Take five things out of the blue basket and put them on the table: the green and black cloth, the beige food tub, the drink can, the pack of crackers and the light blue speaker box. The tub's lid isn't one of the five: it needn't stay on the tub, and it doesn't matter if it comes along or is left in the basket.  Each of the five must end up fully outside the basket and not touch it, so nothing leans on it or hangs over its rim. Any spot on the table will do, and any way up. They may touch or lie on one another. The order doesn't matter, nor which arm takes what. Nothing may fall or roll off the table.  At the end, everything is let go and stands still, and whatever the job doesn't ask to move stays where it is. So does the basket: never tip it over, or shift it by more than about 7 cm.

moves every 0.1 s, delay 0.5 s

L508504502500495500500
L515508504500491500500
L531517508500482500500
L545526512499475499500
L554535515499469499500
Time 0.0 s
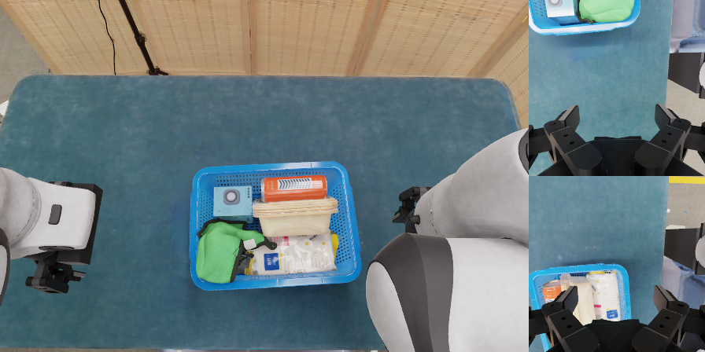C568 R554643276499600500497500400085e553558157 L432641278500600503498503400085e429559158

L558540516498466499500
L558541517498465498500
L557540517498464498500
L557538518498463498500
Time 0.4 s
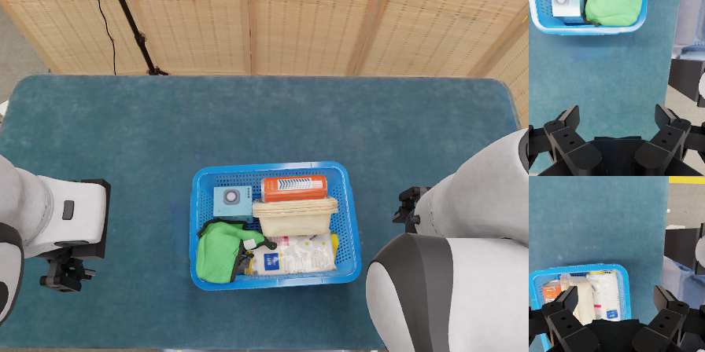C568 R554643276499600500497500400085e553558157 L438642280499600504512504401085e431558160

L557536520497463498500
L552532519497463498500
L546529519497463497500
L541533518498470497500
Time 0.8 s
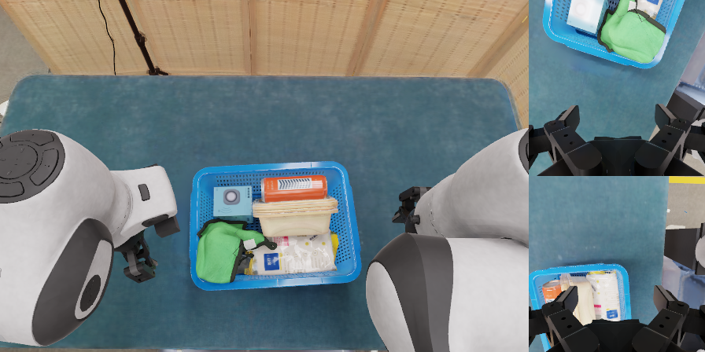C568 R554643276499600500497500400085e553558157 L456653283498600503544504410085e435555169

L539539517498478497500
L529543513498486498500
L520544509498492498500
L510532508498496499500
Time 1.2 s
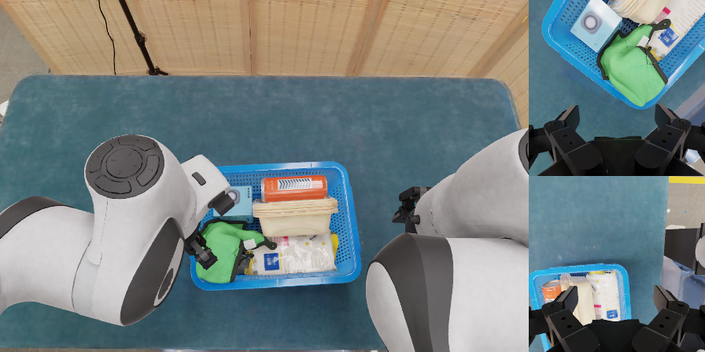C568 R554643276499600500497500400085e553558157 L471662286498600502573503432085e439552180

L505520507
L502510506
L502505505
L502503504
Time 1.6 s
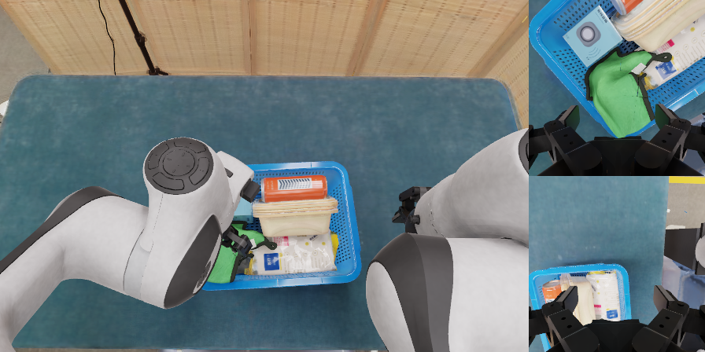C568 R554643276499600500497500400085e553558157 L481672289499600501584501445085e441551192

L501503504
L501504503
L501504502
L501503501
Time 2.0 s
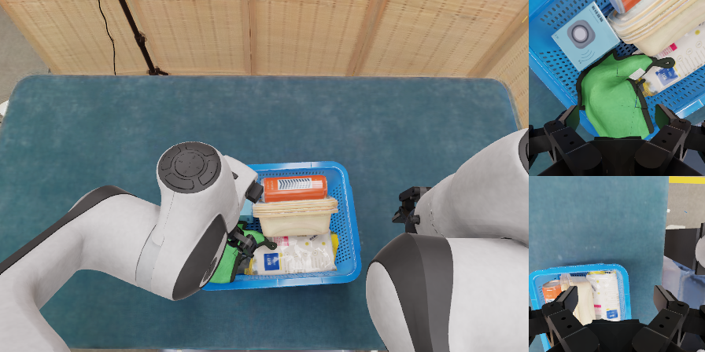C568 R554643276499600500497500400085e553558157 L481676289500600499584499446085e441551198

hold
hold
hold
hold
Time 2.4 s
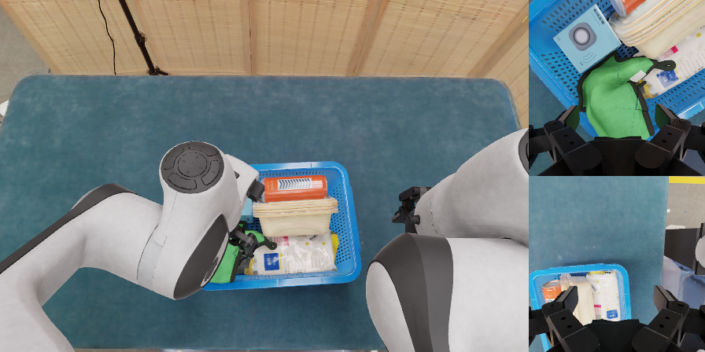C568 R554643276499600500497500400085e553558157 L482677290500600500585500447085e441551199

hold
L499508500
L499517500
L499528499
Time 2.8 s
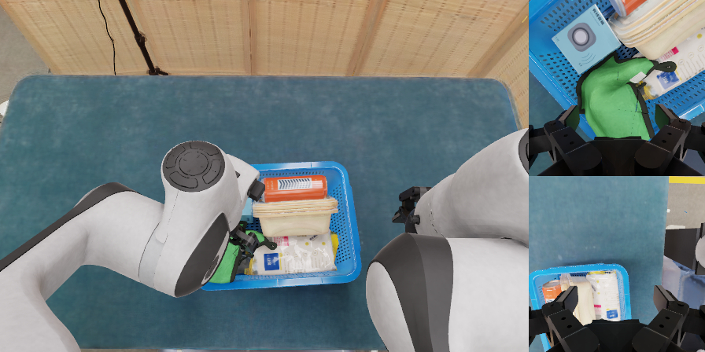C568 R554643276499600500497500400085e553558157 L482677290500600499585500447085e441551200

L499537498
L499542496
L500544496
L500541496
L500538497
L499526497
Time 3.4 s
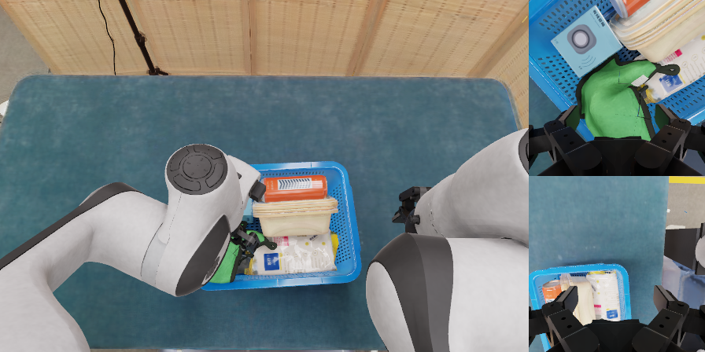C568 R554643276499600500497500400085e553558157 L482682291499600500585501447085e440552205

L498516497
L497512496499499500460
L496509496499499500460
L496508496499499500460
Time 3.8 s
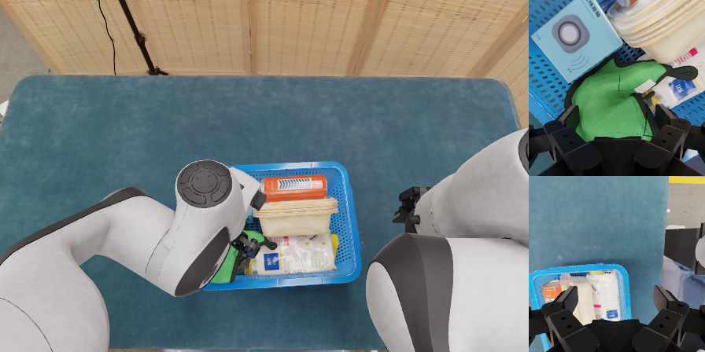C568 R554643276499600500497500400085e553558157 L482693291499600500585501447085e439553214

L496508496499500499460
L496509495498500500460
L496509494498500500460
L496509493498500500460
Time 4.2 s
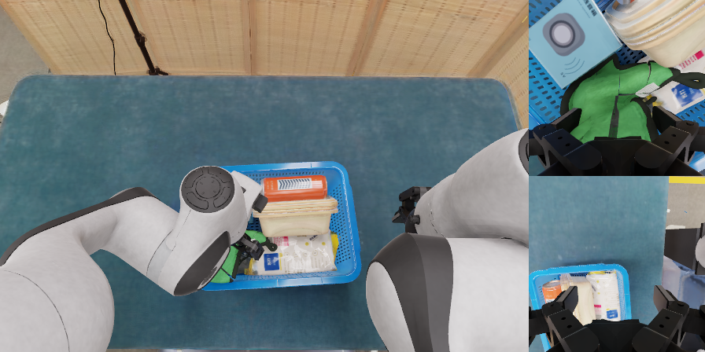C568 R554643276499600500497500400085e553558157 L483695291500600501585501447072e438554218

L497509493498500500464
L498509492498500500471
L498509492498500500471
L499508493498500499472
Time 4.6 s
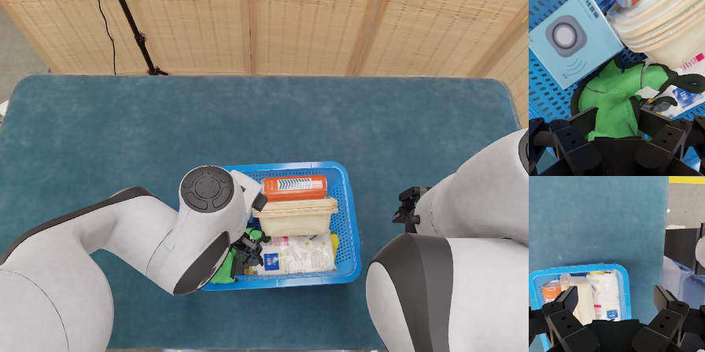C568 R554643276499600500497500400085e553558157 L483695292500600502585501447036e438554218

L500506493
L500506493
L500506494
L500506494
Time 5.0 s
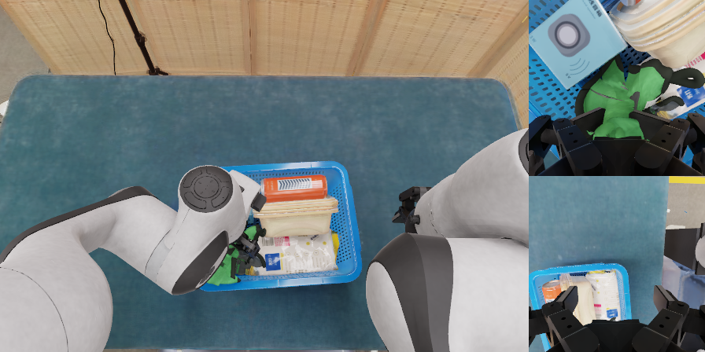C568 R554643276499600500497500400085e553558157 L482696292500600501585501447028e438554218

L500506493
L500506493
L500506494
L500506494
L500506493
L500506494
L500506494
L500506493
L500506493
L500493494
L500481494
L500454495
L499429497
R491505504503499500500 L499408499500501501475
R483511508506499500500 L500394499502501502475
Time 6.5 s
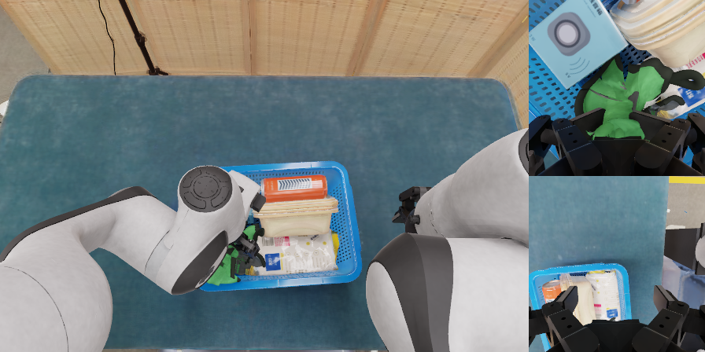C568 R554643276499600500497500400085e553558157 L482696292500600501585501447028e438554217

R464523515513498500500 L480403499502502501475
R449535519517497501500 L457417497502502500476
R438543520521497501500 L432448495500502500483
R434547520522497501500 L418472494499502499490
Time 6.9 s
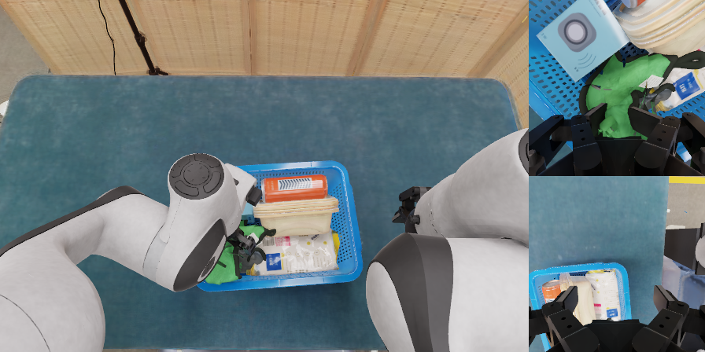C568 R554643276499600501497501400085e553558157 L481685292501600498586498449025e439552208

R438546519524497501500 L412490492499502498494
R444544519525497501500 L410498491498502498494
R456551521517498501500 L410499491499502499494
R465559524508500502500 L411497494
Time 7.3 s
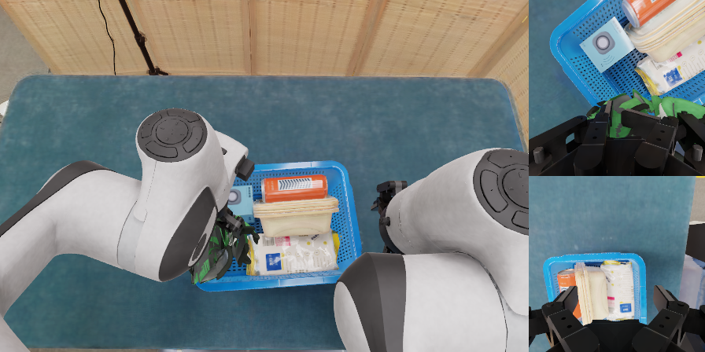C568 R543649284499598518501518402085e553558158 L472661295499600501586502448006e440551192

R480557525 L415504496
R490552526 L418512497502503500494
R494535520498501502500 L433535499502503500494
R495520514 L447555500501503500494
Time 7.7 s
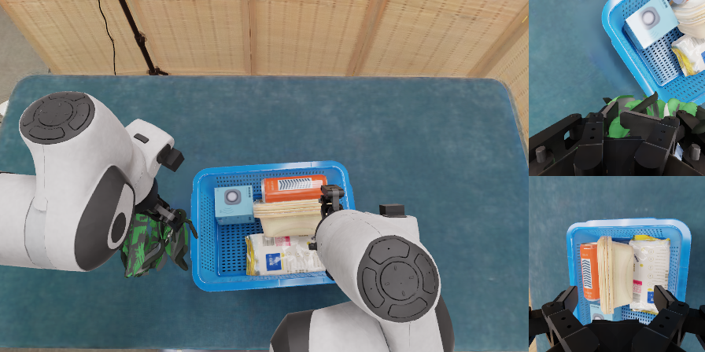C568 R524661291498590543506543410085e550555166 L445661296500600499586499449005e438551187

R494508509 L469573500500503500494
R495503505 L485582501500503500495
R496501502 L495571502500503499495
R498501501 L499557503
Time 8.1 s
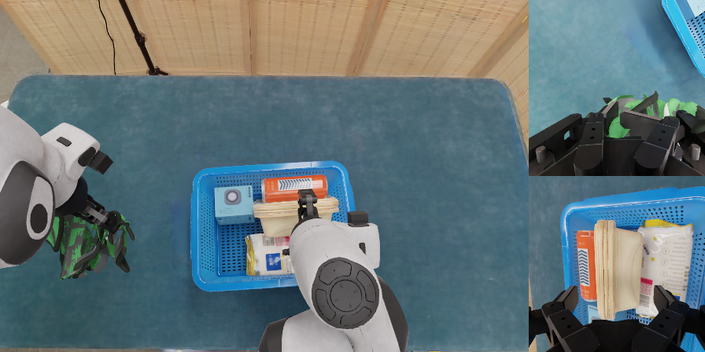C568 R520676296499589545506545411085e543552183 L418665296500600500586500450005e434551192

L498531505
L496511505
L495498506
L494491506
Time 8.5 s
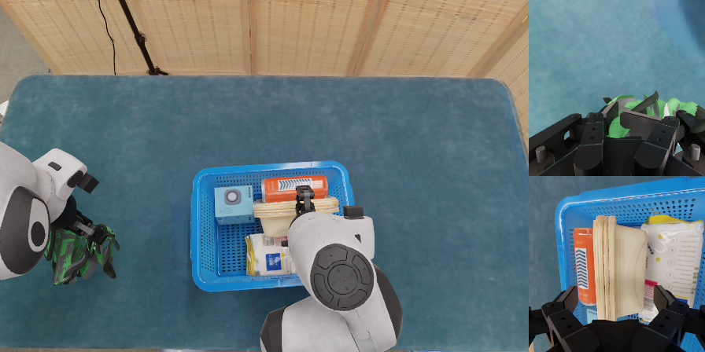C568 R519677298497590544506544411085e542551190 L411688295500600499586500449005e429551205

L494490506502501501540
L494491506502501501540
L495492504501501501540
L496494501501501501540
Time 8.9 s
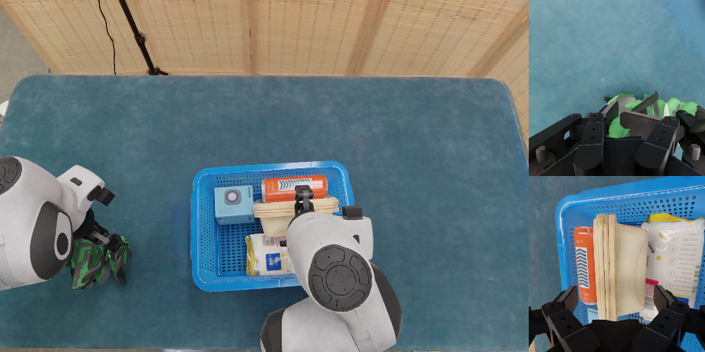C568 R519678298497589545505545411085e542551190 L412698295501600498585498448005e425553216

L498496498500501501540
L500498497500500500540
L501499496499500500540
L501500496499500500534
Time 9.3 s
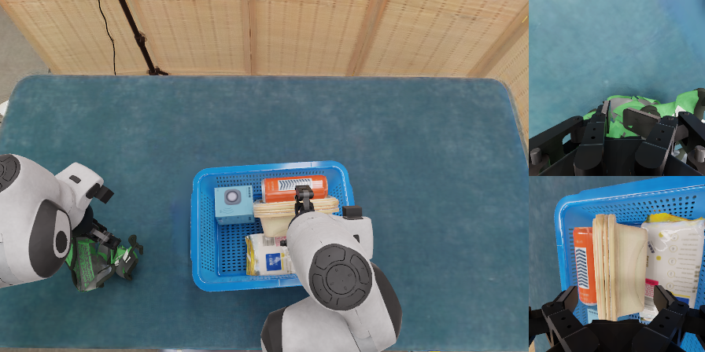C568 R519678298497590544505544411085e542551190 L411697297501600500585499448025e425553216

L501500495499500500526
L501500496499500500517
L501500497499500500509
L501500498
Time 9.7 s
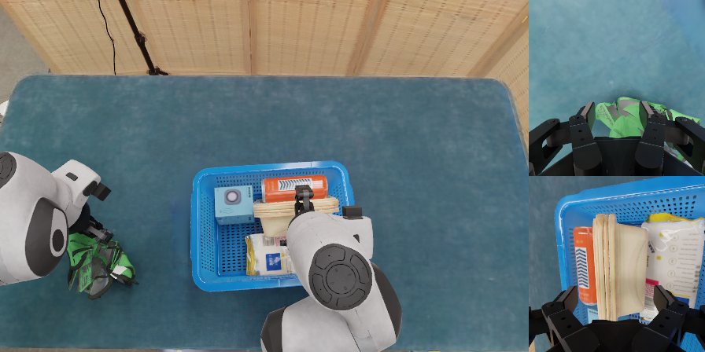C568 R519678298497590544505544411085e542551190 L410696297500600501585500447059e425553215

hold
hold
hold
hold
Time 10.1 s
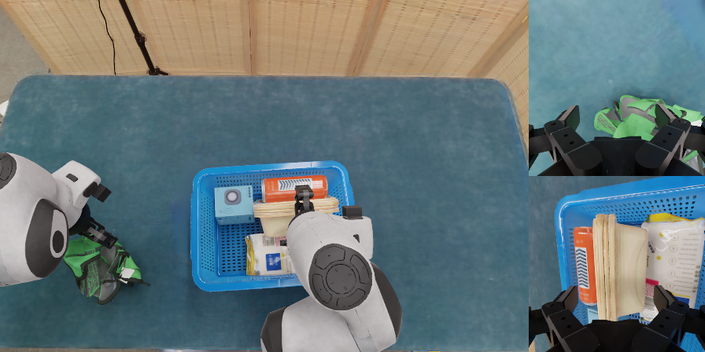C568 R519678298497590544505544411085e542551190 L410696297500600500585500447085e425553215

hold
hold
hold
hold
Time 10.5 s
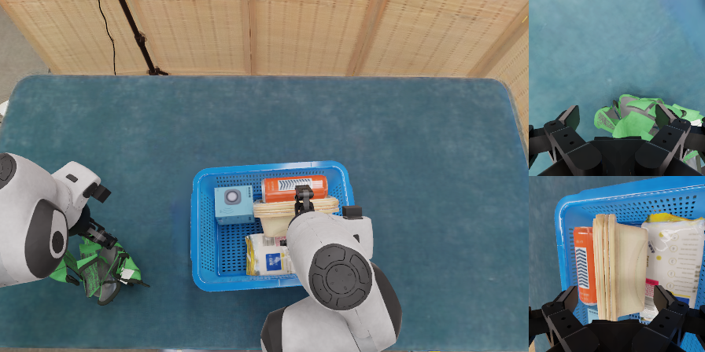C568 R519678298497590544505544411085e541551191 L410696296500600500585500447085e426552214

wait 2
R500508504 L501487501
R499517508 L501474501
R499524512 L501450501
R499529515 L501429503
R498529517 L502427504
R497527518499501503500e488508548 L504433504503500499500
R497519515e493507535 L506457503502501498500
R497512511e496505524 L506479502502501497500
R499508505 L506495503501501496500
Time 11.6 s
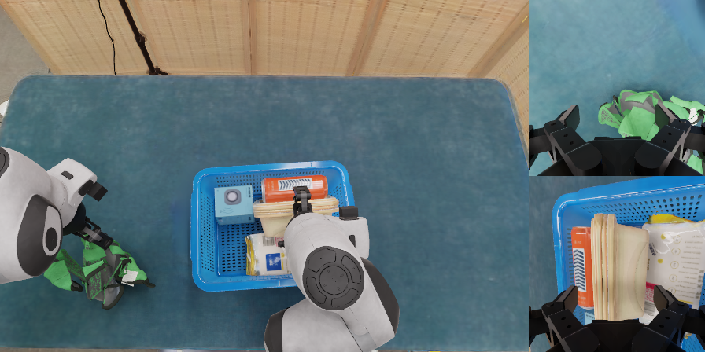C568 R519683300499589545507545411085e538552197 L409687295499600497585500447085e428551207

R500506500 L506502504500501496500
R500507496 L505503504500501496500
R501508493 L505503504500501496500
R502506494 L504503504500501497500
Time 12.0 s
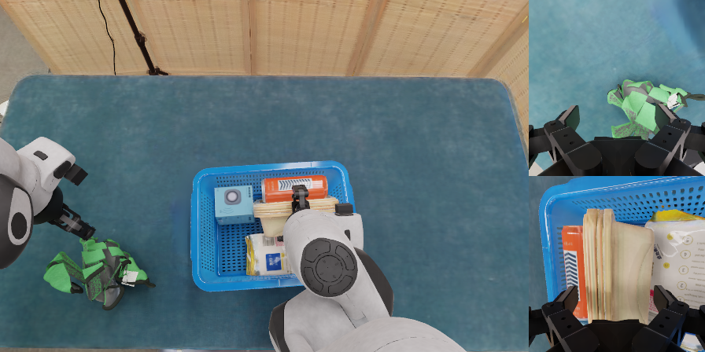C568 R519689303498590544506544410085e535553206 L409670295496600500585503448085e433550195

R504505495 L503502504
R505508500 L501501504
R505513505 L500499504
R506516509 L499499504
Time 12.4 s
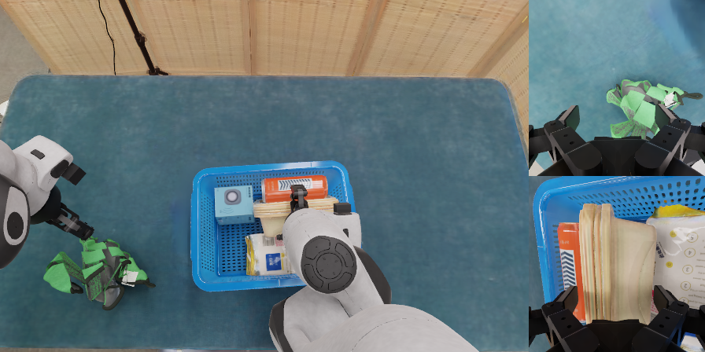C568 R518691303497590544506544410085e534554209 L409670295498600500585501447085e433550194

R507517514 L499499503
R507513513501501498500
R506510510502501497500
R505508506502501497500
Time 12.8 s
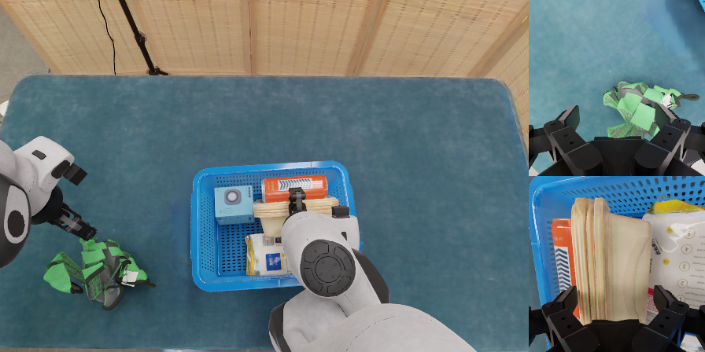C568 R517693302495590544506544410085e534555211 L410671296500600499585500447085e432550195

R503506504501501497500
R503506504501501498460
R503505504501501498460
R504504504501501498460
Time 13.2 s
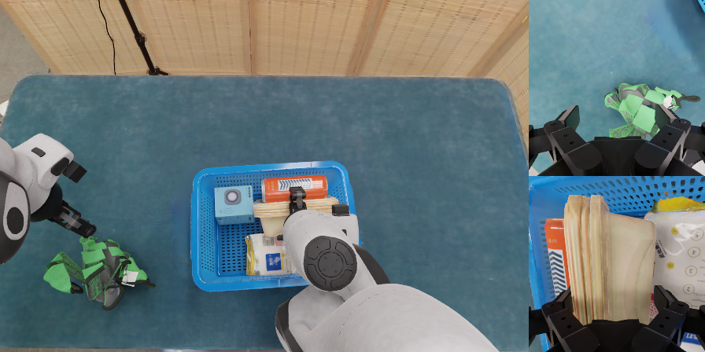C568 R518695304495590544505544410085e533556215 L410670297500600500585500447085e432550195

R504503504501501498460
R503500505501501499460
R503500504501501499460
R503499504501501499460
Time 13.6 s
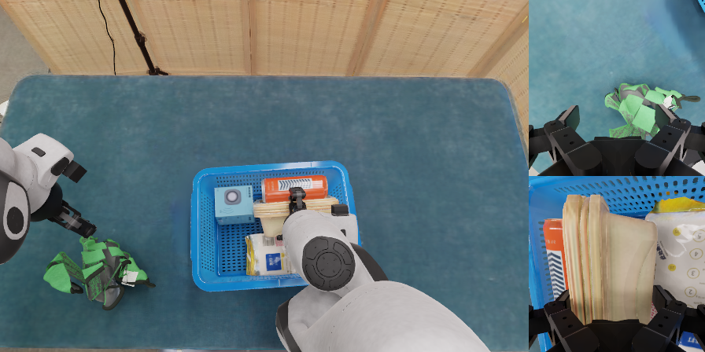C568 R518696304495590544506544410074e531557216 L410670297500600500585500447085e432550195

R503499504
R503499504
R503499504
R503499504
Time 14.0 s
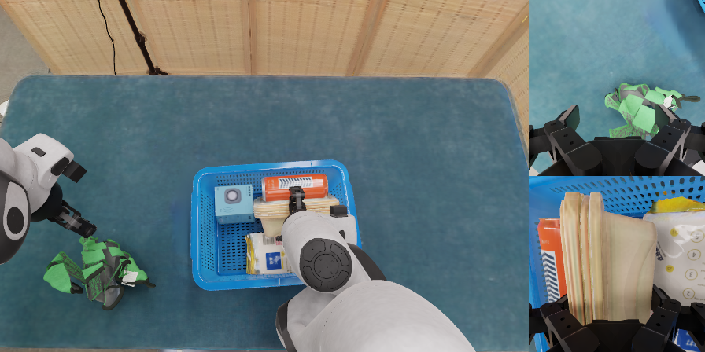C568 R518697304496590544506544411072e530557217 L410670297500600500585500447085e432550195

R503499503
R503499503
R503499503
R503499503
R503499503
R503499503
R503499503
R503499503
R503491498
R504483493
R503475487
R501471480
R497473475493499502490e544481458
R496477471487499503490e554481460
R496481466481499503490e557483462
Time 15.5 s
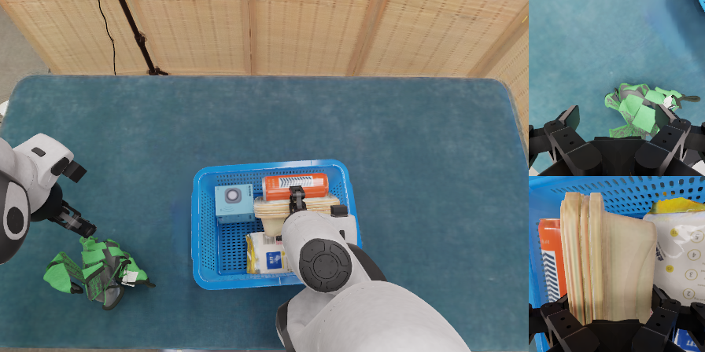C568 R519696305498589545506546411071e529557214 L410670297500600500585500447085e432550195

R496485461477499503490e554486462
R494484458473498502490e549489459
R492482455471498502490e543492458
R488466457473497502490e535497446 L512501503502504501500
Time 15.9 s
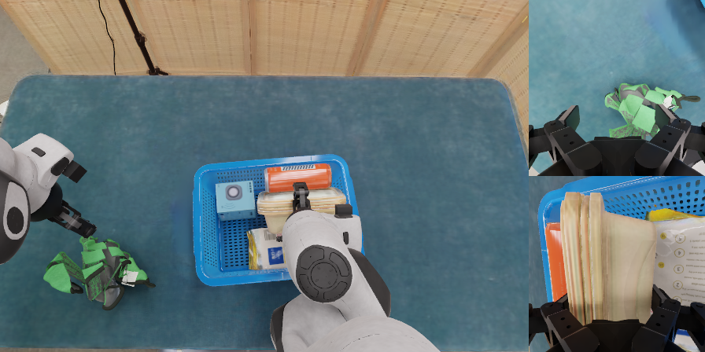C568 R520686304501587549505549413071e531554203 L410670297500600500585500447085e432550195

R485450460476496502490e528501439 L524502507503509501500
R496441471483496502490 L549503515505518503500
R513444482488496501490 L568505521508526504500
R545475495492496500490 L582507525509531505500
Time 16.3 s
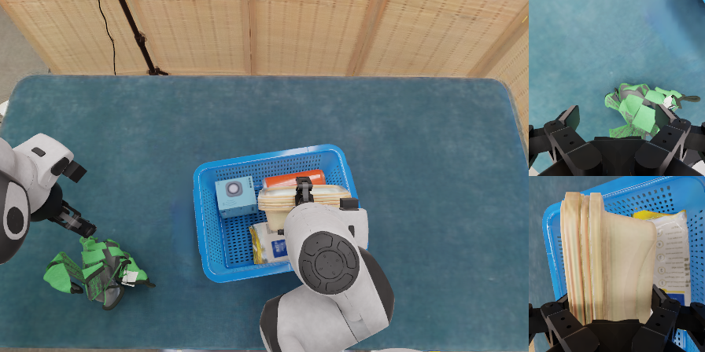C568 R520679303502591542503542409071e538552192 L410670297500600500585500447085e432550195

R567504506494496500490 L587508526510534505500
R581527513495495500490 L586509528510534505500
R586539518495495500490 L584511529509535505500
R586543522497495500490 L583511531509535505500
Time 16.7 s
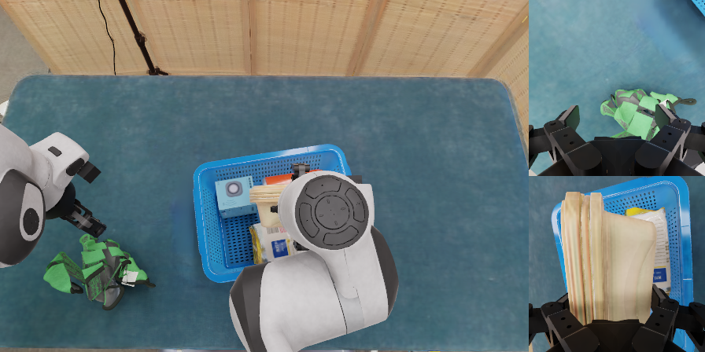C568 R517655300500595532502532405071e544552178 L420671300498600503577503436085e433550195

R583545524497495500490 L584511534508535504500
R580546525497495500490 L576510533508535504500
R578545528497495501490 L567510531508536503500
R575550530499495501490 L558527528506526502500
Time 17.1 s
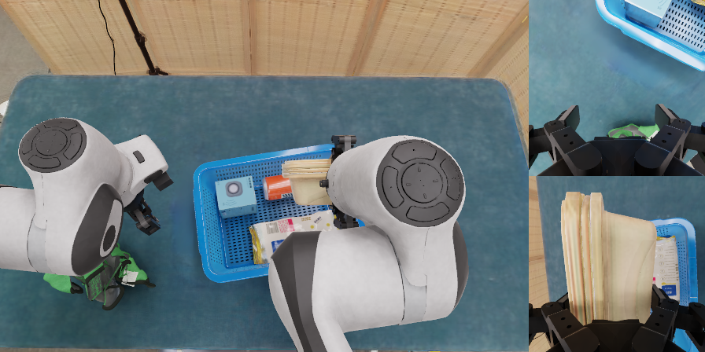C568 R538646308500593538502538407071e547553174 L447672305495599514550514415085e436550198

R574557532500494502490 L552543526503516500500
R558582525497494501490 L538552520501508499500
R542604519493495501490 L527554516500503497500
R519621509491495500490 L517540513499501496500
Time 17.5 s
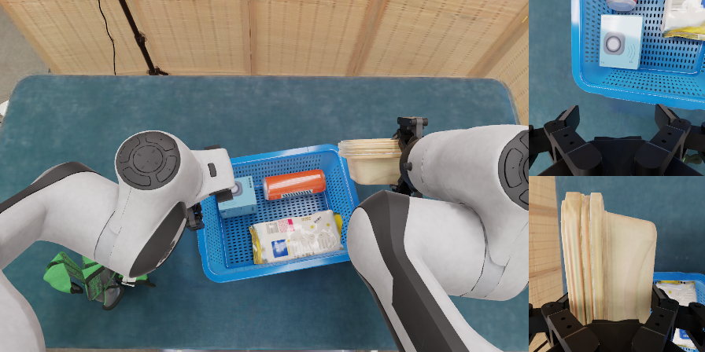C568 R565647318501589545502545411071e551551183 L470674312496597524516525404085e437552206

R504629503490495499490 L510523512500500497500
R497615497490495498490 L507509512
R495598494491495498490 L507501511
R495577492492495498490 L508499509
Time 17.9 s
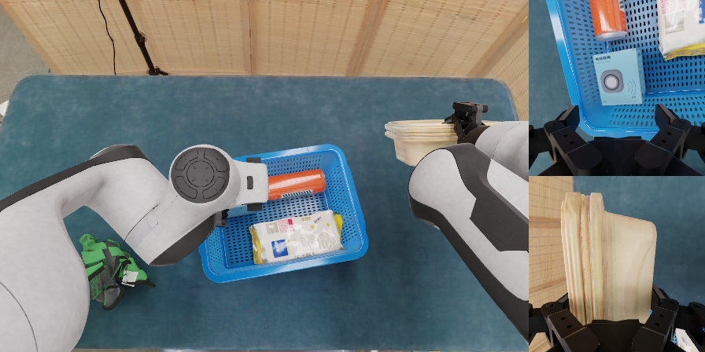C568 R588654327499585552501552415071e557551199 L481685315497596528501528404085e437554219

R497563490493495499490 L507500507
R499556488493496500490 L506501505
R499554486493496500490 L503503503
R498552484493496500490 L501503502
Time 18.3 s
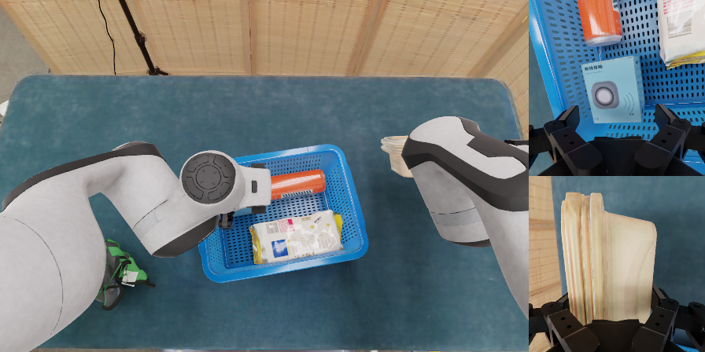C568 R589678330499587550502550413071e558555219 L481691316498596526502526404085e437557227

R496550483493496500490 L500502501
R495548483493496500490
R494546483492496500490
R494544482492497500490
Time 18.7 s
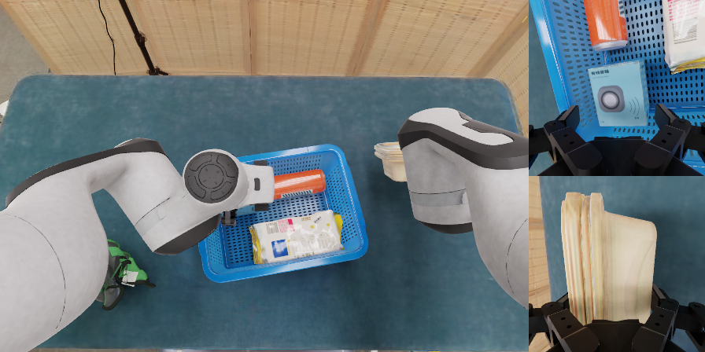C568 R590685332499586550503550414071e559558228 L483690318499596528502528404085e437557227

R495542481492497500490
R495541481493497500490
R494541481493497501490
R494541481493497501514
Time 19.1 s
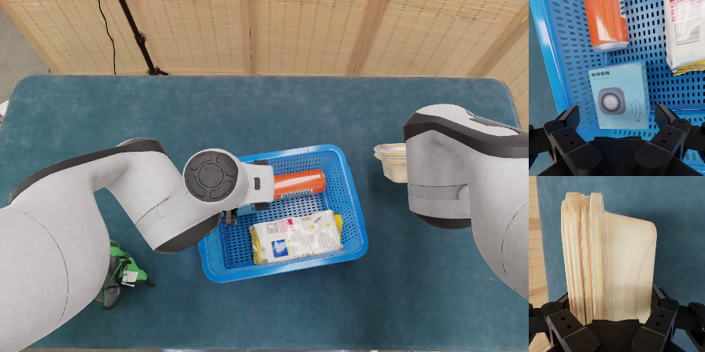C568 R590687332499586550503550414071e560559230 L483691318499596528502528404085e437558228

R495537483493497501514
R496529486494497501514
R498517492497498501509
R498506496
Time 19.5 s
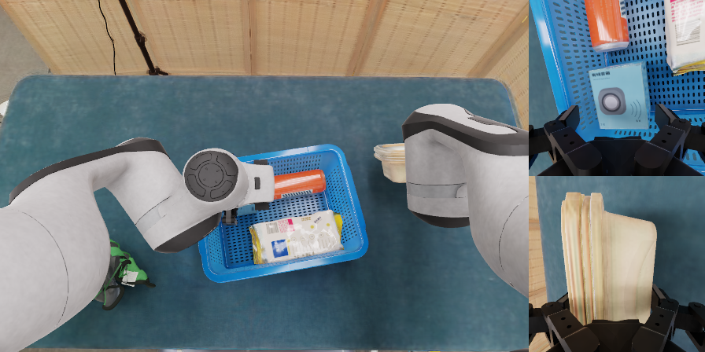C568 R590689332499587550503550414071e560560232 L483691318499596528502528404085e437558228

hold
R499496501
R498496501
R499497500
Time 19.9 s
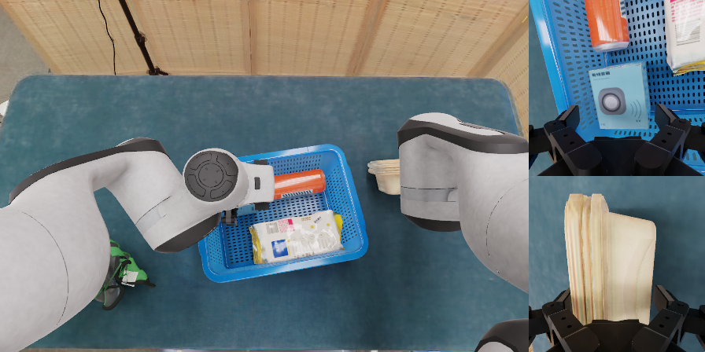C568 R589698327498590544505544411085e560562235 L483691318499596528502528404085e437558228

R499497499
R499497499
R499497499
R499498499
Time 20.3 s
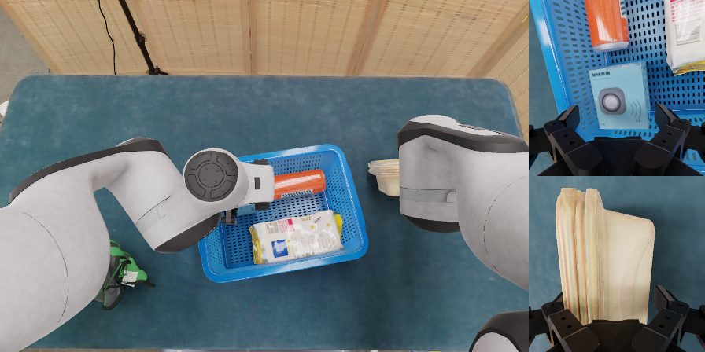C568 R589699328497590545506545411085e561563236 L483691318499596528502528404085e437558228

R499498498
R499499498
R499500497
R499500497
R499501497
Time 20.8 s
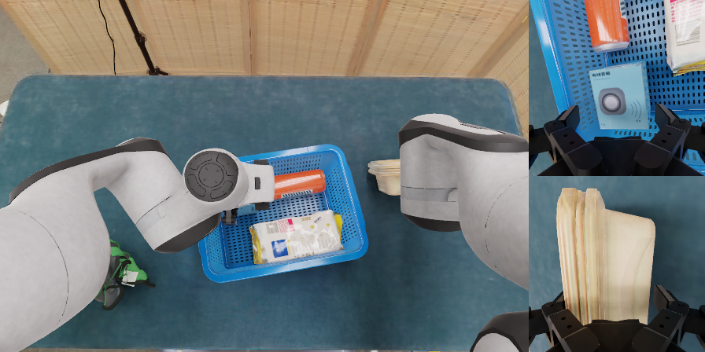C568 R589698328497589545505545411085e561562236 L484691318499596528502528404085e437558228

R499501497
R500500498
hold
hold
hold
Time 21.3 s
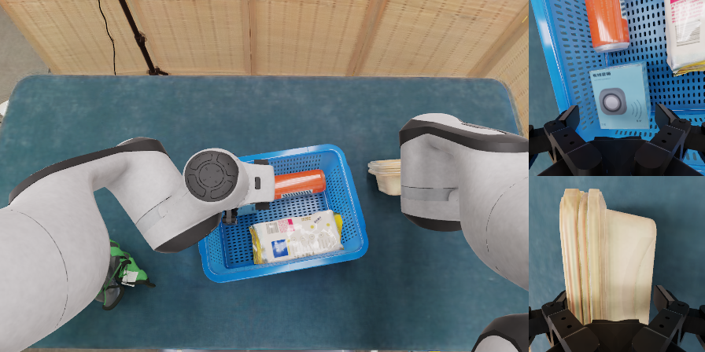C568 R589698328497589545505545411085e561562236 L484691318499596528502528404085e437558228

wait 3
R501492496 L500500504500495500500
R501483492 L501501508500491500500
R502465483 L501501512500487500500
R502449474 L502502516499486501500
R500438467 L503502515499489501500
R497432463 L504504513499493501500
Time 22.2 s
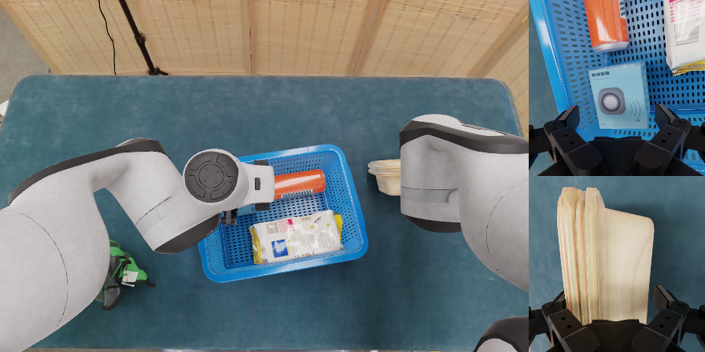C568 R588698327497589545505545411085e560561234 L483691318499596528503528404085e437558228

R493441466 L503513510499496501500
R492452470 L502522508499497501500
R493471479 L502529508
R496486487 L504533508
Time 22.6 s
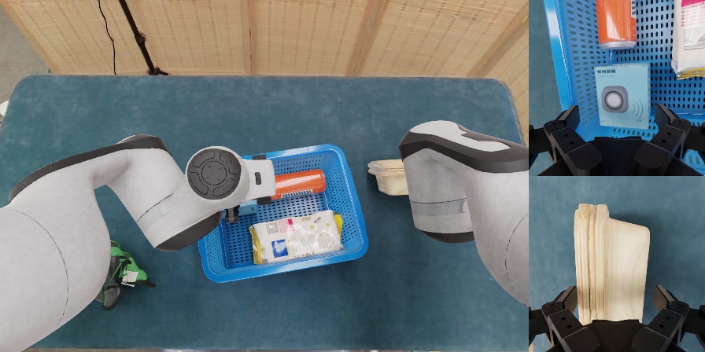C568 R591687323498590544508545411085e560557224 L483690319497596528514528405085e437558228

R498496494 L506534510
L507535510
L508534511
R501500502 L507533511
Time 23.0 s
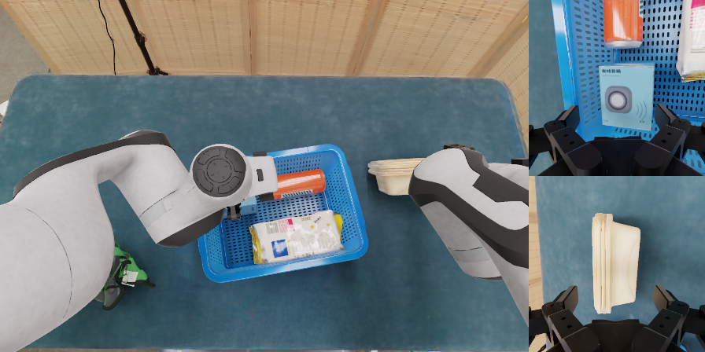C568 R590671315497589545508546411085e558551205 L482692320495596528515528405085e438559230

R501499503 L507525511
R501500502 L507518511
R501500502 L507512511
R501500502 L507508511
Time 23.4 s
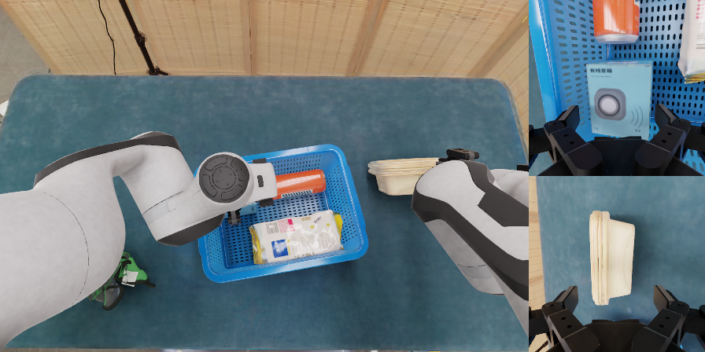C568 R589671313496589545507545411085e557550200 L482700319494596527516528405085e439562235

R500500503 L506507505498500498500
R499500503 L505506500494500498500
R499500503 L504505494491500497500
R499500503 L503503490489500497500
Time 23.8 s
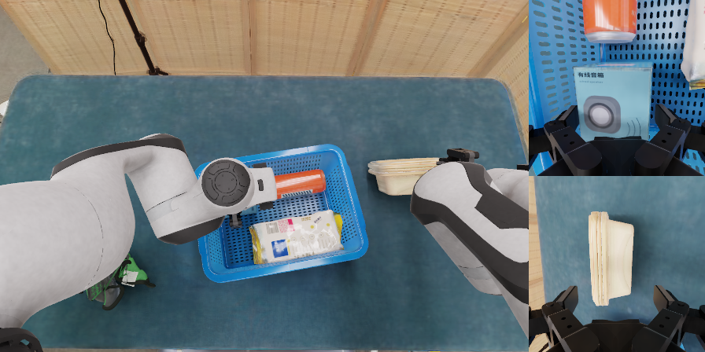C568 R589670313497589545505545411085e557550200 L483704320494596527516527405085e440564239

R500500503 L500502486488501499500
R500500502 L499502483487501499500
L499503484490501500500
L499502486492501500500
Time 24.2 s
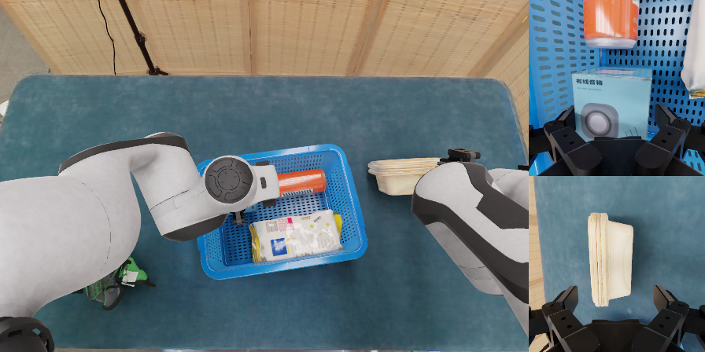C568 R590670313497589545505545411085e557550200 L485705321496597525517525405085e440565240

L498502488494501501460
L498502489495501501460
L498502489495501501460
L498502489495501501460
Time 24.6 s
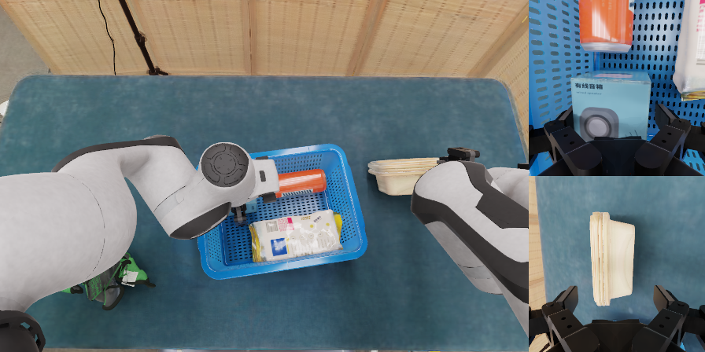C568 R589670314497589545505545411085e557550200 L485705319499599517518517403085e438565241

L498503491496501501460
L497503492496501501460
L498503492497501501460
L498503494
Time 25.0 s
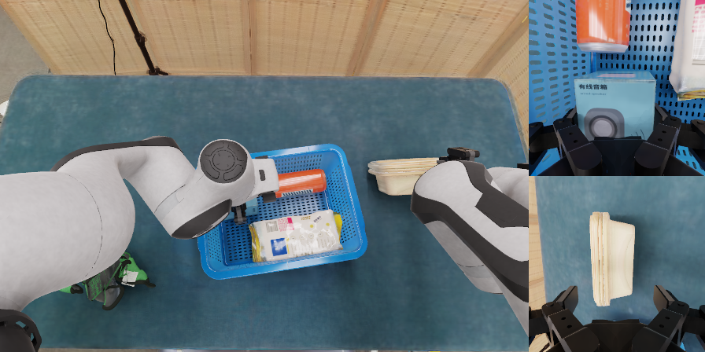C568 R589670314497589545505545411085e557550201 L486705319499599515518515403065e437565241

L498503495
L498503495
L498503495
L498503496
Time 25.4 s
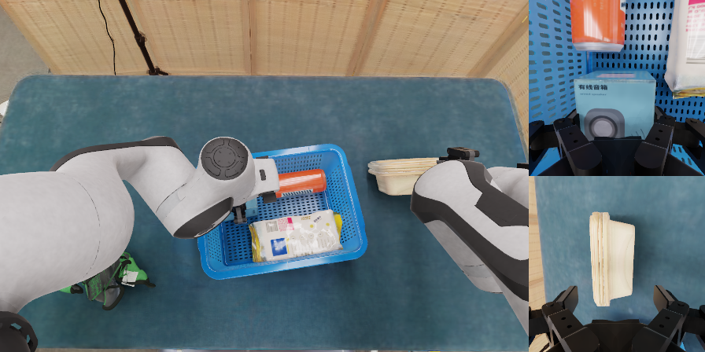C568 R589670314497589545505545411085e557550201 L485705318498599513518513402064e437565241

L498503496
L498503496
L498503496
L498503496
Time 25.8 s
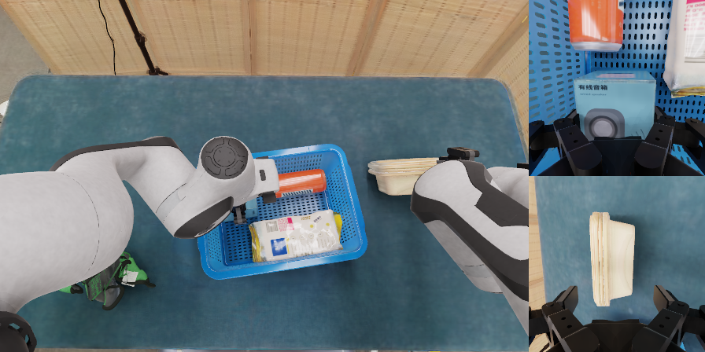C568 R589670314497589545505545411085e557550201 L485705317498599513517513402064e437565241

L498503496
L498503496
L498503496
L499490495
L499478495
R488501501499500499500 L499452494
R477502502498499499500 L499427496
R452504503496498499500 L496405499504500501490
R434506503495497499500 L492393499505500502490
R421508501494497499495 L469405505506500503490
R417509500494497499495 L449421512506500503490
R419509499494498499494 L427450520505499503490
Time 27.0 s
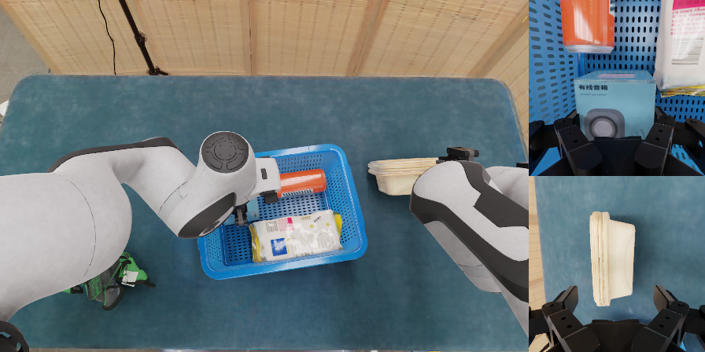C568 R588670314497590544506544411085e557550201 L487700315500600507517507402064e436562236

R422509499494498499500 L413473525504499502490
R424510501493498498495 L407488527503499501490
R424509505492497498500 L408494527503499501490
R433523512493498499500 L414501528503499501490
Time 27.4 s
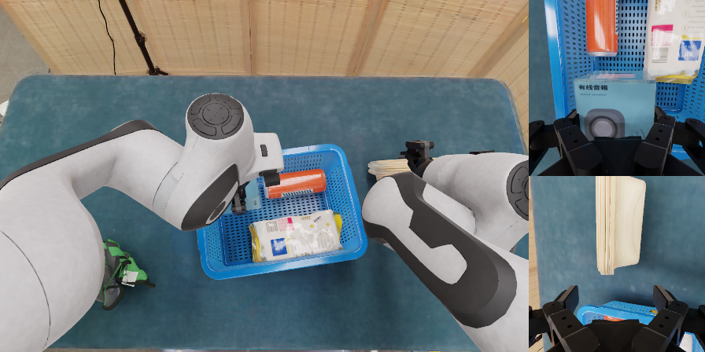C568 R564671317495592539510540409080e553551202 L484674316500600508516508402064e436555221

R442537519495499500500 L421508530504499500490
R464546520496500501500 L440530528504500500490
R481549521497501502500 L456550528505500500490
R493536518499501503500 L476564523505501501490
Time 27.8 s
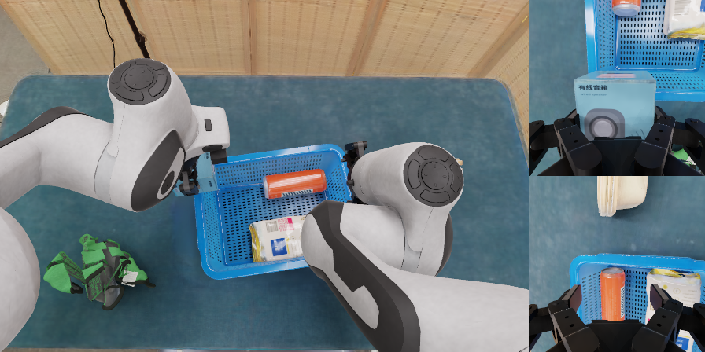C568 R538674317496594533514533407074e550551205 L457670323498600509517509402064e434553216

R498521515 L490571519505501501490
R498508511 L497557516505500501490
R498500508 L500540515506499501490
R498498506 L500522515506498501490
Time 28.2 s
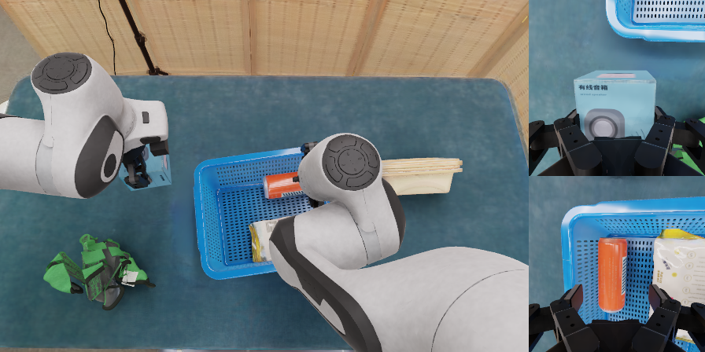C568 R524683320498596528516528405074e550553215 L436678328498600508518508402064e428556223

R498498504 L498510517507498502490
R499500502 L497504518507498503490
L496502518507498503490
L497500517507499502490
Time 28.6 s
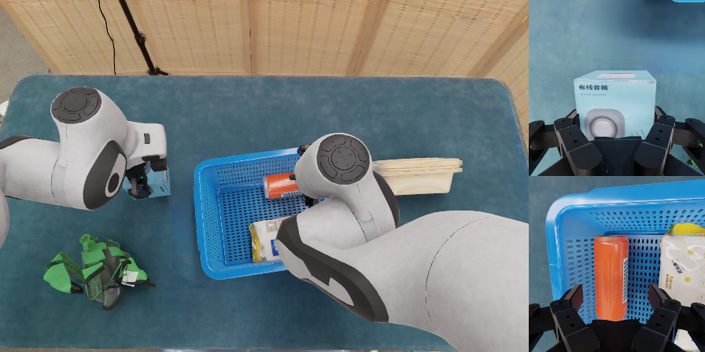C568 R524689322496596527514527405074e552556224 L434700328500600506516506401064e423562236

L497499517506499502490
L497498516506499502490
L497499516506499502490
L497499516506498502490
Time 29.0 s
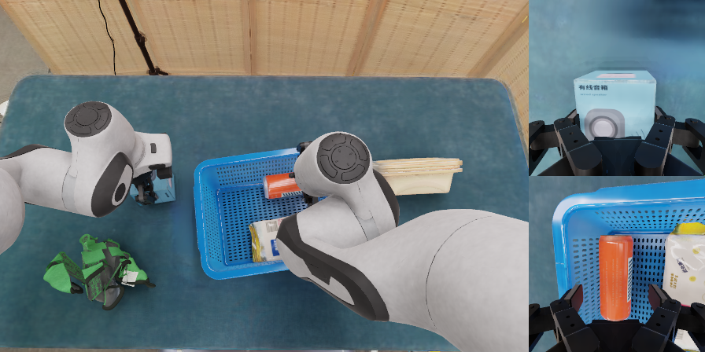C568 R523688323496596529514529405074e552556224 L434706328500600506516506402064e422565240

L497499516506498502490
L497499516506498502490
L497499516506498501490
L497499516506498501521
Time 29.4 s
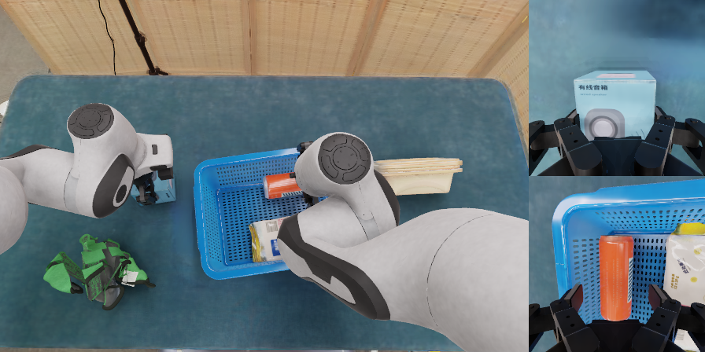C568 R523689323496596529514529405074e553556224 L434706328499600507516507401064e422565241

L497499515506498501521
L497499515506498501521
L497499515506499501514
L498498512504499501506
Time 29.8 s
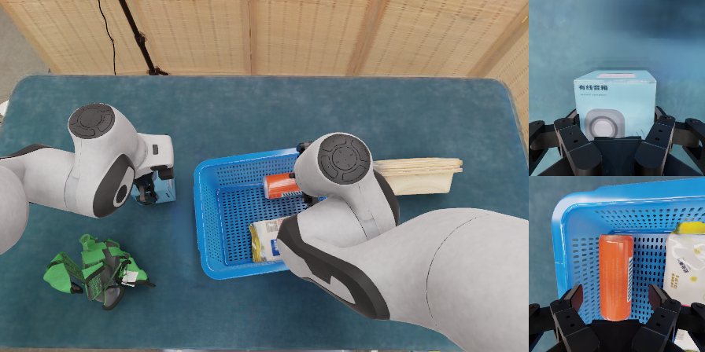C568 R523689323495596529514529405074e553556224 L434706329499600507516507402064e422565241

L499497508503499501500
L500496505
L500496503
L500497500
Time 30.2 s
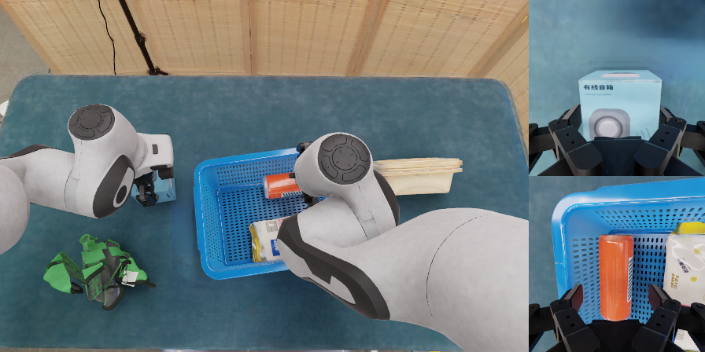C568 R523689323495596529514529405074e553556224 L434707330499600509517509402085e422566242

L499498499
L499498498
L499498498
L499498498
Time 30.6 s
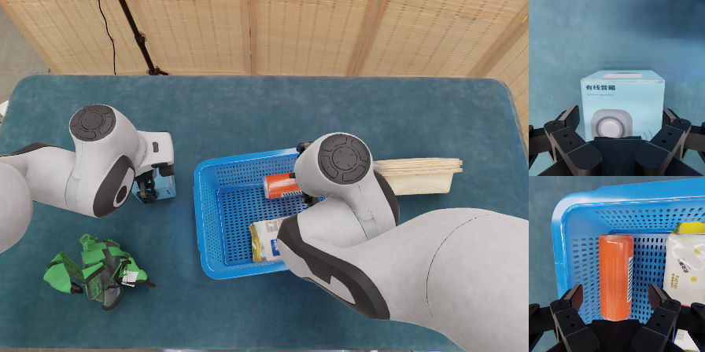C568 R523689323495596529514529405074e553556224 L434707333498599512518512402085e422566243

L499498498
L499498498
L499498498
L499498498
L499498498
L499499498
L499499498
L500500497
L500500497
L500500497
L500500497
L500501498
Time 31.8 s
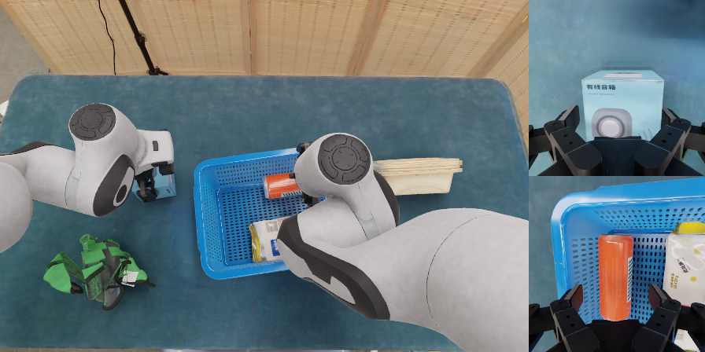C568 R523689323495596529514529405074e553556224 L433706333498599512518513402085e423566243

hold
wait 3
R495507503 L500491499
R489515506500501500500 L500482498
R487524509 L501463495
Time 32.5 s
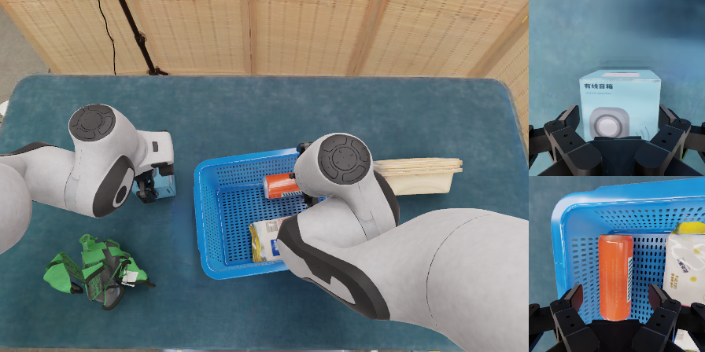C568 R523689323495596529514529405074e553556225 L433706332498599512518512402085e423565242

R485533512 L502447492
R487537516 L503435489
R490539519 L503429486
R493537519 L502439486
R494535519 L502452486
R494531518 L502473488
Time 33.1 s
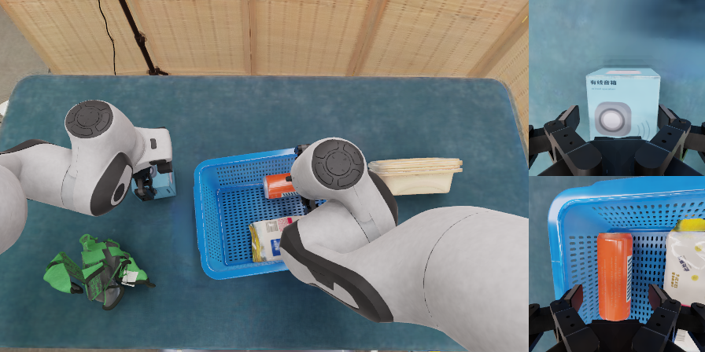C568 R521692323497595530514530406074e552558227 L433699333498599513518513403085e424563237

R494528517 L503489491
R495521515 L503500494498501498500
R496515513 L504503496498501498500
R496511511 L504503497498501498500
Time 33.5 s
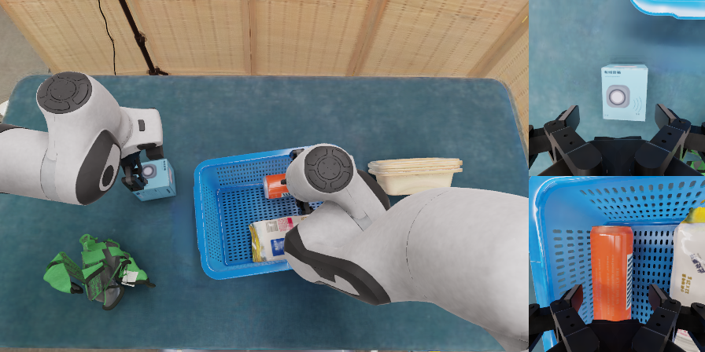C568 R520700325496596529513529405074e552562235 L433680331497599514518514403085e427556225

R497509511 L504502499498501498500
R497509511500501499460 L503501500
R497509511500501499460 L502501501
R498508508500500500460 L501500502
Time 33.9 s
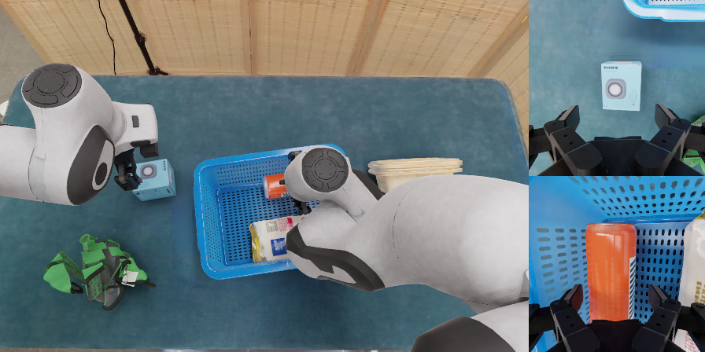C568 R519705326495596529513529405074e551565240 L433676329496599513518514403085e428554221

R499506504500500500460 L501500502
R501506499499500500460 L501500503
R501507497498500500460 L501500503
R501507497498500500460 L501500503
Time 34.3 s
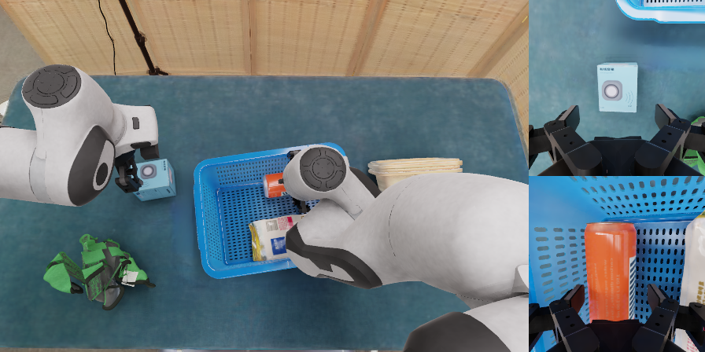C568 R519706328496596529513529405062e550566241 L434677328497599512518512402085e428554221

R501507497498500500460 L500500502
R501507496 L500501502
R501507496 L500502501
R501507496
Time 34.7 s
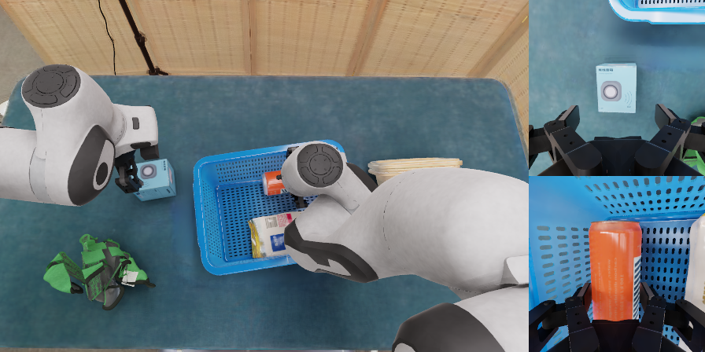C568 R518706330496595530513530406053e550567242 L434677328498599512517512402085e428554221

R501507496
R501507497
R501507496
R501507496
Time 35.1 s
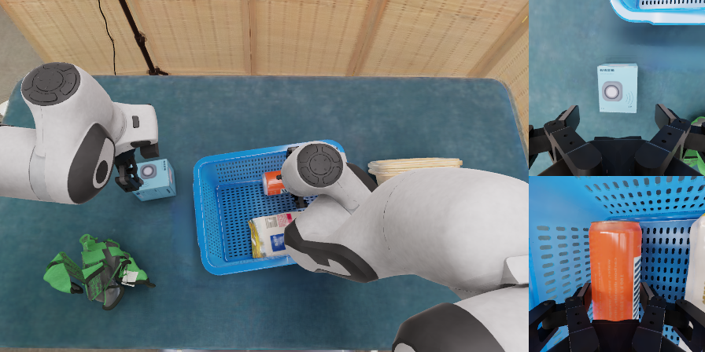C568 R518706330496595530513530406053e550567242 L434677329498599512517512402085e428554221

R501507496
R501507496
R501507496
R501507496
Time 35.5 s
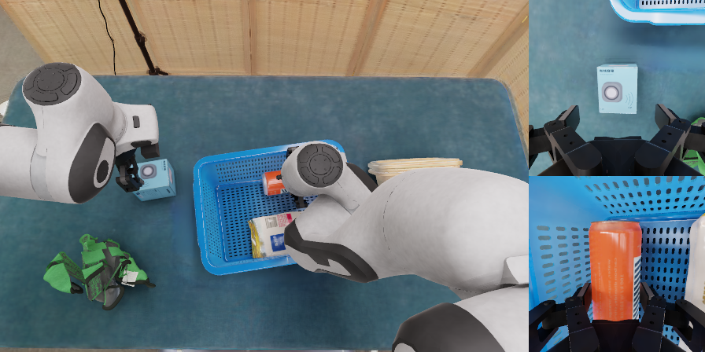C568 R518706330496595530513530406053e550566242 L434677329498599511518512402085e428555221

R501507496
R501495494
R502483491
R503458485
R504434479
R512412471 L510499496500500500495
R521399463501498496490 L521499492500501500495
R547417450498498494490 L544499484499501500485
R568441439495498493490 L563498476498501500489
R586468434492498493490 L577498467497500500479
R593485434491498494490 L581496462496500500488
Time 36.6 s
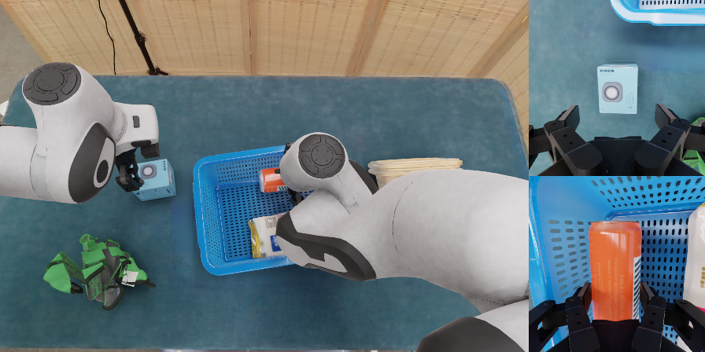C568 R516696331492596528510529405053e552562234 L434677329498599511517512402083e428555221

R594493437490498495490 L580495460497500500477
R590494439490498496490 L576495460497499501486
R585493441491498497490 L574495461497499501476
R580492442491498498490 L573496462497499501484
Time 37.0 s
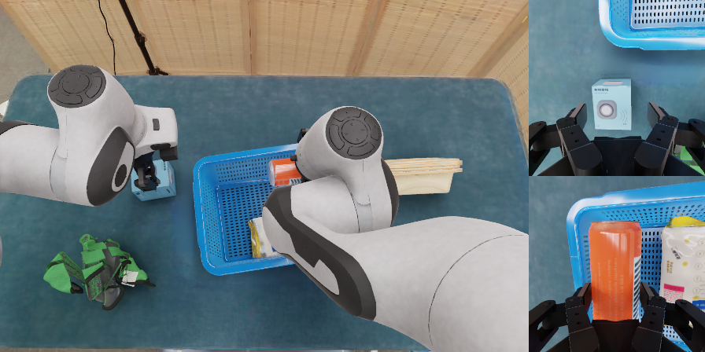C568 R528677322494597524511525404053e551553214 L449678326499599510515510402067e431554221

R578493443490498498490 L573496463496499501480
R576494443488497498490 L574495466496499500488
R569511447491497498490 L576496468496499500475
R561527452494497499490 L578498470496499500484
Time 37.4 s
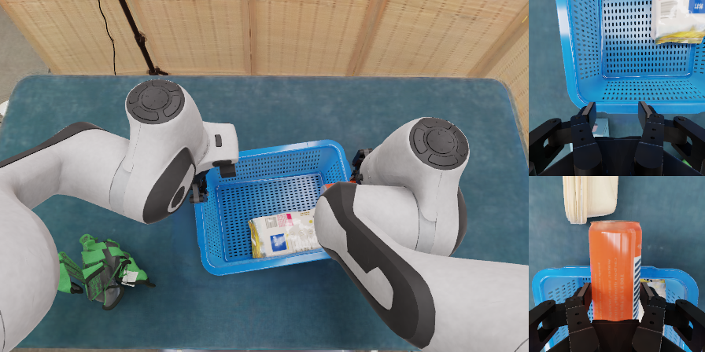C568 R556677308498599514511514402053e551551203 L475677316500600507513507401041e436554218

R537547463496497499490 L572514474496499500480
R517562475498497500490 L564530478496499501487
R502557485499497500490 L541541488497499501500
R496546490499496500490 L524546496497499501500
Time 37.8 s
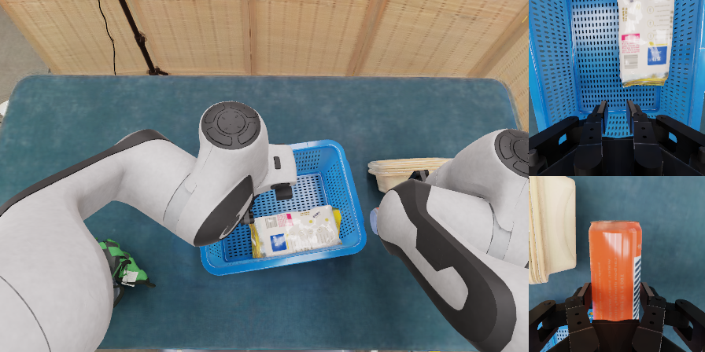C568 R580679296499600503511503401053e554551201 L497675305500600504512504401020e440554218

R497530493 L511535503
R499518494 L506522507
R500510495 L505510507
R501508495 L506503506503499499499
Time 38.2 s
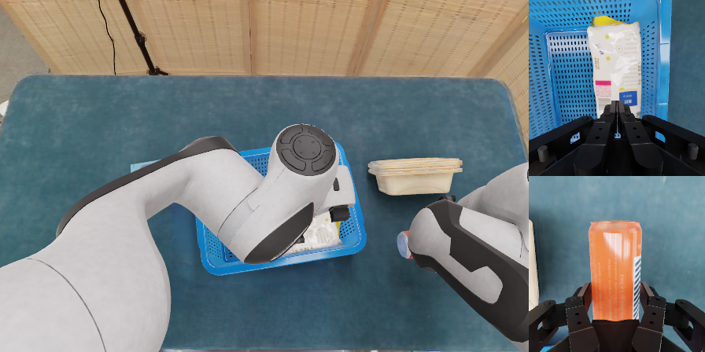C568 R590694288500600500511500401053e559552208 L517679295500600501512501401001e444557222

R501504495 L506501504503499499499
R501502495 L505501503503500500499
R502500495 L503502502
R502499495 L502502501
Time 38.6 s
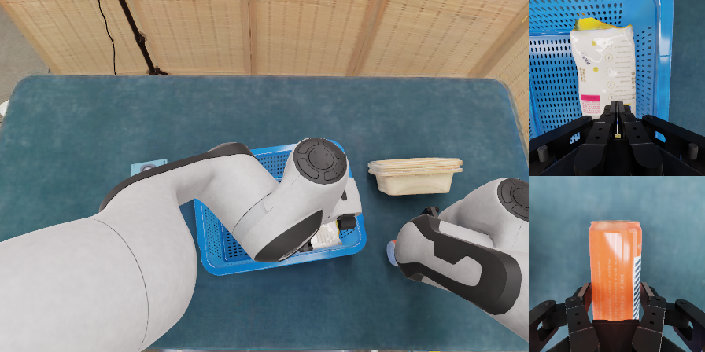C568 R589704287500600499514499401053e564554218 L518688295499600497512497401001e445560230

R502497495 L501502501
R502497494
R501497493
R501497493
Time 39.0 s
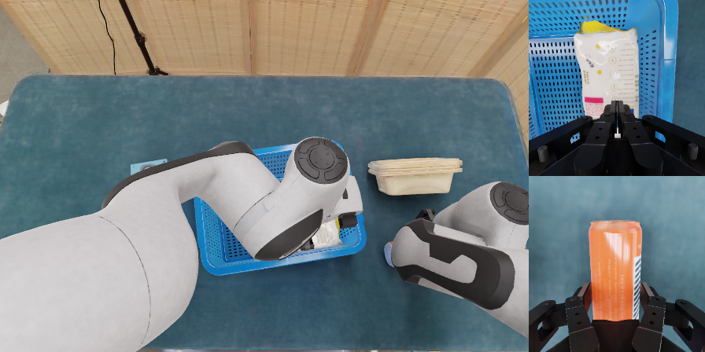C568 R589707288500600499514499401053e566556220 L519688296500600499512499401001e446560230

R501497493501501500531
R500497493501501500531
R499497494500500500531
R497497495500500500525
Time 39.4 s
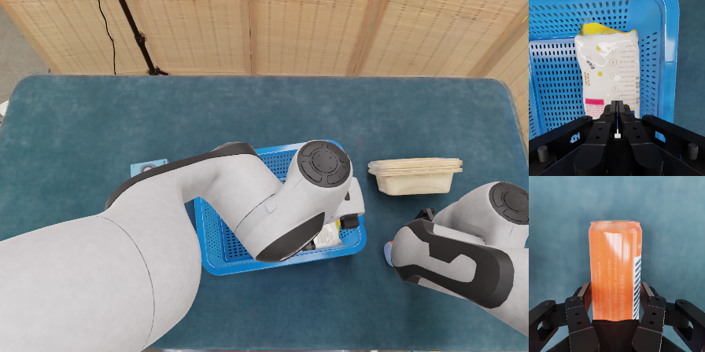C568 R589707288500600499514499401053e566556221 L520688296500600500512500401001e446560231

R496496496500499500516
R496497497500499500508
R498498497
hold
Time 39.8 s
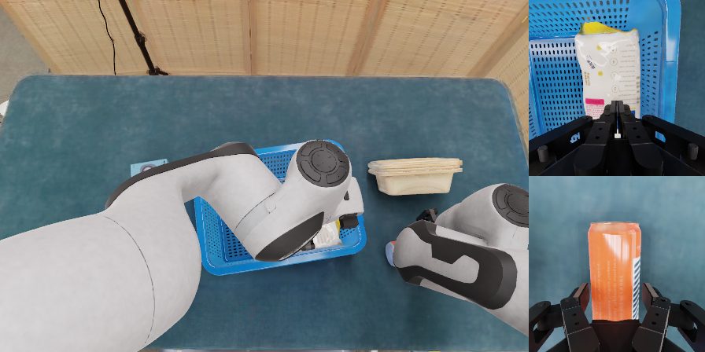C568 R591707287500600500513500401069e566556220 L520688296500600500512500401001e446561231

hold
hold
hold
hold
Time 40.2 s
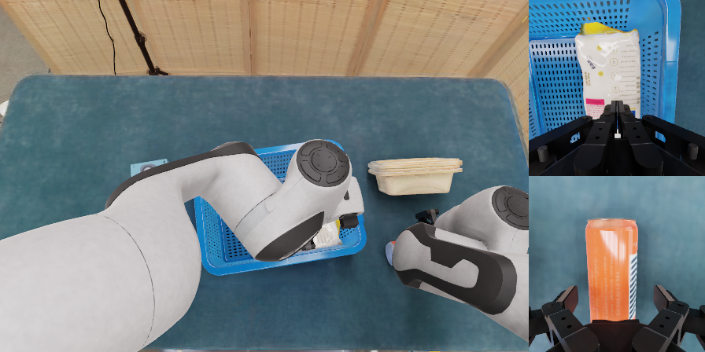C568 R590706286501600500514500401085e565555219 L520688296500600500512500401001e446561231

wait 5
R500492501 L501511502
R500482501 L502521505
R500462501 L503531507
R500444502 L504536508
R499430502 L504533507
R499424501 L504527506
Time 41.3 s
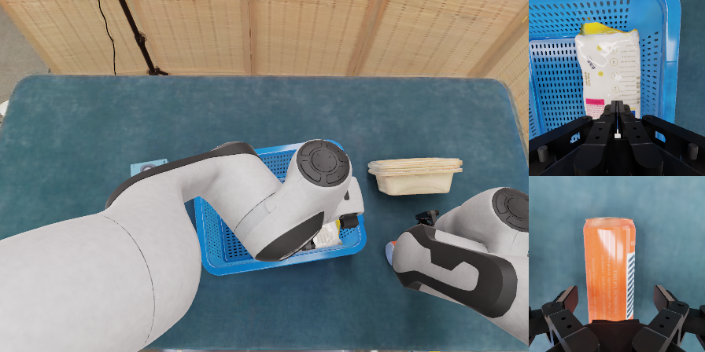C568 R590706286501600500514500401085e564554217 L520688296500600500512500401001e446561232

R497434499 L503521505
R496447498 L502517505
R495468498 L502516504
R495484498 L501517504
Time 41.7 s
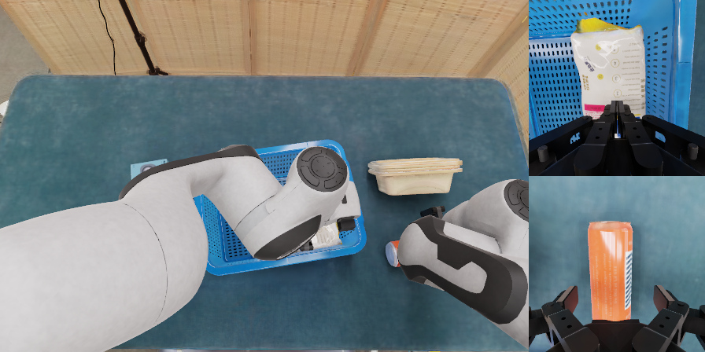C568 R590696286500600499513499401085e560552210 L520697297499600500511500401001e447564236

R495495500 L501517503
R495499500 L501516503
R495500500 L494516505
R495500501 L487515508
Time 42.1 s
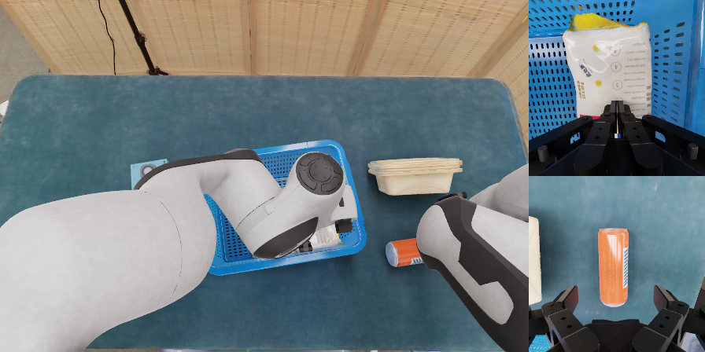C568 R591678286501600500513500401085e553550197 L520702298499600499511499401001e449567240

R496500501 L479515511
R497499501 L472515513
R498499501 L466515513
L462515512
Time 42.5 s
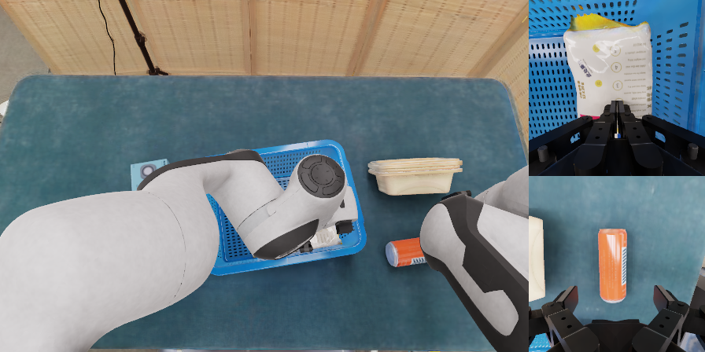C568 R591677286501600500513500401085e552550194 L520703298499600500511500401001e449567240

L460515510
L458516508
L457516505
L455516503
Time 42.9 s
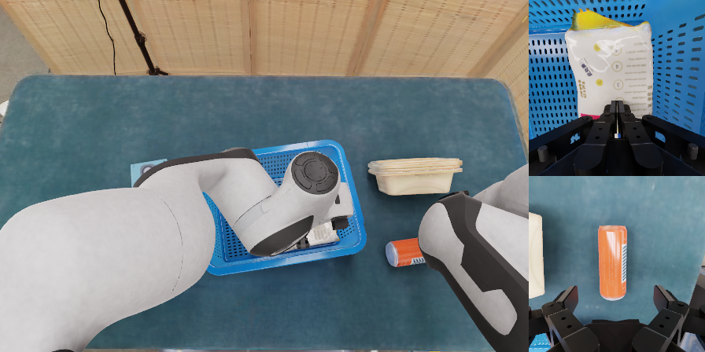C568 R590677286500600500514500401085e552550194 L518703301500600501512501401001e448567241

R491499506500500500495 L461516499
R481500510500500500495 L467516495497499501499
R460500520500500500486 L475503490497499501499
R444501528500501500490 L481490487497499501499
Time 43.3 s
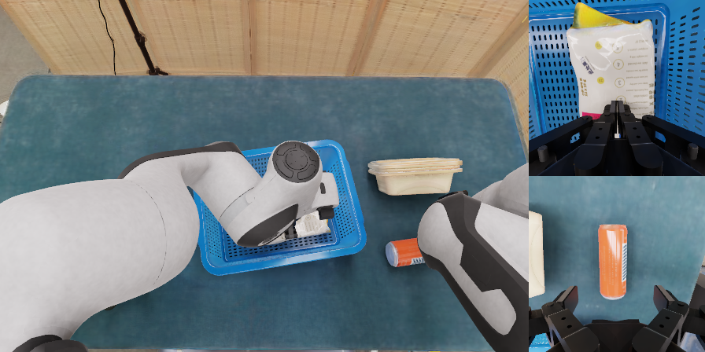C568 R589677286500600500514500401085e552550194 L512703306501600502512502401001e446567242

R431502535499501500480 L467477483497499501514
R425504539499501500488 L453465479497498501510
R424505541499501500479 L430468479498498502525
R425507541499502500488 L412474479499497502516
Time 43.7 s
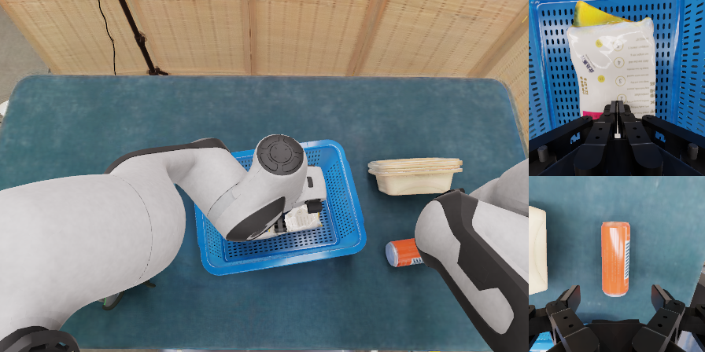C568 R586676288500600501515501401078e551550194 L508703309501600503512502401001e444567242

R428512541498502501478 L418488479499497503522
R430518541498502500486 L433500479499498502513
R453541531498502500488 L460503483
R473563522 L481502486
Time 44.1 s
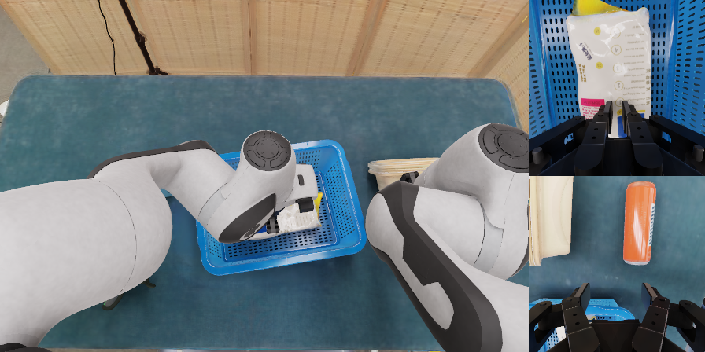C568 R564675298500600501517501401057e550550198 L500699307502600501513500401013e441563237

R491568515 L492498490
R498565510 L495496493
R499544509 L496495494
R499524510 L496495494
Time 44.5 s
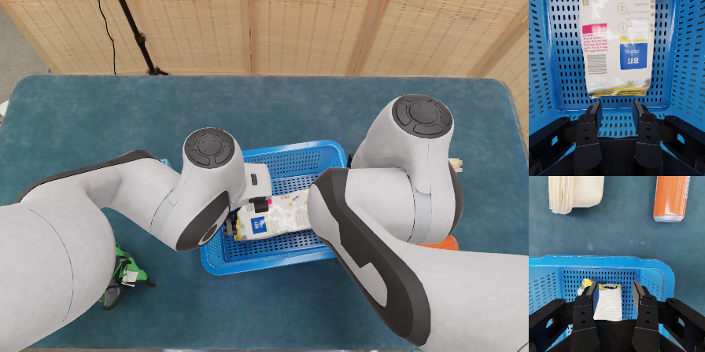C568 R542677308500600501517501402035e551552208 L479697305499600499515499401035e436558229

R499510510 L495495494
R499503510503502499500 L496496496
R499503508503501499500 L497498498
R500504506
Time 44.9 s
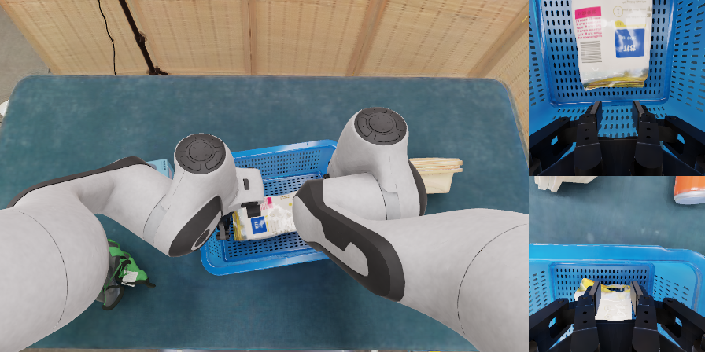C568 R540694309500600498517498401035e554555221 L479698304499600499515499401035e436558228

R499505504
R499505502 L500502501
R499504501 L500502501
R500502500 L500502501
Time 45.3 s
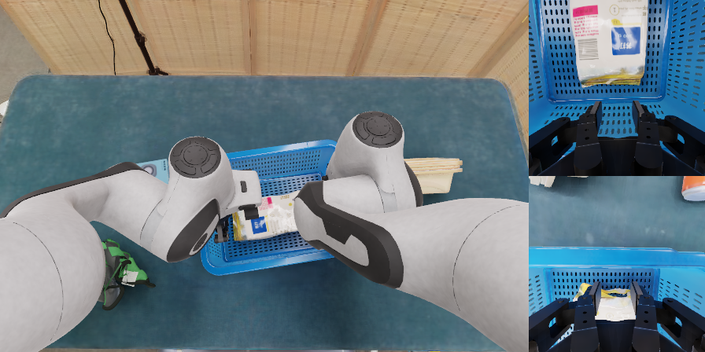C568 R540696311499600498516499401035e555557225 L478697302500600500515500401035e436557226

L501502501
L501502501
L502502501
L502502501
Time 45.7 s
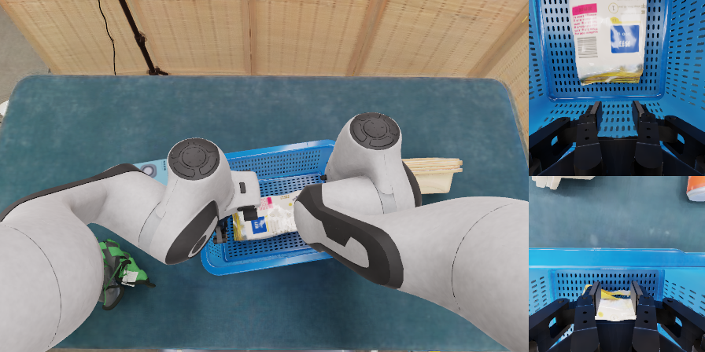C568 R540697312500600500516500401035e555557226 L477696302500600500515500401035e436556225

L502502501
L502502501
L501501501
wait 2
L501499502
L501499502
hold
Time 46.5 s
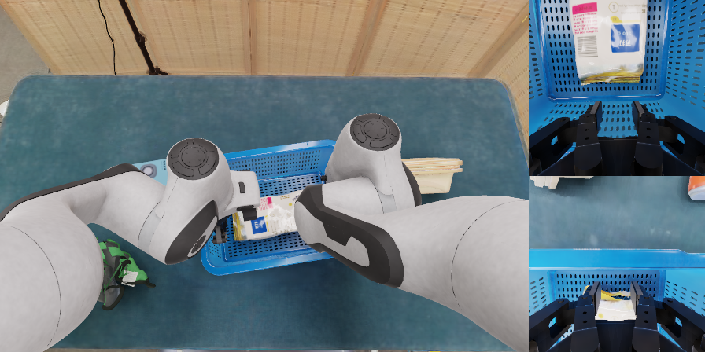C568 R540697312500600500515500401035e556557226 L477697302500600500515500401035e436557226

hold
hold
hold
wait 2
R500506504 L500507501500498500500
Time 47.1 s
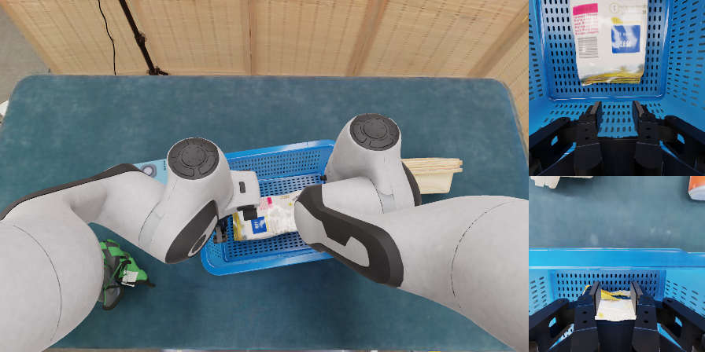C568 R540697312500600500516500401035e556557227 L477697302500600500515500401035e436557226

R500512508500498500500 L500515502500497500500
R499520509500497500500 L501522503500496500500
R498527511 L500526505501496501500
R498533509 L501528505501497501500
R497535507 L502527504
R496534506 L504525503
R495532505 L504524503
R495524505 L504516503
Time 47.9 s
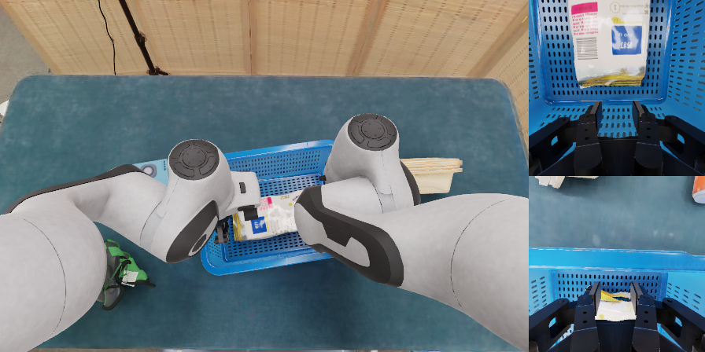C568 R540699313501600501519501402035e556558229 L477701302501600499517499401035e436558230

R495517505 L503510503
R496511505 L502504504
R497508504 L501501504
R491507503499501502500 L506500505503499499500
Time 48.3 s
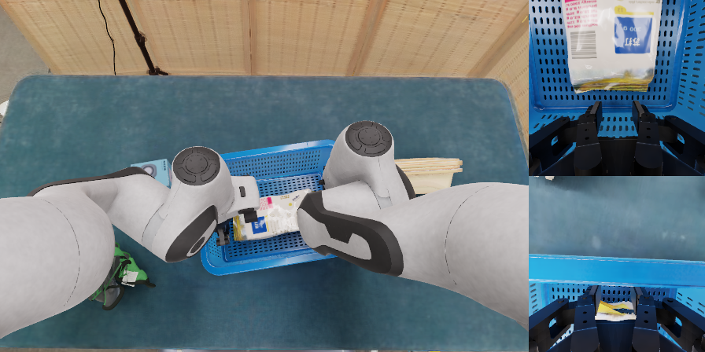C568 R540707314500600500520500402035e558561234 L478708303501600498518498402035e435562236

R485507501499501504500 L513500505503499497500
R479507499498501507500 L518500505503499495500
R475506497498501509500 L522501504502499493500
R474505497498500510500 L525501503502499492500
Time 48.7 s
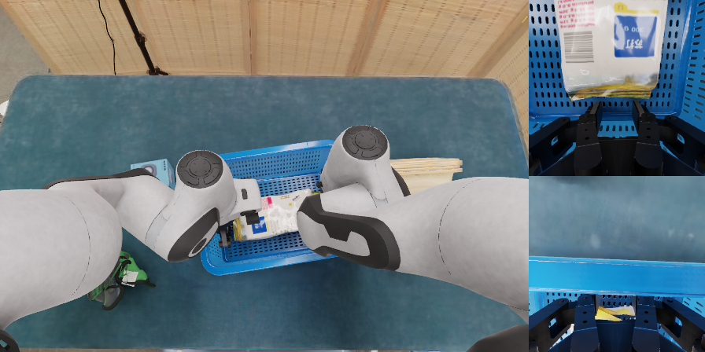C568 R539709314500600500520500402035e558563237 L478711303501600498518498402035e436563239

R476504497498500511500 L526501503501499491500
R477504497498500511500 L524501503501500491500
R472505495498500511500 L529500505502500489500
R472504496498499509500 L528500504502501491500
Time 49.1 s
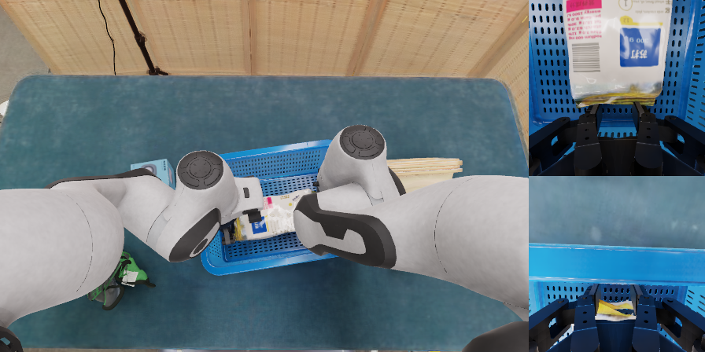C568 R535710314496600499519500402035e559563238 L482711305505600501518500402035e436564239

R472504495499499507500 L527500503502501492500
R472504495499498506500 L526499502502501493500
R472504495499498505500 L526499502502500494500
R472495495499498505500 L526490502502500494500
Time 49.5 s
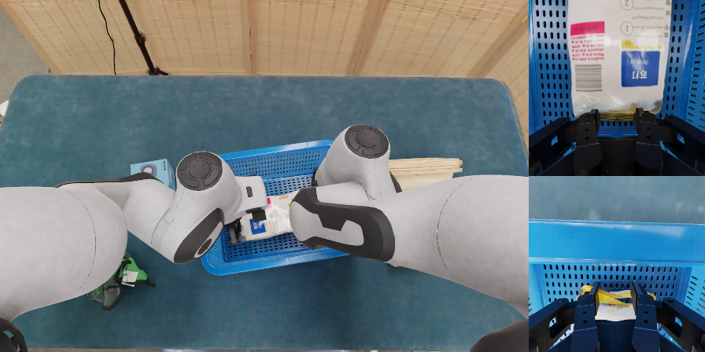C568 R533710313489599498517500402035e560564238 L485711305510599501519499402035e435565241

R472485495499498505500 L526480502502500494500
R472469495499499505500 L526464502502501495500
R472455493498499504500 L525449501502501496500
R472444491498498503500 L524437499503501497500
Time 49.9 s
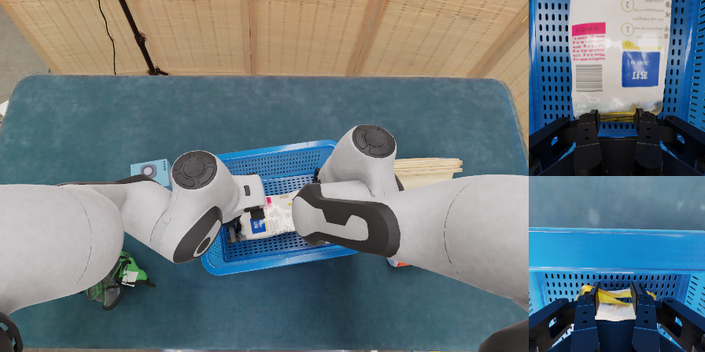C568 R533710313487599498517500401035e562564238 L485711306512599501519499402035e434565241

R471439489498498503500 L524430498503502498500
R470439487498498503500 L523428496503502499500
R470441485497498503500 L522430494503502499500
R470450485497498503500 L522438493
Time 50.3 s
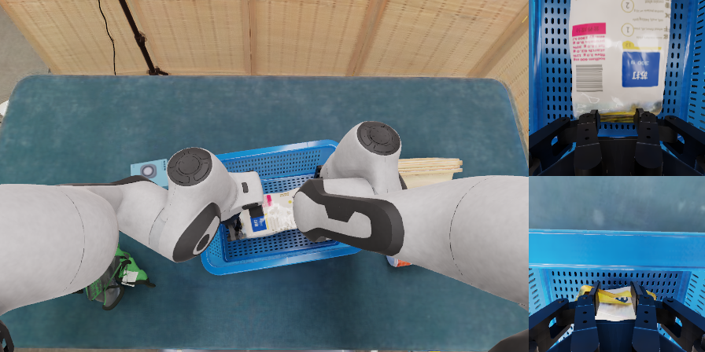C568 R533705315485599499517501401035e561562234 L486707307515599501520498402035e433563238

R469458485497498503500 L522446493
R469474485497498504500 L522462493
R470486486496497505500 L522475494
R470495487496497505500 L523485495
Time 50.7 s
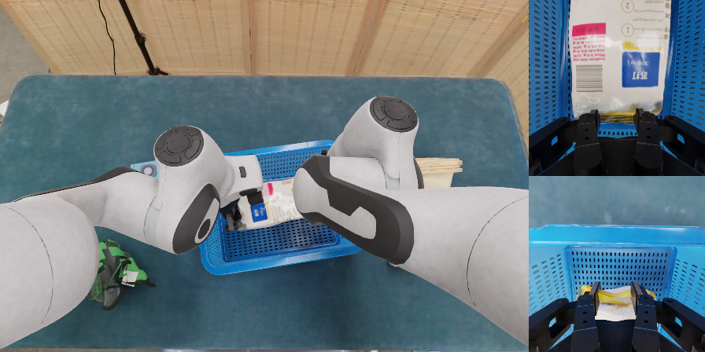C568 R534687316486599500516502401035e557556223 L486690308516599502520498402035e434557226

R470500488496498505500 L523490495
R470500488496498505500 L523491496500501497500
R470500488496498505500 L523491496500501497500
R470500488496498505500 L523491496500501497500
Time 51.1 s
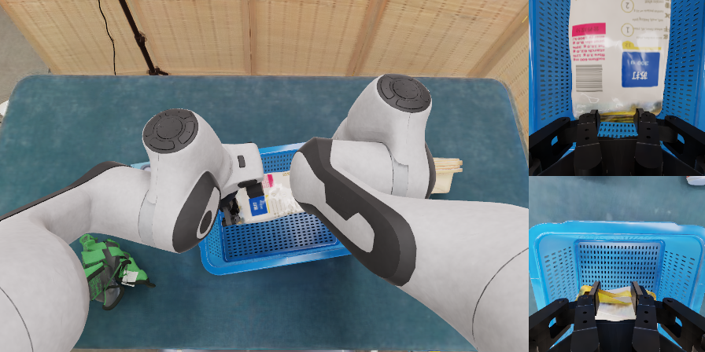C568 R533677315487599500517502401035e553553215 L486679307515599504520501402035e437553216

R470500488496498505500 L523491496500501497500
R468500500496498505500 L521491508500501497500
R466500512496498505500 L519490519500502497500
R463500532496499505500 L516490540500502497500
R461501548496499505500 L514492557499502497500
R459504560496500505500 L512494568498502497500
R458506565495500506500 L512497573498501496500
R458508567495501506500 L513499574498501496500
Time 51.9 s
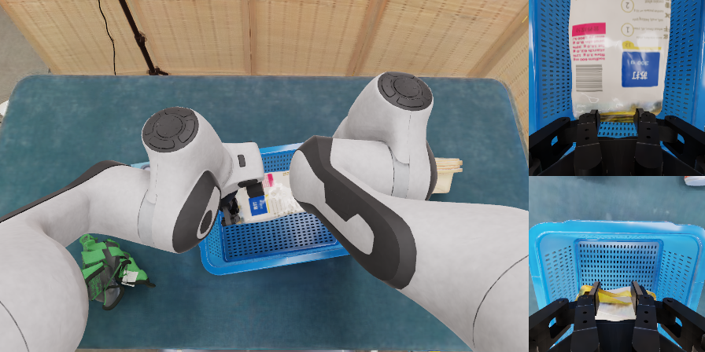C568 R533676316487599500517502402035e553554217 L485679308515599504520501402035e436554217

R459509568495501505500 L514500573498501497500
R461508568495501505500 L515499573498501497500
R461507569495501504500 L516498573498501497500
R462511568495501504500 L517501572498501498500
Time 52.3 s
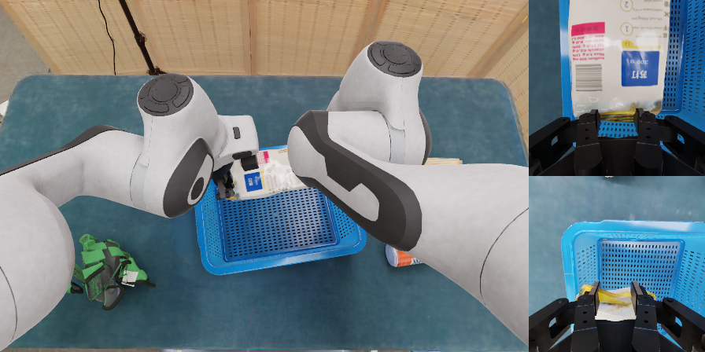C568 R530674332488599502517504402035e557558227 L482676324514599505517502402035e432557227

R462515567495501504500 L516504572498502498500
R464533550496501504500 L519521556
R467549535496501504500 L521537541499502498500
R470562518496500504500 L524551523499502498500
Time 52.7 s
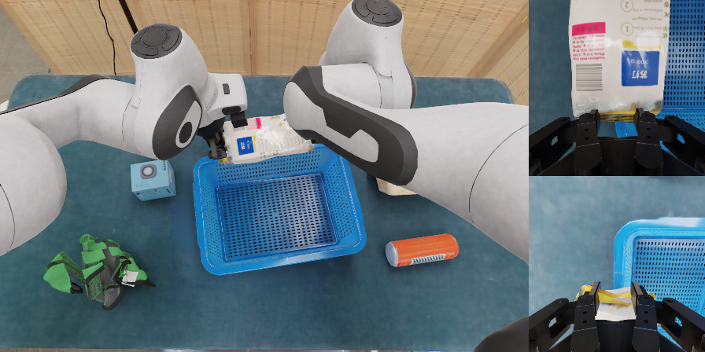C568 R527675351486599501516503401035e561568243 L478677345515599504516502401035e428566242

R471567508496500504500 L526556513
R472561505498500504500 L527552510501502498500
R472554504499500504500 L527546510503501497500
R472539504500500504500 L526531510503501497500
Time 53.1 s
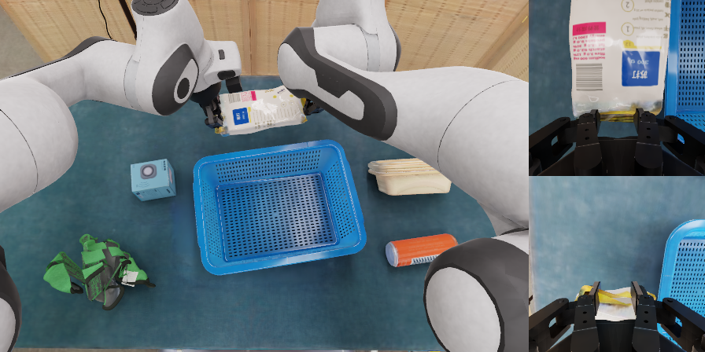C568 R524680368486599500515502401035e560581256 L476682361515599503517500401035e427577255

R471526504501500504500 L526518510504501498500
R471518504501500504500 L525509510504501498500
R471514503501500503500 L526505510504502498500
R471514502500500503500 L526505509503501498500
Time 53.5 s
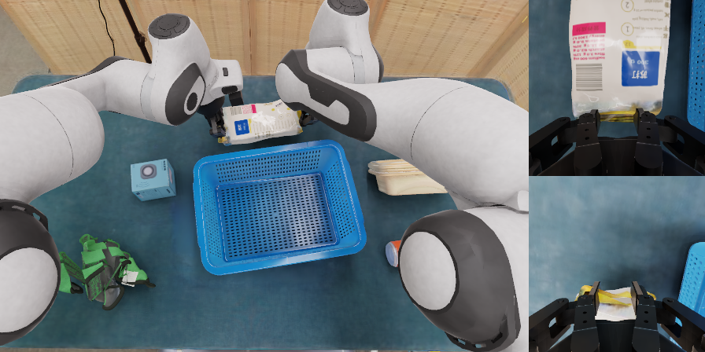C568 R524700369486599497515499401035e560591263 L476702362515599500516497401035e428587262

R471516502500500503500 L526507508503502498500
R471513501500500503500 L526503508503502498500
R471509501500500504500 L526500508504502498500
R471505501500500504500 L526495508504501498500
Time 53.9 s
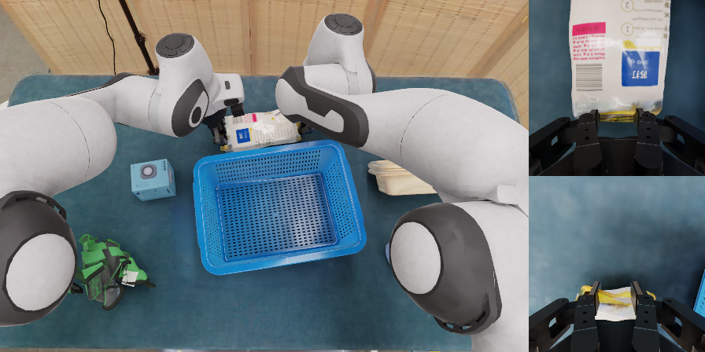C568 R524707369486599497515499401035e560595266 L476709363515599500516497401035e428591265

R471503501500500504500 L526494508504501498500
R471503500500500504500 L525494507503501498500
R471503500500500504500 L525494507503501498500
R471503500500500504500 L525494507503501498500
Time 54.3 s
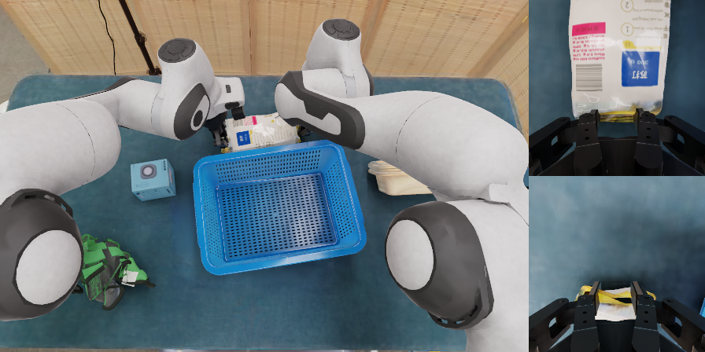C568 R524710369486599497515499401035e560597267 L476713363515599500516497401035e428593266

R471503500500500504500 L525494507503501498500
R481502502500500504500 L516493505503501498500
R490502503500500504500 L506493504503501498500
R503501505500500504500 L493492502503501498500
R515500507500500504500 L481491499503501498500
R521491507500499504507 L474482496502501498507
R525483506499499504507 L470473491501501498507
R521462504499499503523 L474450489501501499523
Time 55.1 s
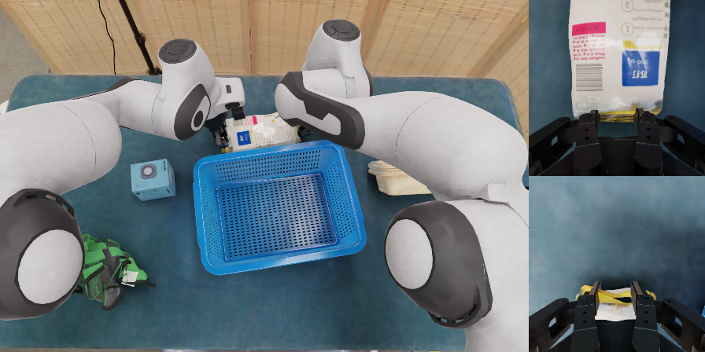C568 R524710370486599497515499401035e560597267 L476713363515599500516498401035e428593266

R516443500498498503518 L479431487501501499517
R511428497498498503533 L484418484500502500531
R509421495498497503524 L485414480498502501523
R507433493498497503524 L487426478497502501522
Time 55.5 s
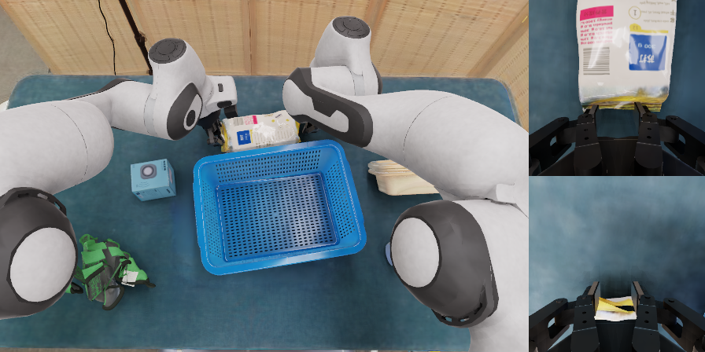C568 R531708373485599499513501401042e562596266 L469712365517599502516499401043e426591265

R505449492497497503515 L489442478497502501514
R501473492497498503506 L494466479497502501506
R497490492497498503500 L498484481497502500500
R494500492497498503500 L501494483497502500500
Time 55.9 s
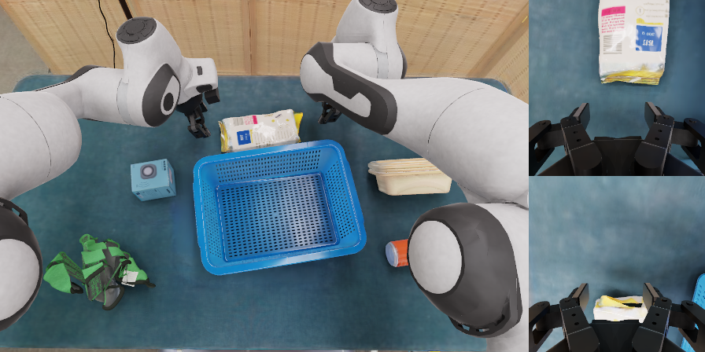C568 R538691375485599500513502401070e564591263 L463693367518598505517502401071e423583260

R493503492497498503500 L502497484497502499500
R493502493497498503500 L501496485
R493502493498498503500 L501494487
R494502495498498503500 L500494489
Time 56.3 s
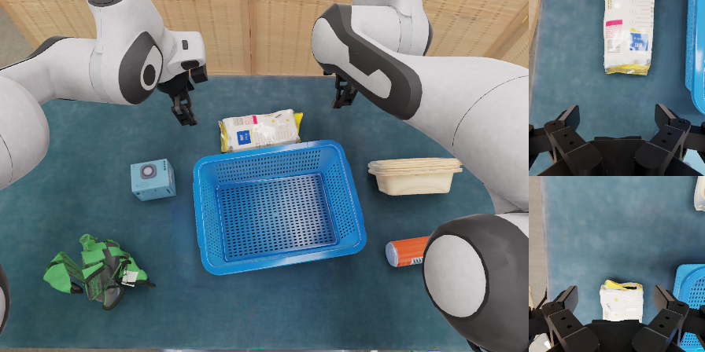C568 R540678375486599500513502401085e565586260 L460679365517598505517502401085e422576254

R496502497 L499493492
R498502498 L499495494
L500498497
hold
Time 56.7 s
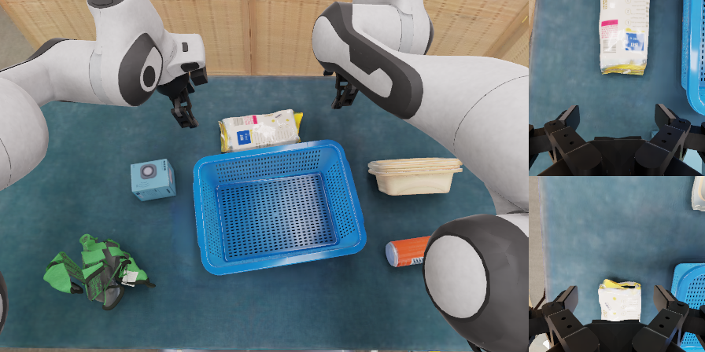C568 R540678374485599498513500401085e564585260 L461680363518598503516500401085e422575253

hold
L500502502
L500501502
L500501503
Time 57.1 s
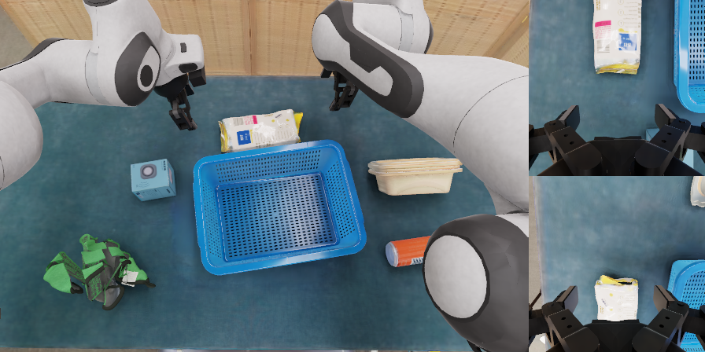C568 R539678373483598497515500401085e564585260 L460678361517598502515500401085e422574252

L500501503
L500501503
L501501503
L501501503
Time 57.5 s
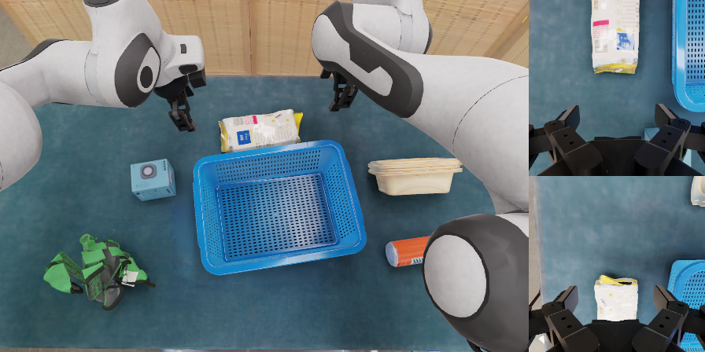C568 R539678373483598497515499401085e565586260 L460678361517598502515499401085e422574251

L501501503
L501501503
L501501503
L501501503
L501501503
L501501503
L501501502
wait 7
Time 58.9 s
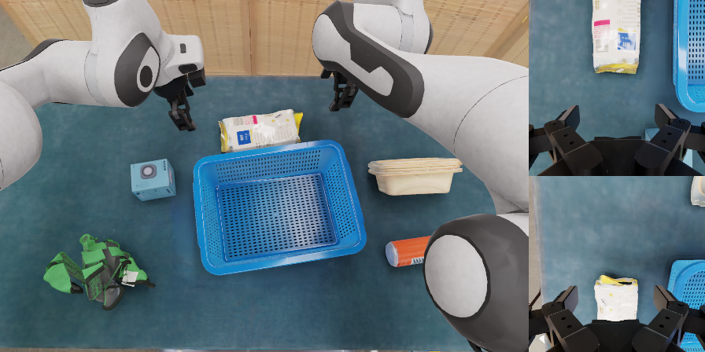C568 R539678373483598497515499401085e565586260 L460678361518598502515499401085e422574252

hold
hold
hold
hold
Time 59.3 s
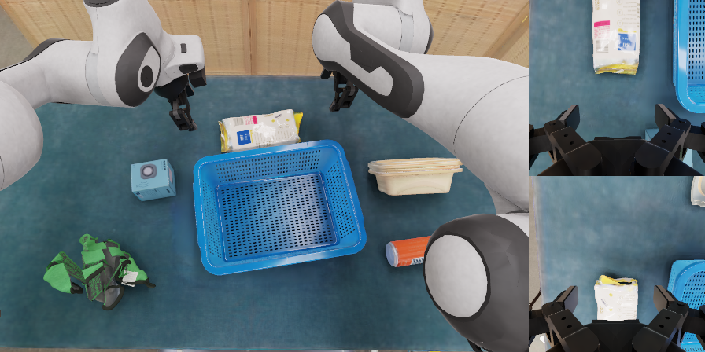C568 R539678373483598497515499401085e565586260 L461678361518598502515499401085e422574252

done
